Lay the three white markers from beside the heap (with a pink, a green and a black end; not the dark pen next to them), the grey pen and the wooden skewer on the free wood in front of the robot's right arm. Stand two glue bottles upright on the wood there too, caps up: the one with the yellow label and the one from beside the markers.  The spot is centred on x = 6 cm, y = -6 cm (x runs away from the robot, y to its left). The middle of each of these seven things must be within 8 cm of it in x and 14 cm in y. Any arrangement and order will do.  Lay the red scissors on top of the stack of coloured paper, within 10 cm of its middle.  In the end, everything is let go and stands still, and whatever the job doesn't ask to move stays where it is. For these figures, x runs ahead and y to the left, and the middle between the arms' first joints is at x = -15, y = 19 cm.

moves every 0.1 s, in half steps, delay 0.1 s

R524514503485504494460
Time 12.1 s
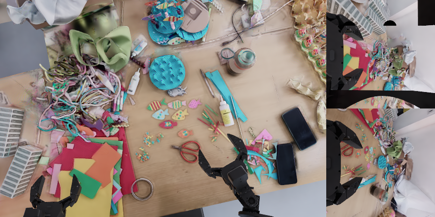C587 R542747231461558572588499548108e566735109 L406753203497559580600501503108e408737073

R548526506471510488460
R556520515470510486460
R560524516475506489460
R537510513481506491460
R541516507473512488460e632398568
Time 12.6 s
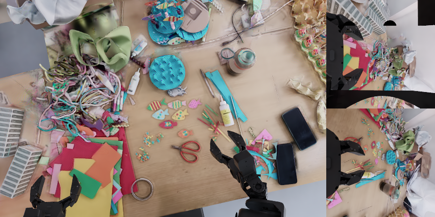C587 R553754232470574560590502543056e579732125 L406753203497559580600501503108e408737073

R558524506464514483469e648368590
R582532505452518480483e640356613
R600530505446522479493e630340628
R608528506445524477500e616330628
R610526506447524477500e595328619
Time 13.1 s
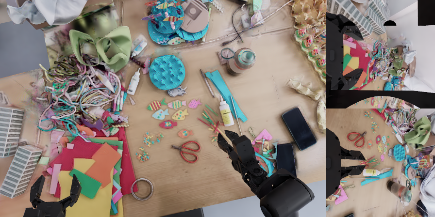C587 R558763233478586546592503539020e595717136 L406753203497559580600501503108e408737073

R606524506454522478500e572340600
R578514506472516484500e541388558
R544514502485508490500
R521518497487504494500
R522514501489504494500e510430532
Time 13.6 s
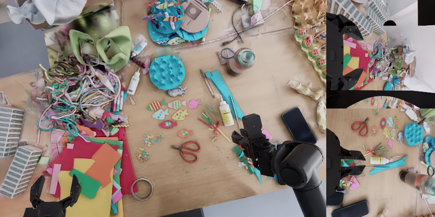C587 R574767234492597523596502528020e608691152 L406753203497559580600501503108e408737073

R520510505491502495500e509428527
R522512499491500495500
R516510498492502497500
R514506504495504495500e496490516
R511506506494502497500e492506515
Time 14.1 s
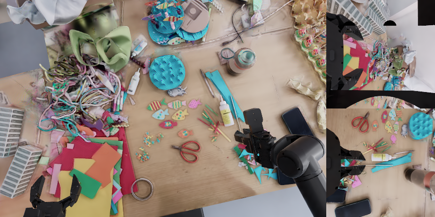C587 R577771234495599516597501526020e608681158 L406753203497559580600501503108e408737073

R511502506
R503500506
Re498508502
hold
hold
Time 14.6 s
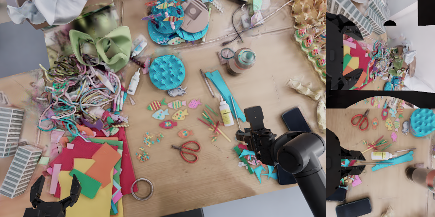C587 R579771235496599514597501525020e607682160 L406753203497559580600501503108e408737073

hold
hold
R502504502
R501510504
R499512508
R497510508
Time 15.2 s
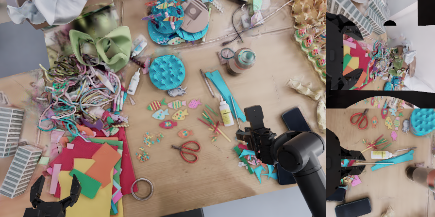C587 R579772235496599514597500525020e607684161 L406753203497559580600501503108e408737073

R495510507
R497510508
R495510507e496498512
R497510510e496494512
R501508508
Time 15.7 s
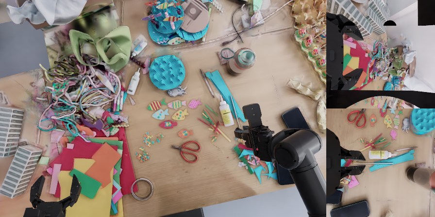C587 R578776237496599514597501525020e606686162 L406753203497559580600501503108e408737073

R501508508
R497510508
R497512508
R495510507
R496510503e497494508
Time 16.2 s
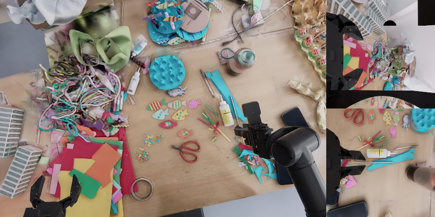C587 R579778239496599514597500525020e605688164 L406753203497559580600501503108e408737073

R498508502e499490506
R504508501
R500508502
R498510500
R496510499
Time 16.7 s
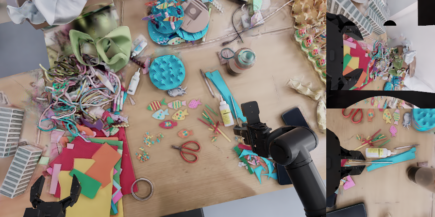C587 R579780239496599514597500525020e604688164 L406753203497559580600501503108e408737073

R498512498
R498512498
R500500500
hold
hold
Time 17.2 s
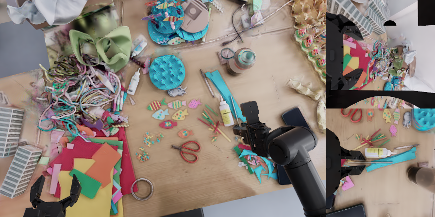C587 R579781239496599514597500525020e604688164 L406753203497559580600501503108e408737073

hold
hold
R498500500500500500480
R498500500500500500480
R498500500500500500487
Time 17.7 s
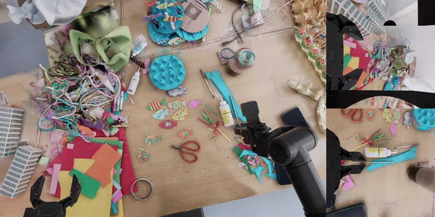C587 R579781239496599514597500525008e604688164 L406753203497559580600501503108e408737073

hold
R498452500
R498406500
R506420513
R506468513e506478499
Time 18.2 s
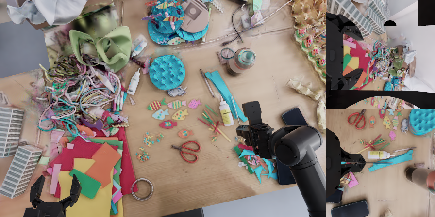C587 R578772239496599513597501525003e605685164 L406753203497559580600501503108e408737073

hold
R502496502
R502496502
R502496502
hold
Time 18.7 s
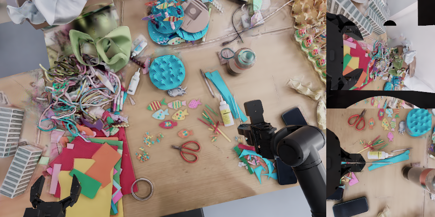C587 R578770239496599514597501525003e606682164 L406753203497559580600501503108e408737073

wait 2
R475474479
R449450455
R444470446
R448496447
R447512441496500499498
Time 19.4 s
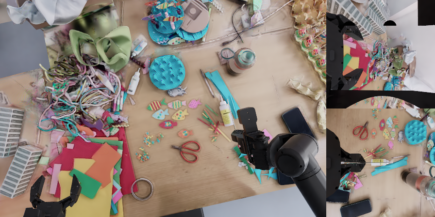C587 R569763232496599515597500524003e608675161 L406753203497559580600501503108e408737073

R465510459
R465508461
R455506456
R445508444496500499498
R463508459
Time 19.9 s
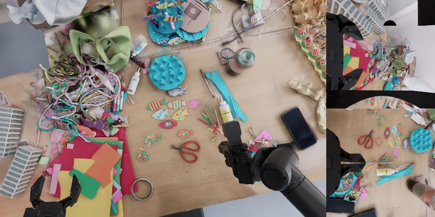C587 R557764222496599514597500523003e609670159 L406753203497559580600501503108e408737073

R459508462
R451508457
R441510444
R459508460
R459506460
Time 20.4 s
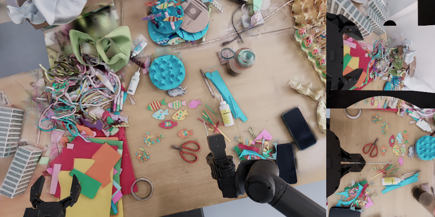C587 R545765211496599513597500523003e609673159 L406753203497559580600501503108e408737073

R451506457498502500498
R437510443e491556505
R455508460
R455506460
R451504459
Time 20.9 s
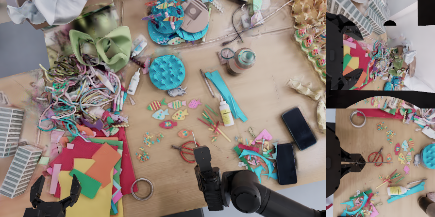C587 R536766202498599513598500522003e608681160 L406753203497559580600501503108e408737073

R435508445496500501498
R455506462
R450504463e483540510
R449504459e476544513
R436504447
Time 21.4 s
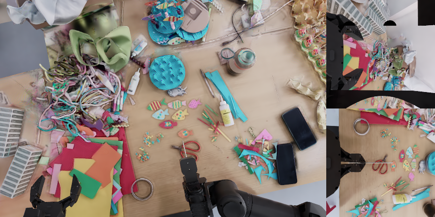C587 R525768193499599512598499521003e604694161 L406753203497559580600501503108e408737073

R454502464
R454512464
R451520459e470524532
R442522448496500501498e465510552
R462512469
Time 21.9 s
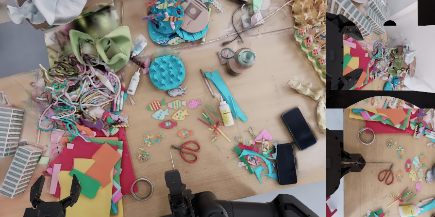C587 R513771182498599511598500520003e597704164 L406753203497559580600501503108e408737073

R474520481
R480528485
R482532482
R486528484
R490522487e489504511
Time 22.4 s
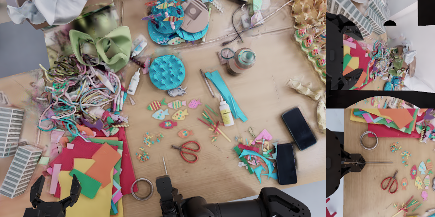C587 R507776177498599511598500521003e592708169 L406753203497559580600501503108e408737073

R491518489e492498515
R492514497
R492512497
R493512495
R493514493
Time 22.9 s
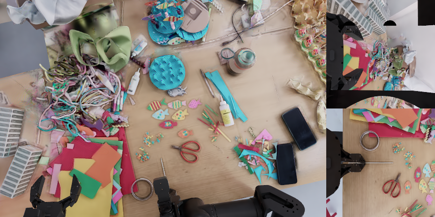C587 R505780176498599511598500521003e590709171 L406753203497559580600501503108e408737073

R493512493e492498513
R495508495e494494513
hold
hold
hold
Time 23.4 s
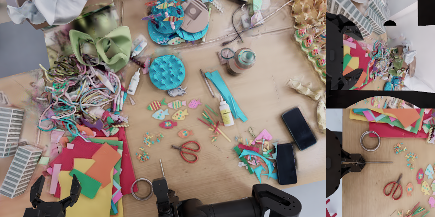C587 R504781174498599510598500521003e589709172 L406753203497559580600501503108e407736073

hold
hold
R500500500500500500532 L476490487
R500500500500500500532 L451478473
R500500500500500500526 L454484478
R501470504500498500510 L460486483e471478478
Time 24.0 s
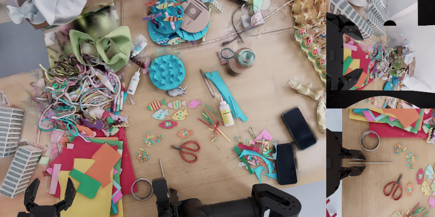C587 R504781175498599510598500521027e589708173 L401751200498559581600501503108e406735071

R503440506500496500500e507464523 L462484479e465472475
R502426512504494503500e507446535 L443484474
R516440530506482503500 L441482472
R529454544506470503500 L435476469
R523472541506480501500 L452484478e477470475
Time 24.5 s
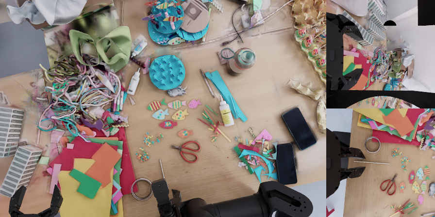C587 R506769177495599509595502531033e591699177 L391746194498559581600500502108e401730065

R523486543506482501500 L452484478e475466473
R527494542504472503500 L443482470
R527496540504482501500 L452486478
R525496540504482501500 L454484478
R527498542504470503500 L449478473
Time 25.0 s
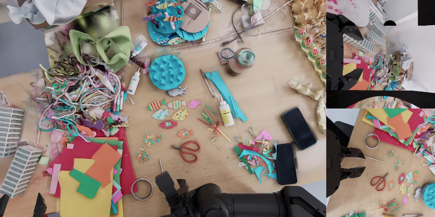C587 R511767186490599510585503553033e598687175 L380741188498559581600501502108e397723060

R525498540506482501500 L452484478e484470480
R525498542506482501500 L479494491e488478484
R527502542504470503500 L496502497
R539502560506468501500 L498500500
R539504560506468501500
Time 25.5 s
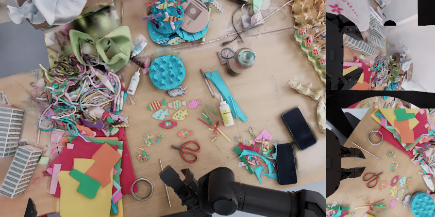C587 R516767195485598511571503571033e600683173 L374739186497559580600501503108e395719057

R537506557506466503500
R537506555506466503500
R536506551504470501500 Le493486491
R529508542504476501500 Le491484491
R522508533504480501500 L498502498
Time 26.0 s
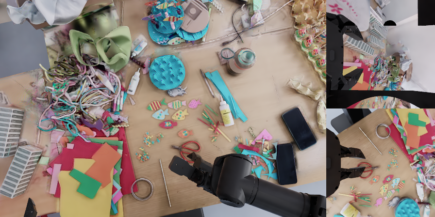C587 R524770208480598509546502589033e602679171 L374739186497559581600501503108e395718057

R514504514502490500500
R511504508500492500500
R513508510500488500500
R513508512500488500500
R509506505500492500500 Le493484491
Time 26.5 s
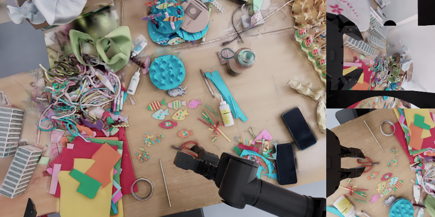C587 R528771213478597508535500594033e604678170 L374739186497559580600501503108e394717056

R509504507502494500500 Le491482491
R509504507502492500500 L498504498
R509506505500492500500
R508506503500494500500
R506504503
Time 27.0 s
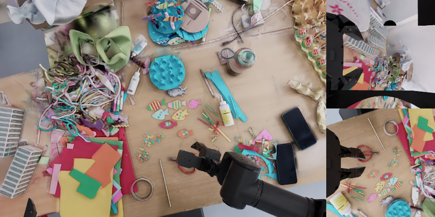C587 R529772215477597507528499596033e604677168 L374739186497559580600502503108e393716055

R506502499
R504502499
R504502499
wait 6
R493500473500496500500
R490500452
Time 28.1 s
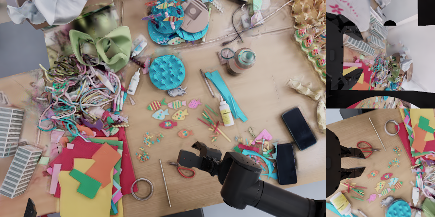C587 R530773215477597508528499596033e605677168 L374739186497559580600501503108e393715055

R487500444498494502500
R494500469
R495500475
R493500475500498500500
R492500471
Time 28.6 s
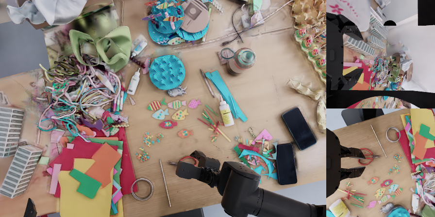C587 R528773206476597506525500597033e606676165 L374739186497559580600501503108e393715055

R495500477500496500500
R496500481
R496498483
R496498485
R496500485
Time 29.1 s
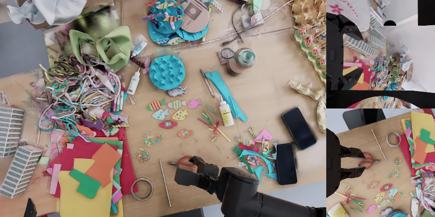C587 R527773201476597506524500597033e607676164 L374739186497559580600501503108e393715055

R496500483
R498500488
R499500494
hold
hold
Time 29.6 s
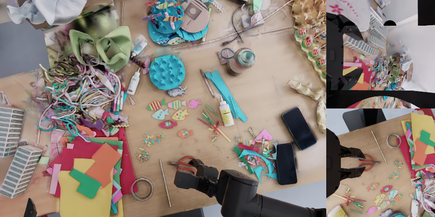C587 R527773199476597506523500597033e607676164 L374739186497559580600501503108e393715055

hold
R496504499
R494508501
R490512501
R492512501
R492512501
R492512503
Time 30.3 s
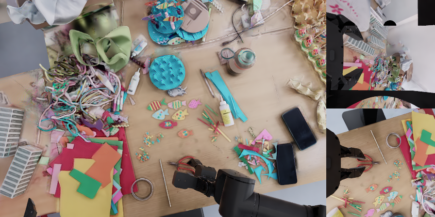C587 R525775199476597506523500597033e606677165 L374739186497559580600501503108e393715055

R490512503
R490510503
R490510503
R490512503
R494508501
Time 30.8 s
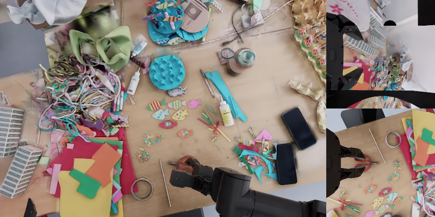C587 R523777200476597506523500597033e605679167 L374739186497559580600501503108e393715055

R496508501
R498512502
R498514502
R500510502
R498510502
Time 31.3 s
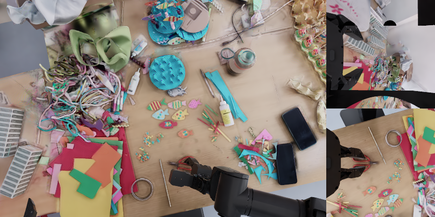C587 R523780200476597506523500597033e604680168 L374739186497559580600501503108e393715055

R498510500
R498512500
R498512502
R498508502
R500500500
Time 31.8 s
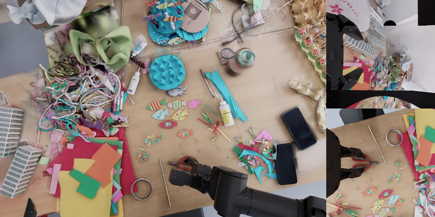C587 R523782200476597506523500597033e604681168 L374739186497559580600501503108e393715055

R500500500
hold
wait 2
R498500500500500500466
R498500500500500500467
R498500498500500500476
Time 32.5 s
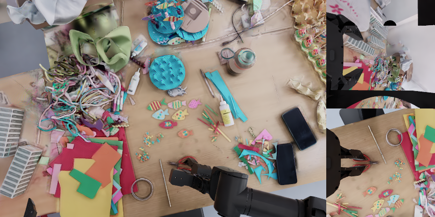C587 R523781200476597506524500597024e604681168 L374739186497559580600501503108e393715055

R498500498498500500478
R490456497498500500478
R482410496500502500478
R482426516508500503490
R493470519506500503490
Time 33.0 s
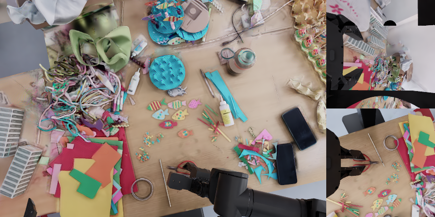C587 R521772198476597504524502597023e604679169 L374739186497559580600501503108e393715055

R503494506
R501496506
R501496508
R501496508
R501498506
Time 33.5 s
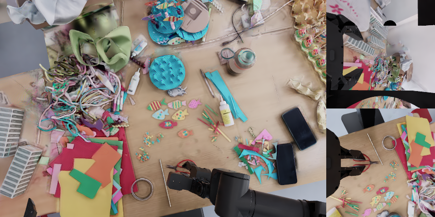C587 R521770198476597505524501597023e604678169 L374739186497559580600501503108e393715055

R501500504
hold
hold
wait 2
R472490496500502498490
R445478491500506498490
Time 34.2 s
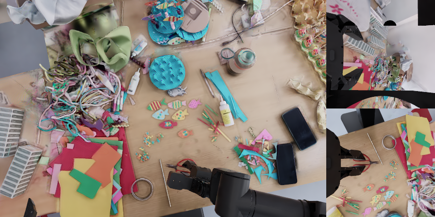C587 R520770199477597505525501597023e603678170 L374739186497559580600501503108e393715055

R423472490502504502490
R454484498
R452494494500502502490
R439498490500508500490
R422500482498506502490
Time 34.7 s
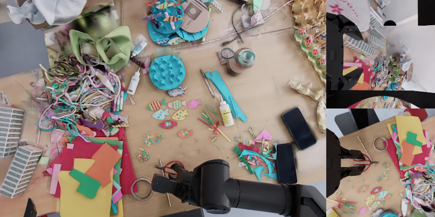C587 R507766198477597508531499595023e594684181 L374739186497559580600501503108e393715055

R449502487
R451500490498504500490
R437498488500508498490
R422500482498506500490
R449502485
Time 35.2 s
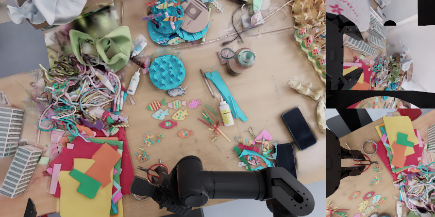C587 R491765195477597510537499593023e581689191 L374739186497559580600501503108e393715055

R451502490498502500490
R439500488500506500490
R424498482500506500490
R449500485
R449500487498502500490
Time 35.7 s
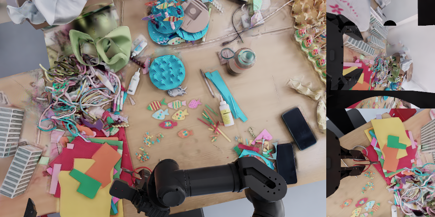C587 R477765193478597510542500591023e567693198 L374739186497559580600501503108e393715055

R439500488500506500490
R424500482500506502490e427518515
R449502485
R451502486498504500490
R439500486498508498490
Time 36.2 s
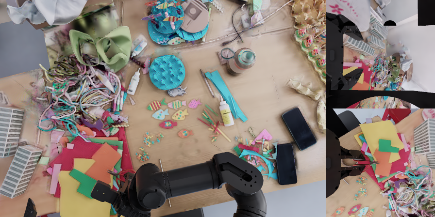C587 R463765191478597512547500589023e553696201 L374739186497559580600501503108e393715055

R424500480498506500490
R449500485e448484511
R453506486500504500490e450482510
R441510490502506498490
R432514483
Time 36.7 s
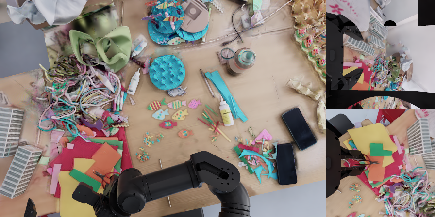C587 R448765188479597513552500585023e540695203 L374739186497559580600501503108e393715055

R453510486498502500490
R469520490
R475528491e472494498
R478530487e474492501
R484522496
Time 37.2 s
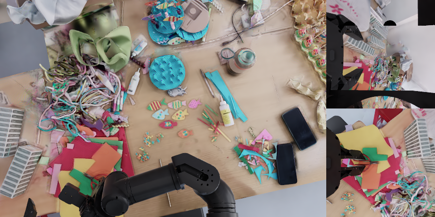C587 R438770186479597512554501584023e529696202 L374739186497559580600501503108e393715055

R487518494
R489516492
R489514491
R491514493500500500490
R489512491
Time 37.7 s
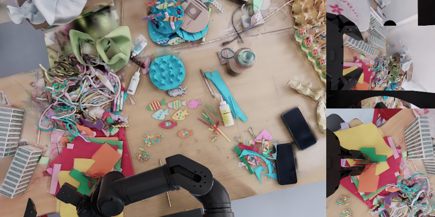C587 R435774186479597513554500584023e525696201 L374739186497559580600501503108e393715055

R491514489
R493512491
R497508494
R497502494
R497502494
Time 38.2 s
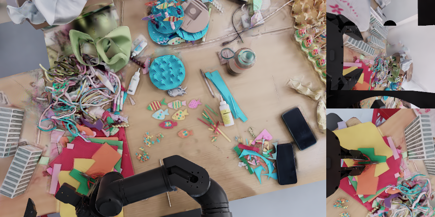C587 R434776186479597514554500584023e524697201 L374739186497559580600501503108e393715055

R499502494
R501502496
hold
hold
R500500498500500500514
R500500498500500500508
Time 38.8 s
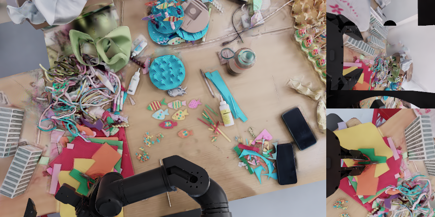C587 R434776185479597513554500584023e523697200 L374739186497559580600501503108e393715055

R500500498500500500506
hold
hold
hold
R504456515500508500500
R506414531500514500500
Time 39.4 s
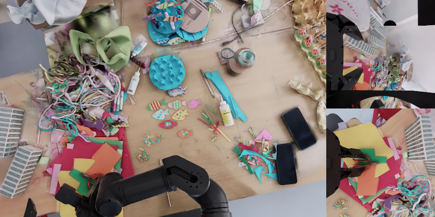C587 R434775185480597513555500584030e524697201 L374739186497559580600501503108e393715055

R506428561504522503500
R512468576506530503500
R517494567504528503500
R515498567502526502500e521480509
R519504571502530500500e519478511
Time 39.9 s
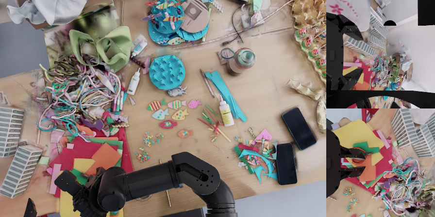C587 R437765198482597518570500571030e528693203 L374739186497559580600501503108e393715055

R519502571504528501500
R519504567504526501500
R519504573504530501500
R517504567504528501500
R517504567502528502500e507486505
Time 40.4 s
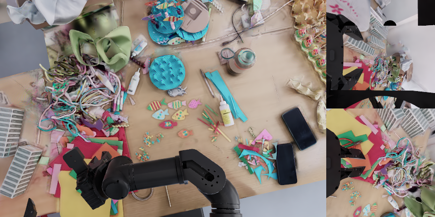C587 R441766214487596525586499552030e531691204 L374739186497559580600501503108e393715055

R519506571502530502500e505484505
R521502571504528501500
R519506567504528501500
R521508571504530501500
R518508565502526500500
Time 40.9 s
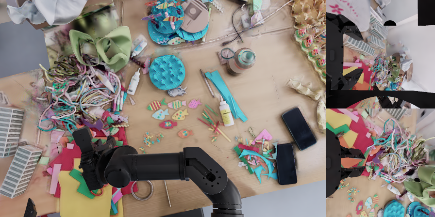C587 R445767230492595530596499529030e532690204 L374739186497559580600501503108e393715055

R514510562502526500500
R514514564502528502500
R516514561504526503500
R509508538502516500500e490490503
R504508529500512500500e488488502
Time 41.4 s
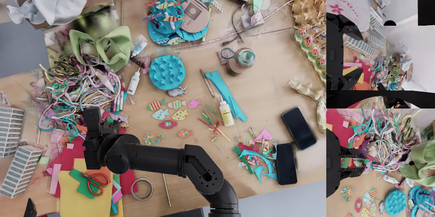C587 R449770245498595532600499507030e530691204 L374739186497559580600501503108e393715055

R506506535502512500500
R509506536502514500500
R507506525502510500500
R506506519502508500500
R506506517502508500500
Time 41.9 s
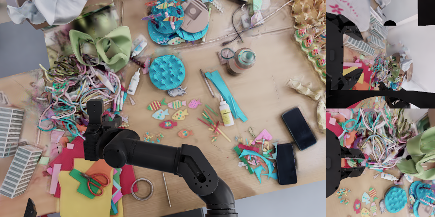C587 R450772251501594533600499498030e527690204 L374739186497559580600501503108e393715055

R504506517500506502500
R502506514500506502500
R504504515500506500500
R502504514500506500500e490492501
R501502510
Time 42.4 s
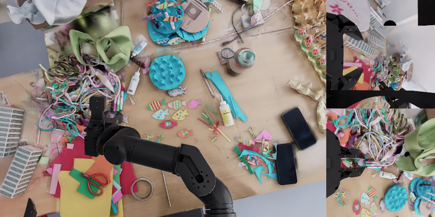C587 R451774254502594533600500493030e526690203 L374739186497559580600501503108e393715055

R503496508
R499496504
R499498504
R501498504
R501498504
R501498504
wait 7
R506508515
R514516530
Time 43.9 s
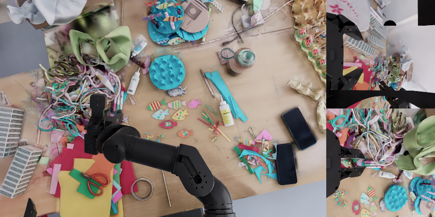C587 R452774256503594533600500492030e525689203 L374739186497559580600501503108e393715055

R513512522
R508510513
R508512513
R509510511
R509510507500496500500
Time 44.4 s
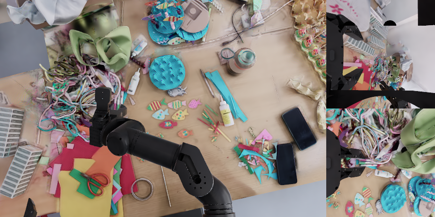C587 R455777261503594534600500491030e525690203 L374739186497559580600501503108e393715055

R509512505
R511510506
R508510503500496498500
R508510503500494498500
R508508503
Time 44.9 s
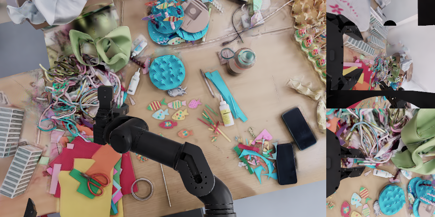C587 R456779263502594534600500495030e526690204 L374739186497559580600501503108e393715055

R508506501500496500500
R506508499500494500500
R508510499500494500500
R506508497e512512498
R504506497e508512497
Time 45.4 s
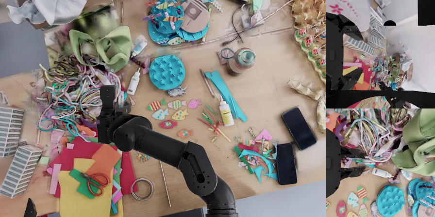C587 R458780264500594534600500499030e527690204 L374739186497559580600501503108e393715055

R499506494
R497502496
R497500496
R497500496
R497502496
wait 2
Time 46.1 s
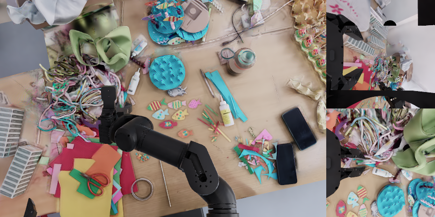C587 R459781263500594534600500499030e528691204 L374739186497559580600501503108e393715055

R496498499500494500470
R494498499500490500470
R496498501500494500479
R502500502500498500481
R502498502502498500481
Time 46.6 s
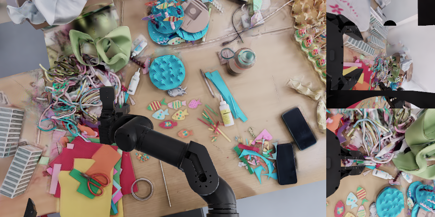C587 R458781263499594534600500503020e528691204 L374739186497559580600501503108e393715055

R502498502500498500481
hold
R503500504
hold
hold
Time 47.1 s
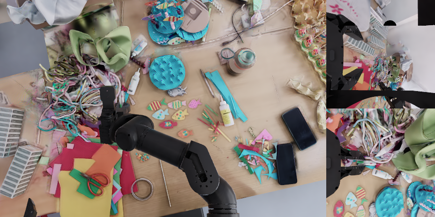C587 R458781263499594534600500503020e528690204 L374739186497559580600501503108e393715055

R500494498494500499490
R500490498488500498490
R499484492486502500490
R498482482484502500490
R500486472486500500490
R500488470490500501490
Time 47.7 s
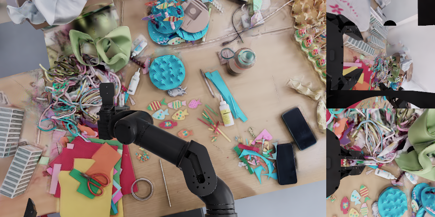C587 R458778259499597523600500503020e527688204 L374739186497559580600501503108e393715055

R508458455498500500490
R515424447506498501490
R505442464504496503490
R499478490e516504500
Re502512498
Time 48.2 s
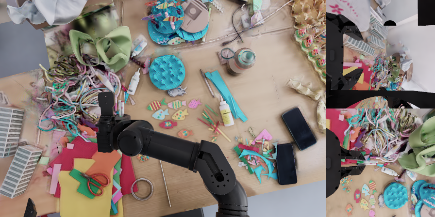C587 R460768251499597522600500505020e536686206 L374739186497559580600501503108e393715055

hold
hold
hold
R519496476502500500490
R535492450504498501490
R541492437504494501490
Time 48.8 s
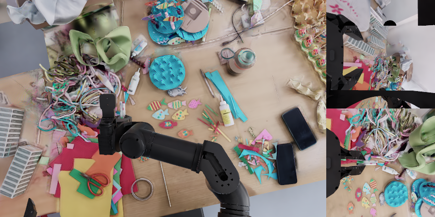C587 R462767248499597523600500504020e540688205 L374739186497559580600501503108e393715055

R541494437502494500490
R542500439502494502490
R543502437502494502490e560492490
R528504459e533482498
R527500463502496500490
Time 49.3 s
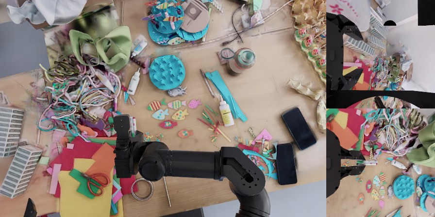C587 R473767233497597525600500508020e556689203 L374739186497559580600501503108e393715055

R536498454504496501490
R545502437502494498490
R526504457
R526502459502496500490
R537502450e540486487
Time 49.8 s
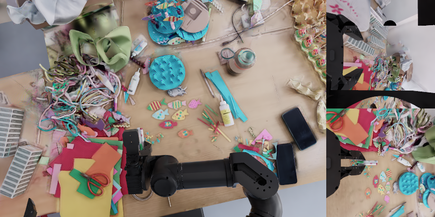C587 R480766223497596528599500511020e565688200 L374739186497559580600501503108e393715055

R547506434502494500490e546486484
R527500463
R527500461
R535498452502496500490
R545504435502494500490
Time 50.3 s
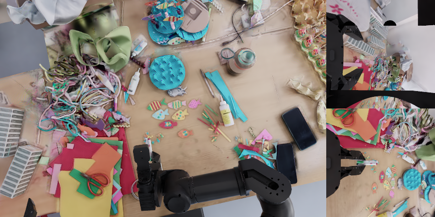C587 R489767212496595530599500514020e573686197 L374739186497559580600501503108e393715055

R528504457
R530504458e522488489
R537500450502496500490e530488484
R545502437502494500490
R528502459
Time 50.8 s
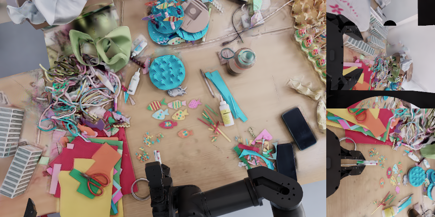C587 R497767200494595532598500518020e581686192 L374739186497559580600501503108e393715055

R528512457500498500490
R535518452502496500490
R543526437
R528518459498498500490
R516522472
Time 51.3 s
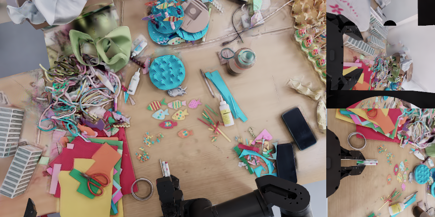C587 R505770190493594533598500520020e588688185 L374739186497559580600501503108e393715055

R511528477
R513530478
R514526484
R510520487
R507516491
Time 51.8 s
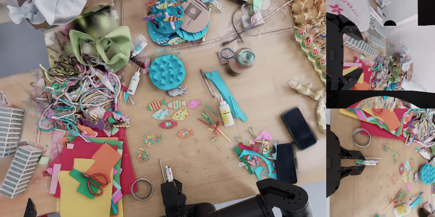C587 R508776185493594533598500521020e590691182 L374739186497559580600501503108e393715055

R505514493
R505512493
R507512493
R507512493e497500504
R505510495e495500505
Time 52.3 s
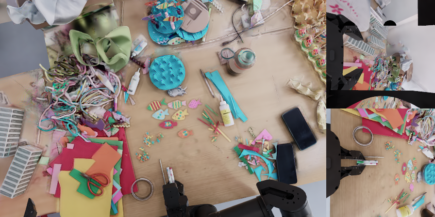C587 R510779183493594533598500520020e591692181 L374739186497559580600501503108e393715055

R500504498
hold
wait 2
R498500502502498500514
R498500500502498500506
hold
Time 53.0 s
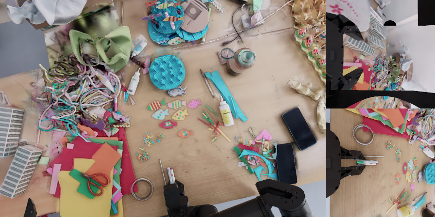C587 R510780183493594533598500521023e591692182 L374739186497559580600501503108e393715055

hold
hold
hold
R497454506
R492408511500502502500
R469416540501504508500
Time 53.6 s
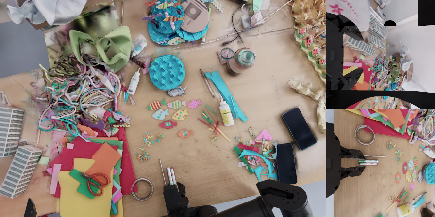C587 R510775182494595532598499521026e590691182 L374739186497559580600501503108e393715055

R454454557501506508500
R451470566503506508500
R449482566503506508500
R451492566501506508500
R449496566499506508500
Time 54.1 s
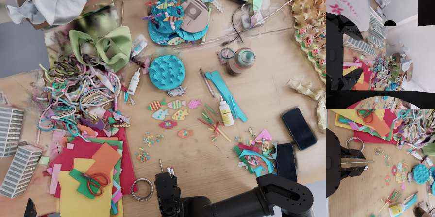C587 R500766194490595531599505516026e587685188 L374739186497559580600501503108e393715055

R468494546501504506500
R468494546501504506500
R461500551499506508500
R451496568501506508500
R468496544501504504500
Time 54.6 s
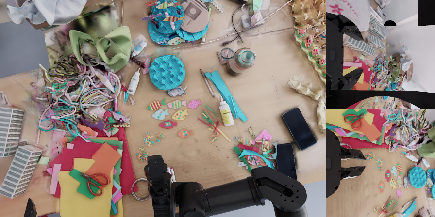C587 R491767206486595529599511511026e580683193 L374739186497559580600501503108e393715055

R466496546501504506500
R459500551499506508500
R453496564499508508500
R468494542499504504500
R468494544501504504500
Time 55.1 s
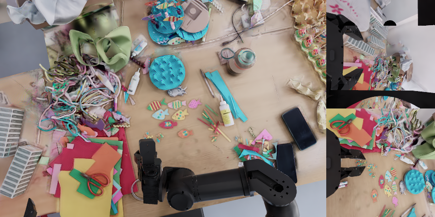C587 R481767218482594529598516507026e574683197 L374739186497559580600501503108e393715055

R459498553499504508500
R451498564499506508500e466516512
R470496544499506504500e479516507
R467502538497506506500
R460504547497506508500
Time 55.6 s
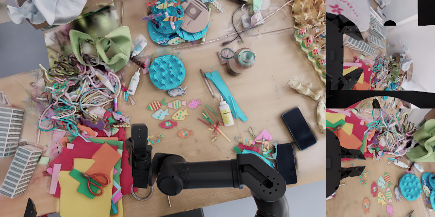C587 R472767230479594527598521502026e566685200 L374739186497559580600501503108e393715055

R452502562499506508500
R470500541499504504500
R470504541499504506500
R461508549499506508500
R458510557499508506500
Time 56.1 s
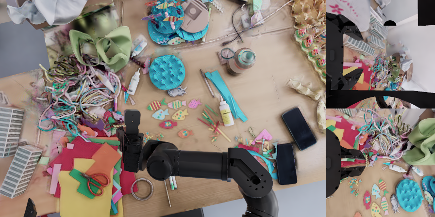C587 R463769240475593527596526498026e559686203 L374739186497559580600501503108e393715055

R469508538499504504500e469520502
R474508531499504504500e476520501
R478512527497504506500
R478508527
R485506524500504502500
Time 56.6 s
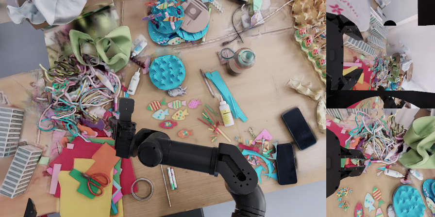C587 R456772250472592527595530494026e551689204 L374739186497559580600501503108e393715055

R484504518
R486504514499502504500
R490504513
R492504513
R489502511
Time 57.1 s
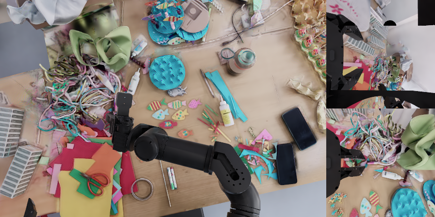C587 R453773253471592527595532493026e547690204 L374739186497559580600501503108e393715055

R491502511500502502500
R492500511
R495500507
R496498503
hold
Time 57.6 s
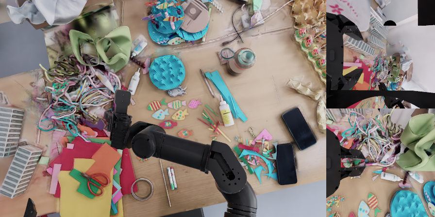C587 R452774255471592527594532492026e545690204 L374739186497559580600501503108e393715055

hold
R502506518500496502490
R506514531500494502490
R513516538500496498492
R508512529500496498500
R503506521
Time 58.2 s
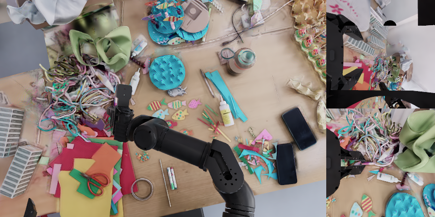C587 R452776260470592525594533495017e543690204 L374739186497559580600501503108e393715055

R504508515
R503510510
R501512510
R501510506
R502512502
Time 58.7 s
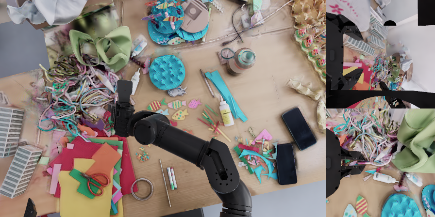C587 R453778263469592525594533496017e541690205 L374739186497559580600501503108e393715055

R502514502
R502516502
R502510500
R502506498
R504506499
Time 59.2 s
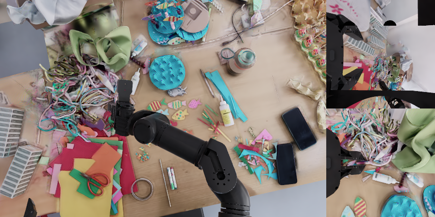C587 R452780264469592526594533496017e539691204 L374739186497559580600501503108e393715055

R504506499
R504506499
R504506499
R504506499
R504506499
R504504499500498500483
R504504499500498500483
R506504499500500498489
R506504499498500498493
R506504499498500498493
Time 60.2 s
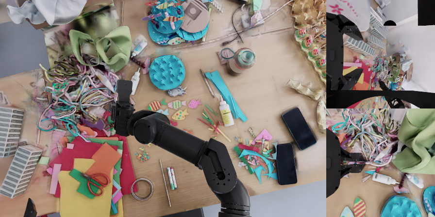C587 R452780264469591525594533497008e540691204 L374739186497559580600501503108e393715055

R504504499500500498493
R504504499
R504504499
R504504499
R504504499
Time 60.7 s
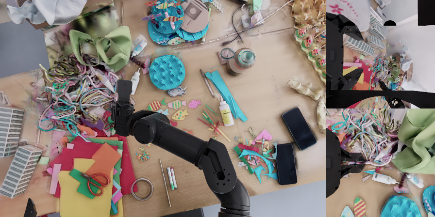C587 R452780264469592526594533497008e539691204 L374739186497559580600501503108e393715055

R504500499496500499493
R504496501494498499493
R502496502492498501493
R499494504490498501493
R501494504490496501493
R503492504492496501493
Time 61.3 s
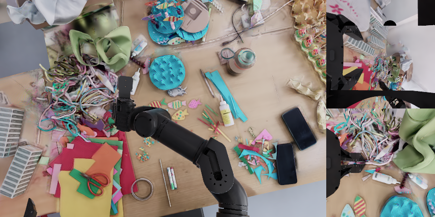C587 R453780263469593518595532497008e537690205 L374739186497559580600501503108e393715055

R510492503494498501493
R514492504
R518488502498500502493
R520486501496500501493
R518446488502500500493
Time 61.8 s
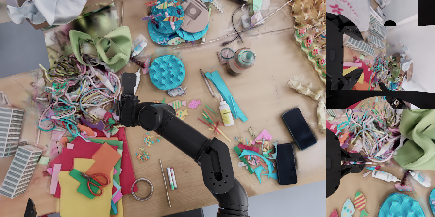C587 R457780262469594513595532496008e538688205 L374739186497559580600501503108e393715055

R517406480508500499493
R500422488508498503493
R490462501505498505493e518502498
R494488503e504512497
R494492499
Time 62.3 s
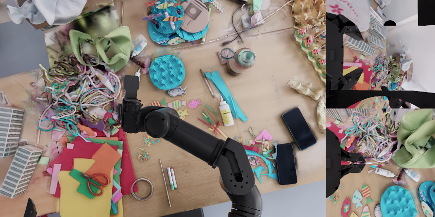C587 R461769260470594516595531498008e547685205 L374739186497559580600501503108e393715055

R494490501
R494490503
R496490503
R496492503
R498496502
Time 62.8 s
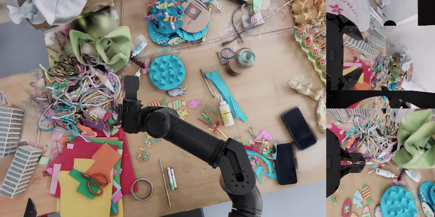C587 R460768260469594516595531498008e548686205 L374739186497559580600501503108e393715055

hold
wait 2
R519492478500500498493
R536484454503498494493
R543484445503496492493
R542492441503494494493
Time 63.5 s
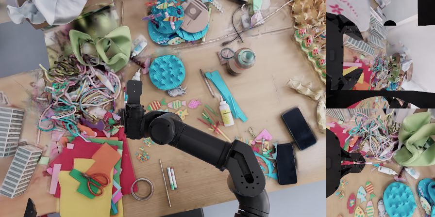C587 R465766255471594517596529499008e555685204 L374739186497559580600501503108e393715055

R544500441503494494493
R548506440501494492493
R547508438501494492493e550516476
R548506438501494492493e550518474
R547506436501494492493
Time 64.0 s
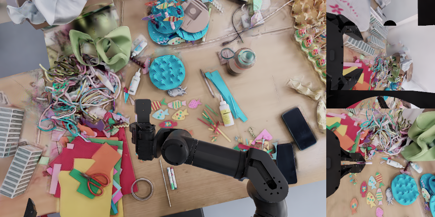C587 R476765241476595519597523504008e568686199 L374739186497559580600501503108e393715055

R546504439503494492493
R546504439501494492493
R548506438501494492493
R548506440501494492493
R549508436501494492493
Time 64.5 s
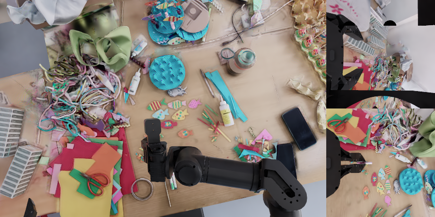C587 R488765226482596520598517510008e579687193 L374739186497559580600501503108e393715055

R548506438501496492493e539508467
R549506436501494492493e539508467
R547506438501494492493
R547504438501494492493
R547506438501496492493
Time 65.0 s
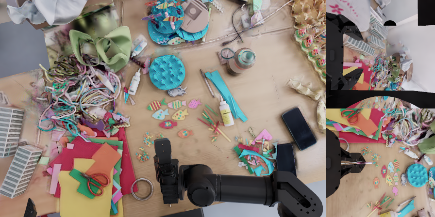C587 R499766212487597522598510515008e589687185 L374739186497559580600501503108e393715055

R548506438501496492493
R549506436499494492493
R548514438499494492493
R546524439501496492493
R544528441499496494493
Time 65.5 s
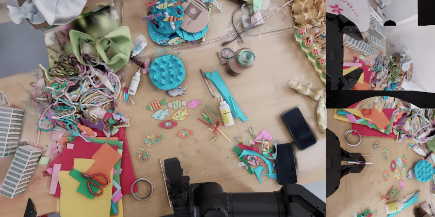C587 R511768198492597524598503519008e597685177 L374739186497559580600501503108e393715055

R528520457
R519524474
R513528479
R515532476
R513526481498500498493
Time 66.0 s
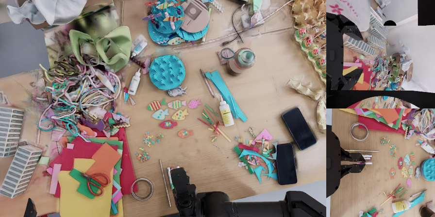C587 R516773191494597524598501521008e601686171 L374739186497559580600501503108e393715055

R512522485
R511518489
R509516489
R509516491
R509516491
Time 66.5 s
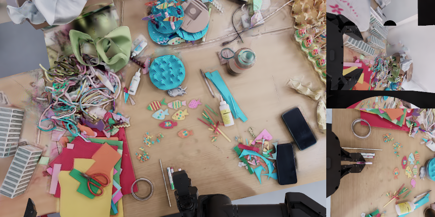C587 R518777188494597524598501521008e602687170 L374739186497559580600501503108e393715055

R509514491
R507510493
R505508495
R504506499
R504504499
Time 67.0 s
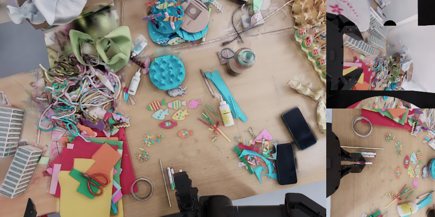C587 R519779187494597523598501521007e602687169 L374739186497559580600501503108e393715055

R504502499
R502502498
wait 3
R500502498500500498514
R500502498500500498512
R500502500500500500510
hold
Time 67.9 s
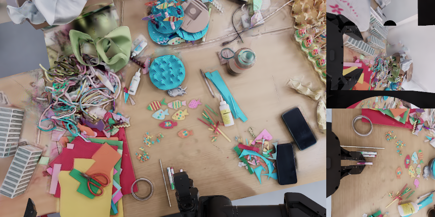C587 R519780187495597523598500521017e602687169 L374739186497559580600501503108e393715055

hold
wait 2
R503452508
R504406515
R506416545504496503500
R513454568502494502500
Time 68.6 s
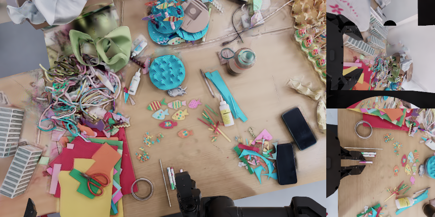C587 R521770188495598521598500521018e604683168 L374739186497559580600501503108e393715055

R524474580502496498500
R515482554
R514494550502498500500
R519502557498496502500
R526498578500496500500
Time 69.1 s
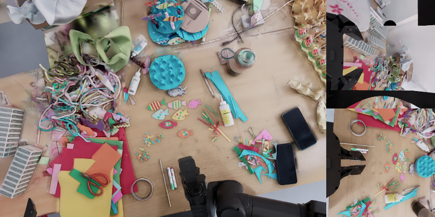C587 R525766202494598521597500526018e605678167 L374739186497559580600501503108e393715055

R517496555
R513498552500498500500
R517502559496496499500
R522498576498496498500
R511496554
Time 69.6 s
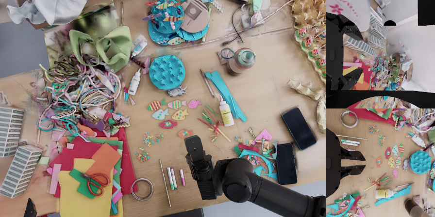C587 R530766217495598519596500529018e603677170 L374739186497559580600501503108e393715055

R511498552500496500500
R517502559498494502500
R522498576500496500500e481514524
R514498550e486514518
R510502546498498502500
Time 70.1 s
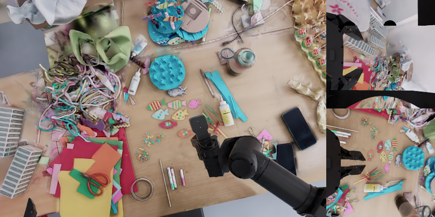C587 R535766232495598518595499533018e600678175 L374739186497559580600501503108e393715055

R517504557496494499500
R522498576
R509498552500498500500
R512500550500496500500
R514502560498494500500
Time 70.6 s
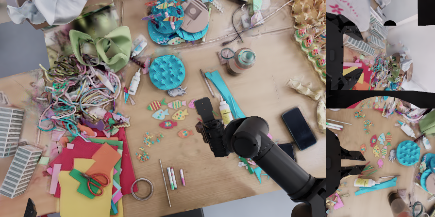C587 R540767244495599516593499536018e594679182 L374739186497559580600501503108e393715055

R521500573498496500500
R510498550
R512502548500498500500
R515510558498494500500
R517510567
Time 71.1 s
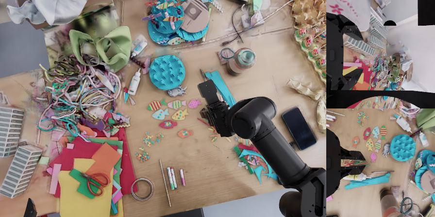C587 R545768259494599514592499540018e587679189 L374739186497559580600501503108e393715055

R508504547500498500500
R509508536498498500500
R508512533498496500500
R508510531
R505508525
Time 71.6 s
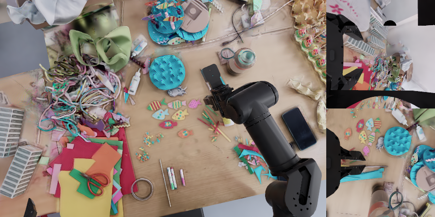C587 R548771270494599513591500542018e578679196 L374739186497559580600501503108e393715055

R503506523498498500500
R502504518
R500502514
R502504512
R500504512
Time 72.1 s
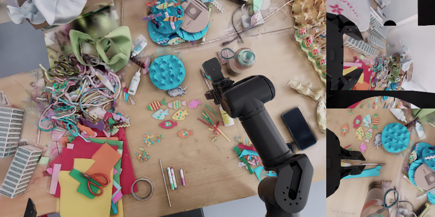C587 R550772275494599512590500543018e573678199 L374739186497559580600501503108e393715055

R500504512
R501502510500498500500
R499502506
hold
hold
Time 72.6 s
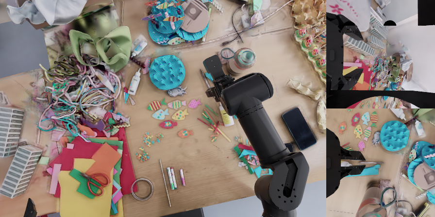C587 R551773277494599512590500543018e570678200 L374739186497559580600501503108e393715055

hold
hold
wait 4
R500504502
R497510504
R497514504
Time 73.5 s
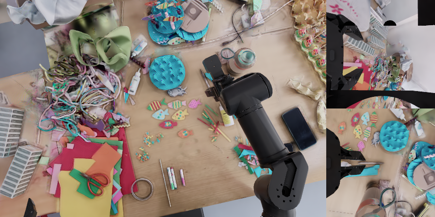C587 R550773277494599513590500544018e570678200 L374739186497559580600501503108e393715055

R498516500
R500516500
R500516502
R498516502
R498516502
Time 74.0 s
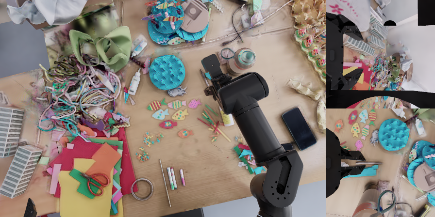C587 R550776279494599513590500544018e568679201 L374739186497559580600501503108e393715055

R500512500
R502512498
R501514496
R501516496
R501514496
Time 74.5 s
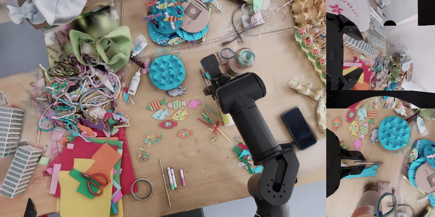C587 R549779279494599513590500544018e566680201 L374739186497559580600501503108e393715055

R500512498
R501512496
R501512496
R501512496
R500510498
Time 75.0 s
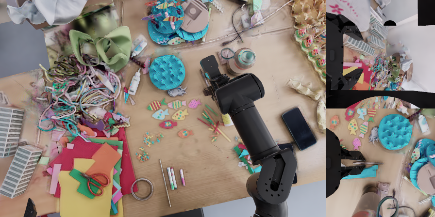C587 R549781279494599513590500544018e566681202 L374739186497559580600501503108e393715055

R500506498
R500500500
hold
hold
hold
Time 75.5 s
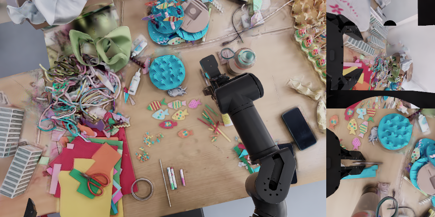C587 R549781279494599513590500544018e565681202 L374739186497559580600501503108e393715055

hold
R500500500500500500482
R500500500500500500482
R500500500500500500488
R500500500500500500495
R500452500500500500495
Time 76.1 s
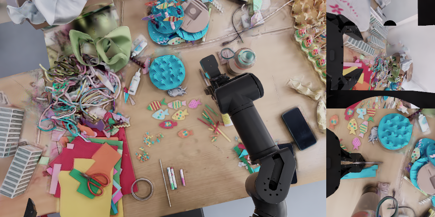C587 R549781279494599513590500544006e565681202 L374739186497559580600501503108e393715055

R500404498500500500495
R499420510
R497468510
hold
hold
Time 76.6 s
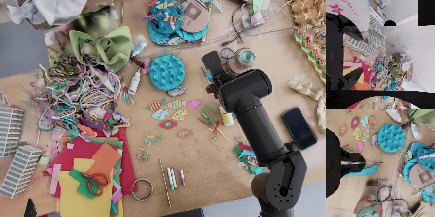C587 R549769279494599512590500544006e569676201 L374739186497559580600501503108e393715055

hold
R493476465500502500495
R487452430500506500495
R484464423502506502495
R483492429
R486510425500504502495
R493508449
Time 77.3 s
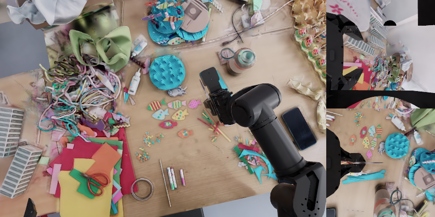C587 R545763263495599513592499540006e582677193 L374739186497559580600501503108e393715055

R493508447498504500495
R486504438
R488508426500504500495
R495508447
R493510445498504500495
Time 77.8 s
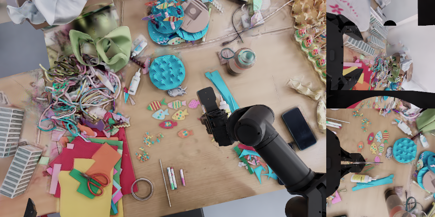C587 R542764249495599514593500536006e592678184 L374739186497559580600501503108e393715055

R488508436
R486510424498504500495
R491506444
R491506444500504500495
R488506436
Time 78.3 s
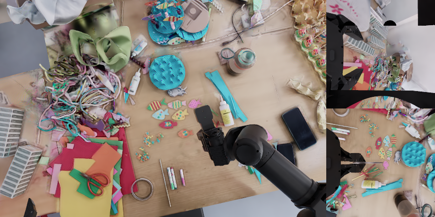C587 R539765234495599514595500532006e598678177 L374739186497559580600501503108e393715055

R486510422498504500495
R491506444
R491506444498504500495
R488506438
R484508421498504500495
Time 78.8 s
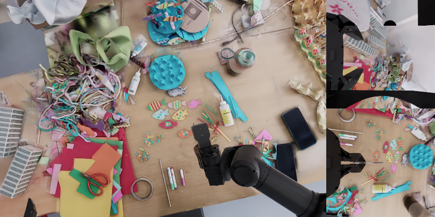C587 R536766220496599514596500528006e603677170 L374739186497559580600501503108e393715055

R491506444
R491506444500502500495
R490506438500506500495
R484508421
R491506444
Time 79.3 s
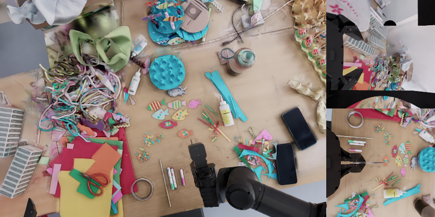C587 R533768204496599514597500525006e606676165 L374739186497559580600501503108e393715055

R491512444498502500495
R490520440500506500495
R486524425
R491518442498502500495
R495524461
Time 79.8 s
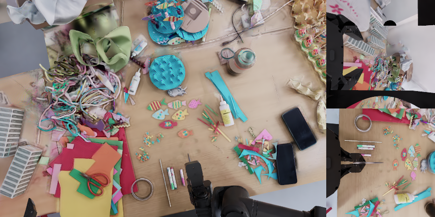C587 R529771189496599514598500522006e607678162 L374739186497559580600501503108e393715055

R496532471
R494532471
R493526475
R494520481
R496516483
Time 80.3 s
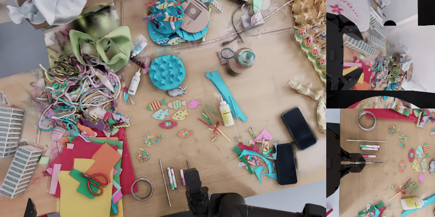C587 R529777185497599514598500521006e607680162 L374739186497559580600501503108e393715055

R498514488
R498512488
R497512490
R497512490
R497512492
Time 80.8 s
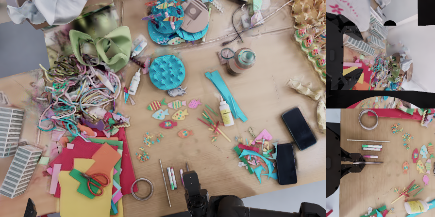C587 R528780182497599514598500522006e607682162 L374739186497559580600501503108e393715055

R499508496
R500504498
hold
hold
R500502500500502500515
R500502500500502500515
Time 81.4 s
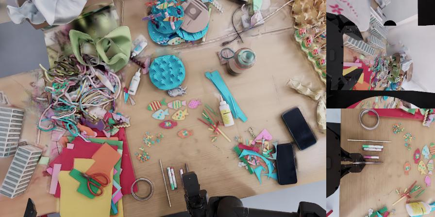C587 R528781181497599514598500521007e606683163 L374739186497559580600501503108e393715055

R500502500500502500512
R500500500500500500505
hold
hold
hold
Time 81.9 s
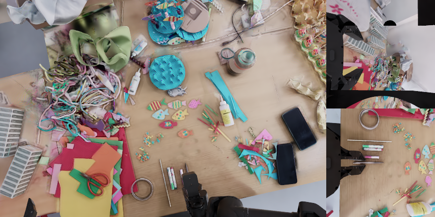C587 R528782181497599514598500521019e607682162 L374739186497559580600501503108e393715055

R503454508
R506406513
R514414546500500500500
R522450565498498500500
R530468579498500498500
R519478553
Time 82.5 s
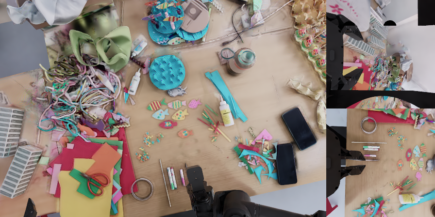C587 R532767189498600508597500522019e608675160 L374739186497559580600501503108e393715055

R519486553500500500500
R527492558496498499500
R532492577496500497500
R519494553
R519492553498500500500
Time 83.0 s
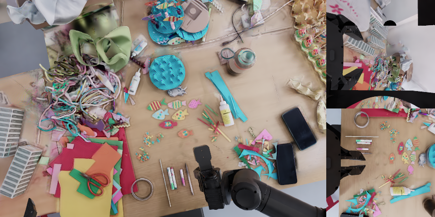C587 R538765201499600506597500523019e607675163 L374739186497559580600501503108e393715055

R525492558496498499500
R531490575496500499500
R518494551
R519494553496500499500
R525494558494498499500
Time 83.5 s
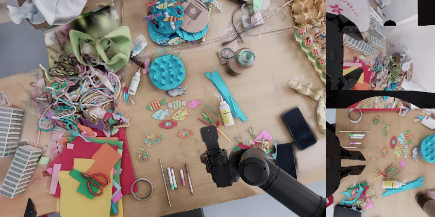C587 R544764214500600501597500524019e604676168 L374739186497559580600501503108e393715055

R531490575496500499500
R518492549e481518526
R518494551496500499500e478520529
R523500553492500499500
R529498570494500497500
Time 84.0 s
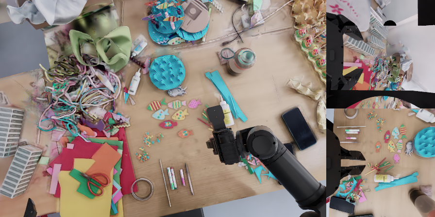C587 R550763227501600496597500525019e599679177 L374739186497559580600501503108e393715055

R520496549
R520500549496500499500
R527506558494500499500
R528508566494500499500
R516504546
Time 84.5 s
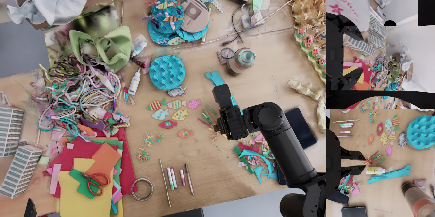C587 R558764241503600491596499527019e588681187 L374739186497559580600501503108e393715055

R509504539
R511506536498500500500e461462533
R512504534e459454535
R518498533499500496500
R515500524
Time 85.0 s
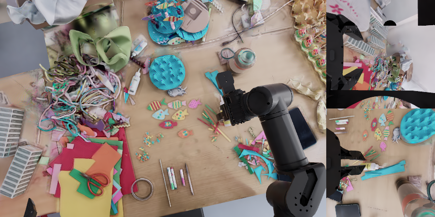C587 R562767251503599488596500526019e577677196 L374739186497559580600501503108e393715055

R506500519
R506502513
R505502511498498500500
R505502511e476478513
R504500513e476476513
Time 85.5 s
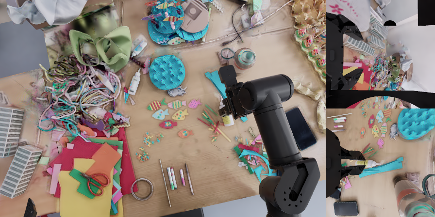C587 R562768254502599487596501527019e572674200 L374739186497559580600501503108e393715055

R513500512
R509500507
hold
hold
hold
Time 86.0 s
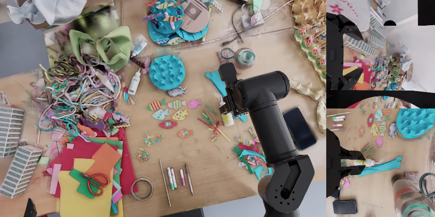C587 R564768256503599487596500527019e569672201 L374739186497559580600501503108e393715055

R502518498498498500532
R503534494498498500532
R503540490498498498525
R503524490500498500509
R503520492
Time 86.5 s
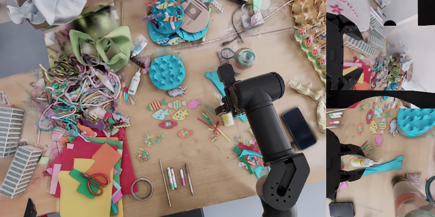C587 R564773256504599487596500528049e569674201 L374739186497559580600501503108e393715055

R503520494e498496502
R501522494e494494503
R509514495
R503512496
R499514496
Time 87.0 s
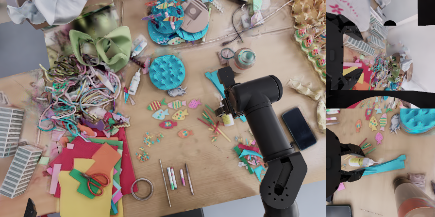C587 R565777255503599488596500528050e569674201 L374739186497559580600501503108e393715055

R499516494
R499516494
R499510496
R501506496e494496503
hold
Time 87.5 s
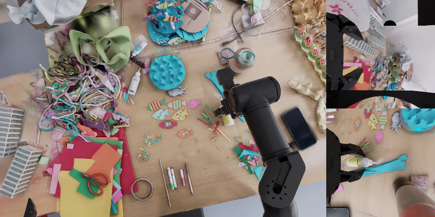C587 R564780254503599487596501528050e569675201 L374739186497559580600501503108e393715055

hold
hold
R496500499
hold
hold
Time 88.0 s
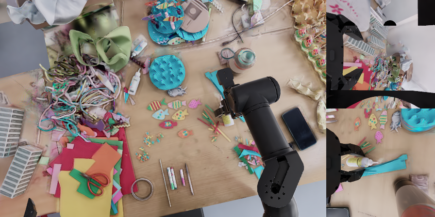C587 R565780255503599487596500528050e569674201 L374739186497559580600501503108e393715055

hold
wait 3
R498498500500500500460
R498498500500500500460
R502500500500500498460
R502500502500500500462
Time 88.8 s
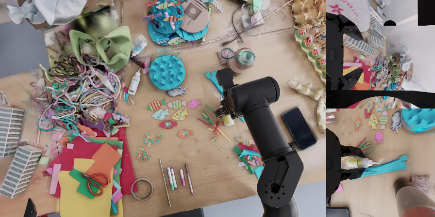C587 R564780254504599487596500528039e569674201 L374739186497559580600501503108e393715055

R500500500500500500462
R502500500500500498462
hold
hold
R500462500515500506490
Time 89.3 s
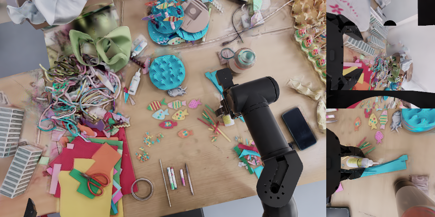C587 R564780254504599487596500529039e570674200 L374739186497559580600501503108e393715055

R498424500531500510490
R502438500523502509490
R494476499507500505490
R494496501
R499498504
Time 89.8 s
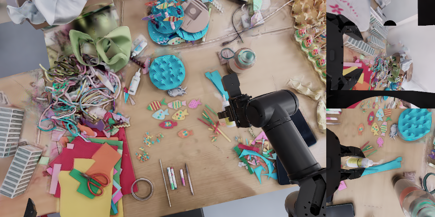C587 R564771254500600500596500528039e587670190 L374739186497559580600501503108e393715055

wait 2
R497482490515500506490
R493468475531500510490
R494474451537500513490
R487486444537498513490
R488496436537498513490
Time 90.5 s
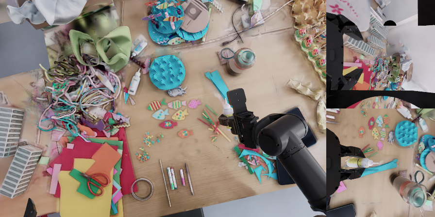C587 R564766250494597522596500528039e601670173 L374739186497559580600501503108e393715055

R488498434537500513490
R487502428535500513490
R485504429533498512490
R485504427533498512490
R487504428533500512490
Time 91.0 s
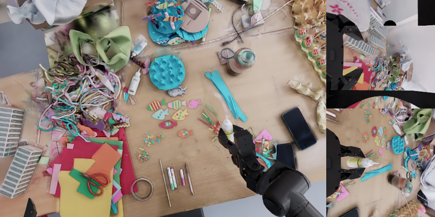C587 R561764237484582555596499529039e613672139 L374739186497559580600501503108e393715055

R488508426531500512490e498478409
R488508426531500512490e495476431
R488512422531500512490
R490514422530502514490
R493516427530502514490
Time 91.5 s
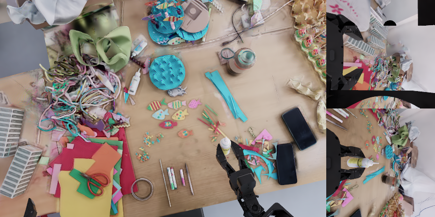C587 R557761221475554581595499530039e613671119 L374739186497559580600501503108e393715055

R495514431531502512490
R498512457515502506490
R496510467515500506490e495536495
R494498469523500509490e485552476
R495514461519500509490
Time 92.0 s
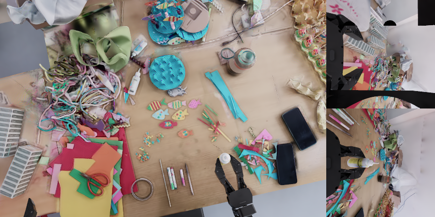C587 R556761211472535590596500529039e611679114 L374739186497559580600501503108e393715055

R498506482511502506490
R501512496510502503490e469546445
R498512498512500504490e458556436
R507518495512504504490
R502512500512502504490
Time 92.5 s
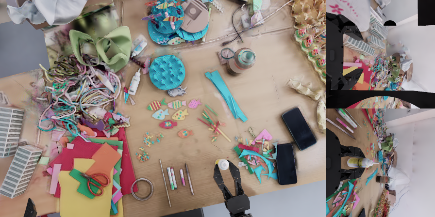C587 R556765207471523593596500530039e604691102 L374739186497559580600501503108e393715055

R498514500510500503490e450550449
R500512498510502503490e446548453
R506510501510504503490
R504506501508502503490
R500504500e474518481
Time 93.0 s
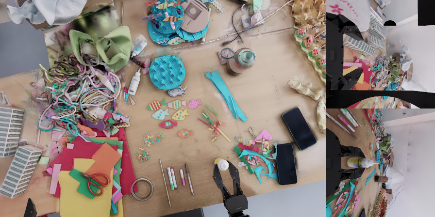C587 R556767206471514595596500529039e594702093 L374739186497559580600501503108e393715055

Re482508484
hold
R498496502
hold
hold
hold
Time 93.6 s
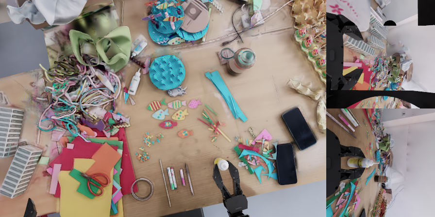C587 R556768206471514595596500529039e591704091 L374739186497559580600501503108e393715055

hold
R500500500500500500520
R500500500500500500520
R500500500500500500518
R500502500500500500508
hold
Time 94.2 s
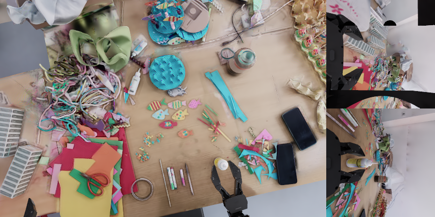C587 R556768206471513595596500529056e592703091 L374739186497559580600501503108e393715055

hold
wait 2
R503454496492500497500
R503406494484500496500
R492376497481496493500e545350480
R484384496477496493500e528344486
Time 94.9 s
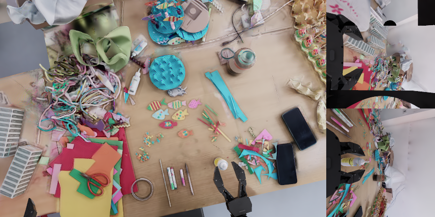C587 R557757206472521594596500528057e597691090 L374739186497559580600501503108e393715055

R470420516473498490500
R451462536467498490500
R454478528479496493500
R451484532481494493500
R452502540471498490500
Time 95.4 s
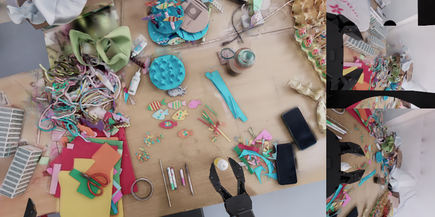C587 R550745212476548585596501527057e606669099 L374739186497559580600501503108e393715055

R446484539483494494500
R446482543485494494500e535510605
R449498548473500490500e536514644
R444486543483494492500
R445482547489496494500
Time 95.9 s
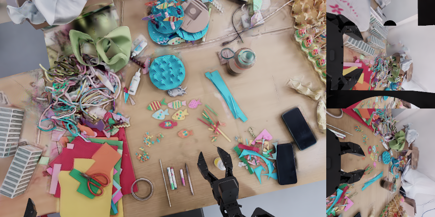C587 R540746221479566573596501527057e613671122 L374739186497559580600501503108e393715055

R451500550481502493500
R438494558481500493500
R461492539490500497500
R461496537494502499500
R456508541488508498500
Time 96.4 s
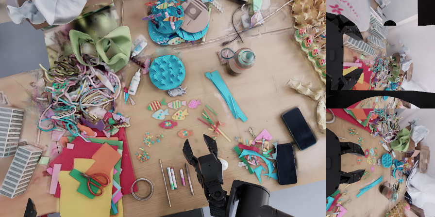C587 R529745231483576562597501525057e611673152 L374739186497559580600501503108e393715055

R441504553488508496500
R459500539492506497500
R457502537496508499500
R452508542494514499500
R441512547494514499500
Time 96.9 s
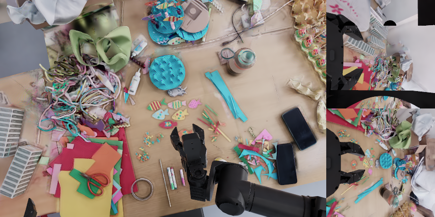C587 R518747241490581557599502515057e601672174 L374739186497559580600501503108e393715055

R459508533496508499500e455516553
R460510531496508499500e454522546
R453514538494514499500
R440512545494514501500
R457508533496510501500
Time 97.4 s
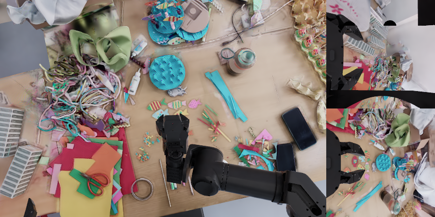C587 R507749251496584554600502504057e587674190 L374739186497559580600501503108e393715055

R459508533496510499500
R452512540494514499500
R439510547494514499500
R460506531496510499500
R460510531496510499500
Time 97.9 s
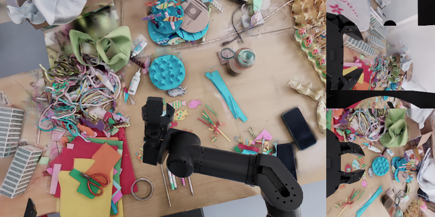C587 R495751261502586551600502493057e570675200 L374739186497559580600501503108e393715055

R455518538494514499500
R442520545494516501500
R460514531496510501500
R462520529496510499500
R457530535496512499500
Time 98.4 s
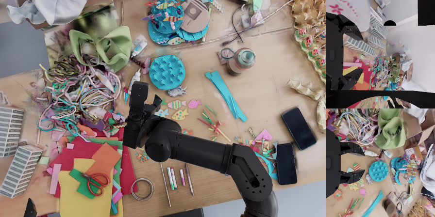C587 R485755271507588547598502481057e554678205 L374739186497559580600501503108e393715055

R447534535494512499500
R464526526496510499500
R471524520498508500500
R473526519496508501500
R474526515496506499500
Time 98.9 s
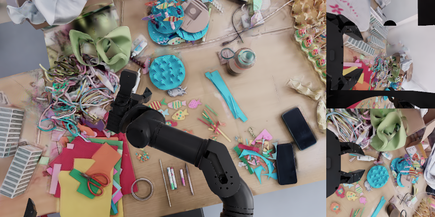C587 R476762279512590543596501472057e537681207 L374739186497559580600501503108e393715055

R480520512
R483518508498502500500
R487516506498504500500
R487512504
R488512502498502500500
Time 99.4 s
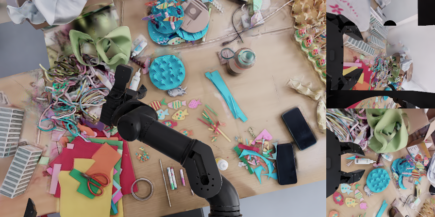C587 R473765282513590542595501468057e528683206 L374739186497559580600501503108e393715055

R490512503
R490512503498502500500
R490512501
R492508499
R497506496
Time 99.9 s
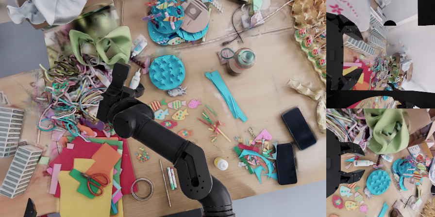C587 R471767284514590541594500467057e523684204 L374739186497559580600501503108e393715055

R499504496
R497504496
R499504496
R499504496
R499502496
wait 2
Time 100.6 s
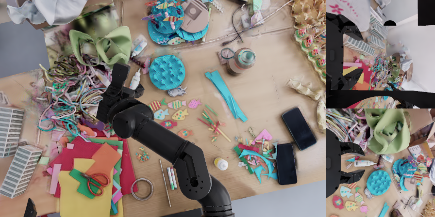C587 R470767283514590541594500467057e523684204 L374739186497559580600501503108e393715055

hold
hold
R502518502500500500486
R504532503500500500486
R504536503498498500489
R502528502500498500495
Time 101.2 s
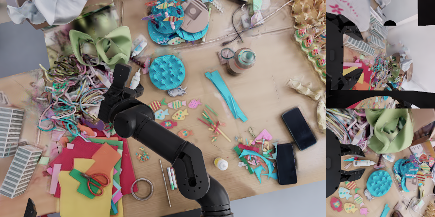C587 R471771283514591540595500467046e522686204 L374739186497559580600501503108e393715055

R502522502
R500520500
R500514502
R500512502
R500512502
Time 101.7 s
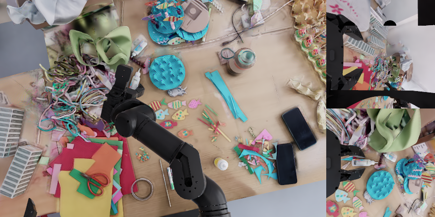C587 R472776284513590540595500468044e520688203 L374739186497559580600501503108e393715055

R500514502
R500510502
R498504502
hold
hold
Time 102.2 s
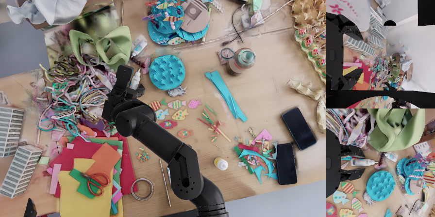C587 R472779284514591540595500467043e519690202 L374739186497559580600501503108e393715055

hold
hold
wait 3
R500500500500500500460
R500500500500500500460
R500500500500500500466
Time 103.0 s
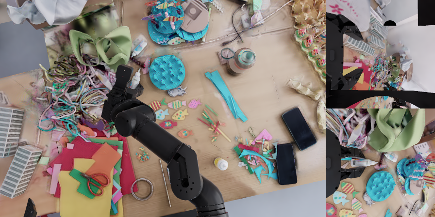C587 R472779284513590540595500468032e519690202 L374739186497559580600501503108e393715055

R500500500500500500470
R503494492500500500470
R506488485500500500470
R512472473
R515458466
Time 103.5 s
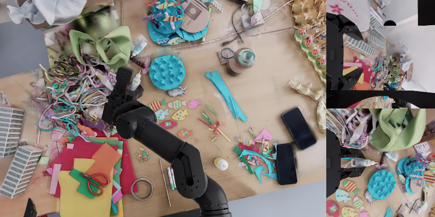C587 R473777282514590540595500468030e523689203 L374739186497559580600501503108e393715055

R517436450500496502490
R518420440500494502490
R509444465e558490504
R499476490e520504499
R499500496
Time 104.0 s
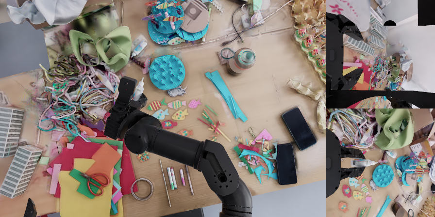C587 R476764272513590541595500470030e540684206 L374739186497559580600501503108e393715055

hold
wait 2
R519498476500496500490
R536498452500490500490
R546500439500488500490
R532500458498492500490
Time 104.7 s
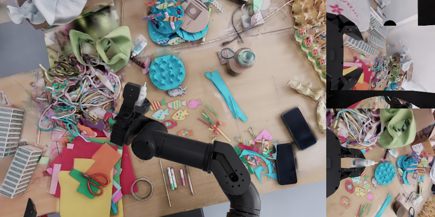C587 R480764266510590541597501474030e547685205 L374739186497559580600501503108e393715055

R530502458498492500490
R537500450500490500490
R548504440500488498490
R532506458500492498490e541484491
R530504458500492500490e540482489
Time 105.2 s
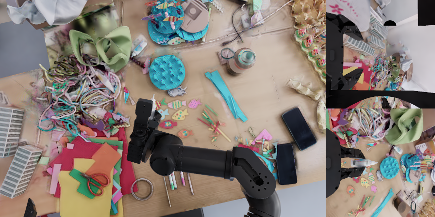C587 R489764254508591542598500482030e562684202 L374739186497559580600501503108e393715055

R536498452500490500490
R548502444500490500490
R531500462500492500490
R532502458498492500490
R537502448500490500490
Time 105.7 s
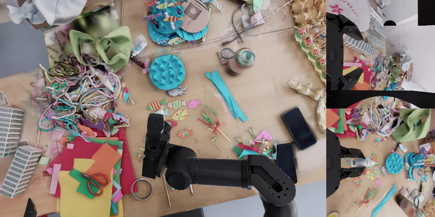C587 R498764242504591542599500490030e575682197 L374739186497559580600501503108e393715055

R546504439500488500490
R530504458498492500490
R530504458498492500490
R537502448500490502490
R548504438500490500490
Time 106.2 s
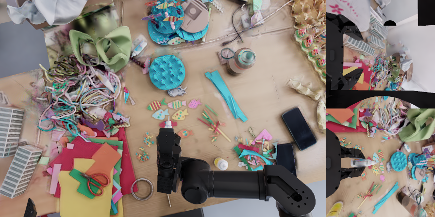C587 R507765232501590543600500498030e585681191 L374739186497559580600501503108e393715055

R532504458498492500490
R528504455498492500490
R537502448500490500490
R545504435498488500490
R532504456498494500490
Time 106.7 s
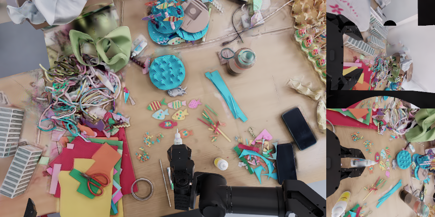C587 R516765219497590543600500506030e596679179 L374739186497559580600501503108e393715055

R530502458500494500490
R537502448500490502490
R547506434498490500490
R532504458498494500490
R528512455498494500490
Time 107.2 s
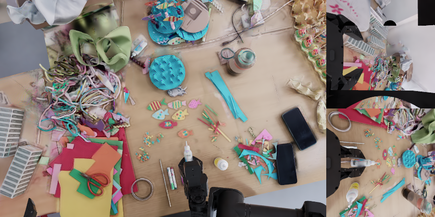C587 R525766208494590543599500514030e606677164 L374739186497559580600501503108e393715055

R537516450500492500490
R542524439496492499490
R530516458
R518522470
R511528477
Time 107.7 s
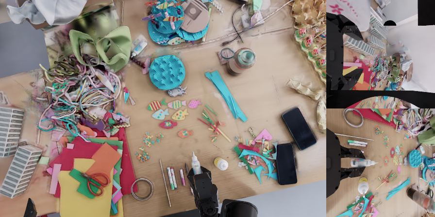C587 R533769198492590542598500519030e612675150 L374739186497559580600501503108e393715055

R513532476498498500490
R514528482
R512522485
R509518489
R507514491
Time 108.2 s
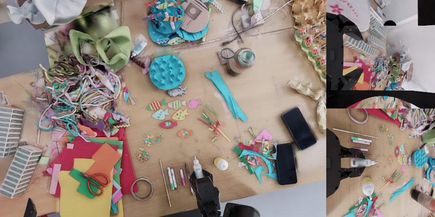C587 R535775194491590542598500521030e612675149 L374739186497559580600501503108e393715055

R507512491
R505512491
R505514491
R505512493
R501506494
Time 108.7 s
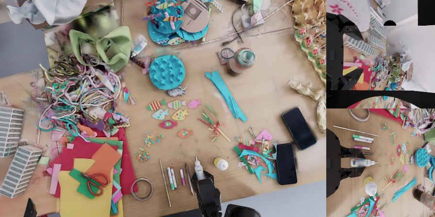C587 R537778193492590542598500520030e612675148 L374739186497559580600501503108e393715055

hold
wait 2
R500500498500498502515
R500500500500498502515
R502500500500500500514
R500500502500500500506
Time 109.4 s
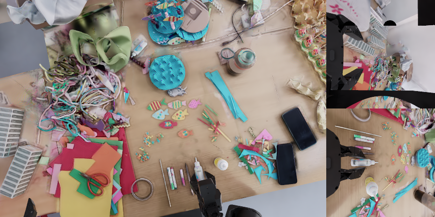C587 R537779192491590542598500521041e612674147 L374739186497559580600501503108e393715055

hold
hold
hold
hold
R500502502484500496500
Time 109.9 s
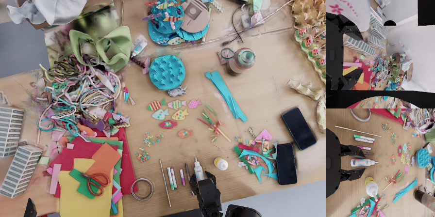C587 R537779192491591541598501521044e612675148 L374739186497559580600501503108e393715055

R499504504469500492500
R493494525469500492500
R494494528469500494500
R495496526469498494500
R497498526469498492500
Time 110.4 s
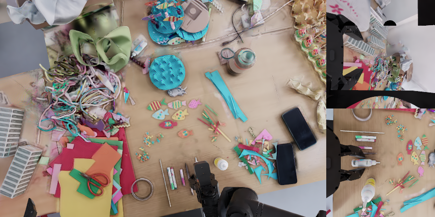C587 R537780191496599512598501520044e608676159 L374739186497559580600501503108e393715055

R497502522467498492500
R497504520467500492500
R498504518467500492500
R498504518465498491500
R500504514481498493500
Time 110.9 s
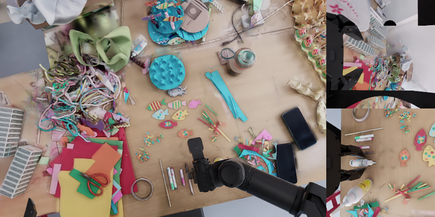C587 R536781193503598480598501521044e599677176 L374739186497559580600501503108e393715055

R501504510e491512509
Re503510494
hold
hold
hold
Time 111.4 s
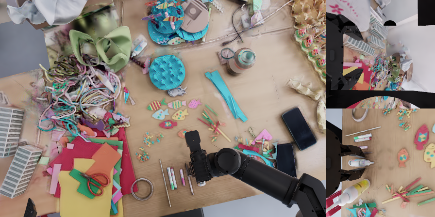C587 R536781195505597475598500521044e596679181 L374739186497559580600501503108e393715055

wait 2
R502500500500502500460
R500500500500500500460
R500500500500500500465
R498500500500500500470
R498500500500500500470
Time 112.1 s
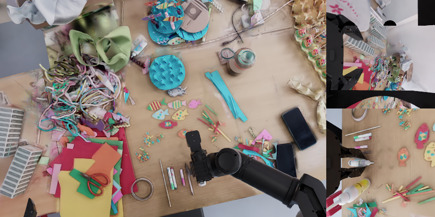C587 R536781195505597475598500521030e597679179 L374739186497559580600501503108e393715055

R498500500500500500470
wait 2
R500478502516500504490
R500456502531498508490
R498454500537498511490
R496466499539498513490
R498476498537498513490
R501480492535498511490
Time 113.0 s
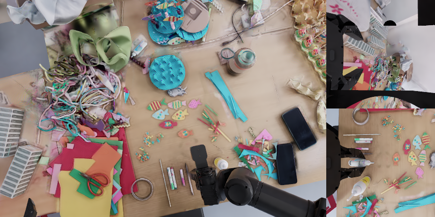C587 R536773197498600504597501522030e606675166 L374739186497559580600501503108e393715055

R499490490519500507490
R498498486
hold
hold
hold
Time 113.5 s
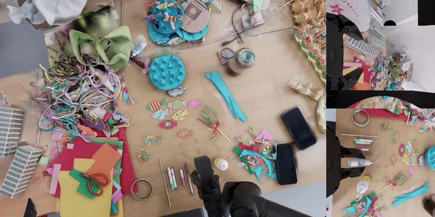C587 R536772196494599516597502523030e611673154 L374739186497559580600501503108e393715055

R500494498516498504490
R500488500531498508490
R501490490533500510490
R502492488533500510490
R502494486533500508490
R502496484533498508490
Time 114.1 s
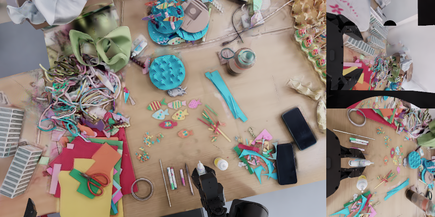C587 R536768199487588545597501525030e613671142 L374739186497559580600501503108e393715055

R500498482531498510490
R504500482531500510490
R506504485531500510490e499508520
R506508483531500508490e496526548
R504512482531498508490
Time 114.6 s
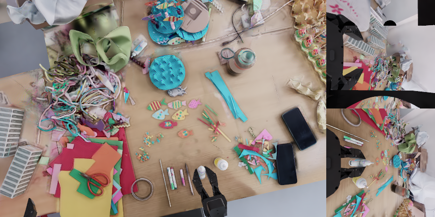C587 R536764200479566572596502526030e613671139 L374739186497559580600501503108e393715055

R502512486531496508490
R501512490533496508490
R497512492533496508490
R493520491524494505490
R493522495516494504490e477550519
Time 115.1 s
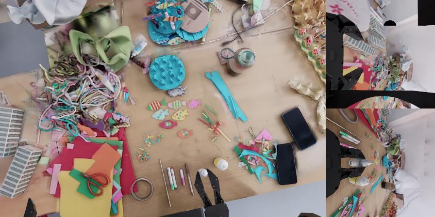C587 R537764198475539588596501527030e607687159 L374739186497559580600501503108e393715055

R498518500512498502490e486538498
R502518498512500502490
R498516500512500504490
R498516500512498504490
R498510500508498501490e500520482
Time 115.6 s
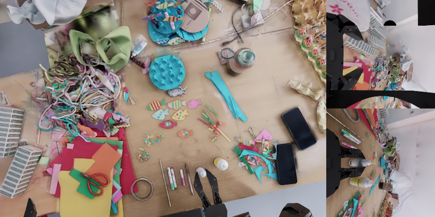C587 R536768198472528592596501529030e602697162 L374739186497559580600501503108e393715055

R500506500e507506479
R506504501
hold
hold
hold
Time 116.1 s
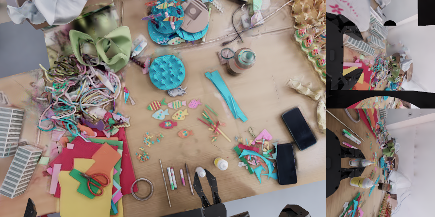C587 R536769198471525592596500530030e602700160 L374739186497559580600501503108e393715055

hold
hold
R502500500500500500520
R502500500500500500520
R500500500500500500518
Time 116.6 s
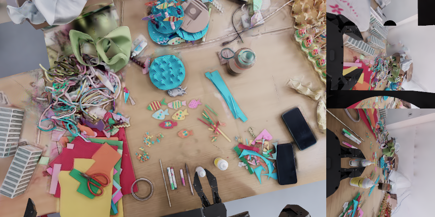C587 R536769198472525592596500529036e602700160 L374739186497559580600501503108e393715055

R500498500500500500508
hold
hold
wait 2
R508462473
R515426447
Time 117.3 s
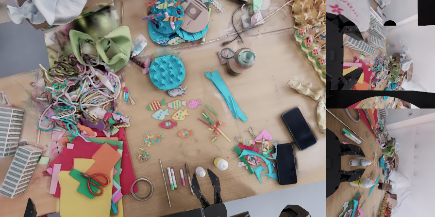C587 R536767197471525592595500530049e603698159 L374739186497559580600501503108e393715055

R525412433
R525412433e540422443
R517450460e523452463
R510486487
R500500500
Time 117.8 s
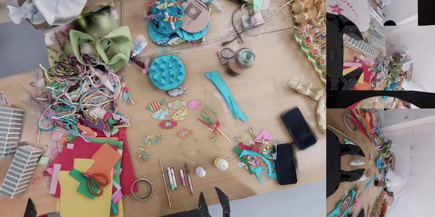C587 R540750185471525592596500530049e610685150 L374739186497559580600501503108e393715055

hold
hold
hold
hold
hold
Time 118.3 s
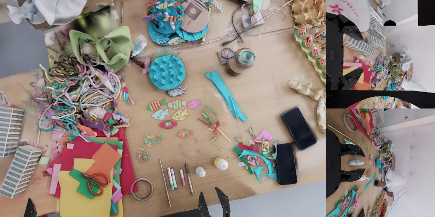C587 R540750185471525592596500530049e610684150 L374739186497559580600501503108e393715055

hold
hold
hold
hold
hold
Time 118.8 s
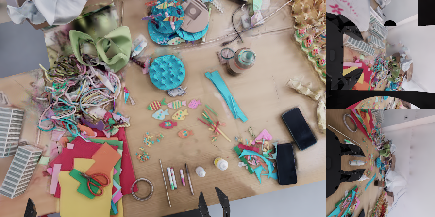C587 R540750185472525592596500529049e610685150 L374739186497559580600501503108e393715055

hold
hold
hold
hold
hold
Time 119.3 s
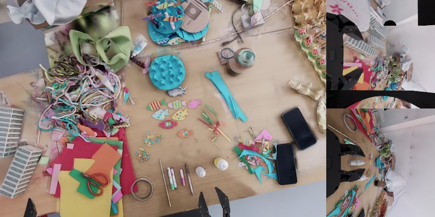C587 R540750185472525592596500529049e610685150 L374739186497559580600501503108e393715055

done
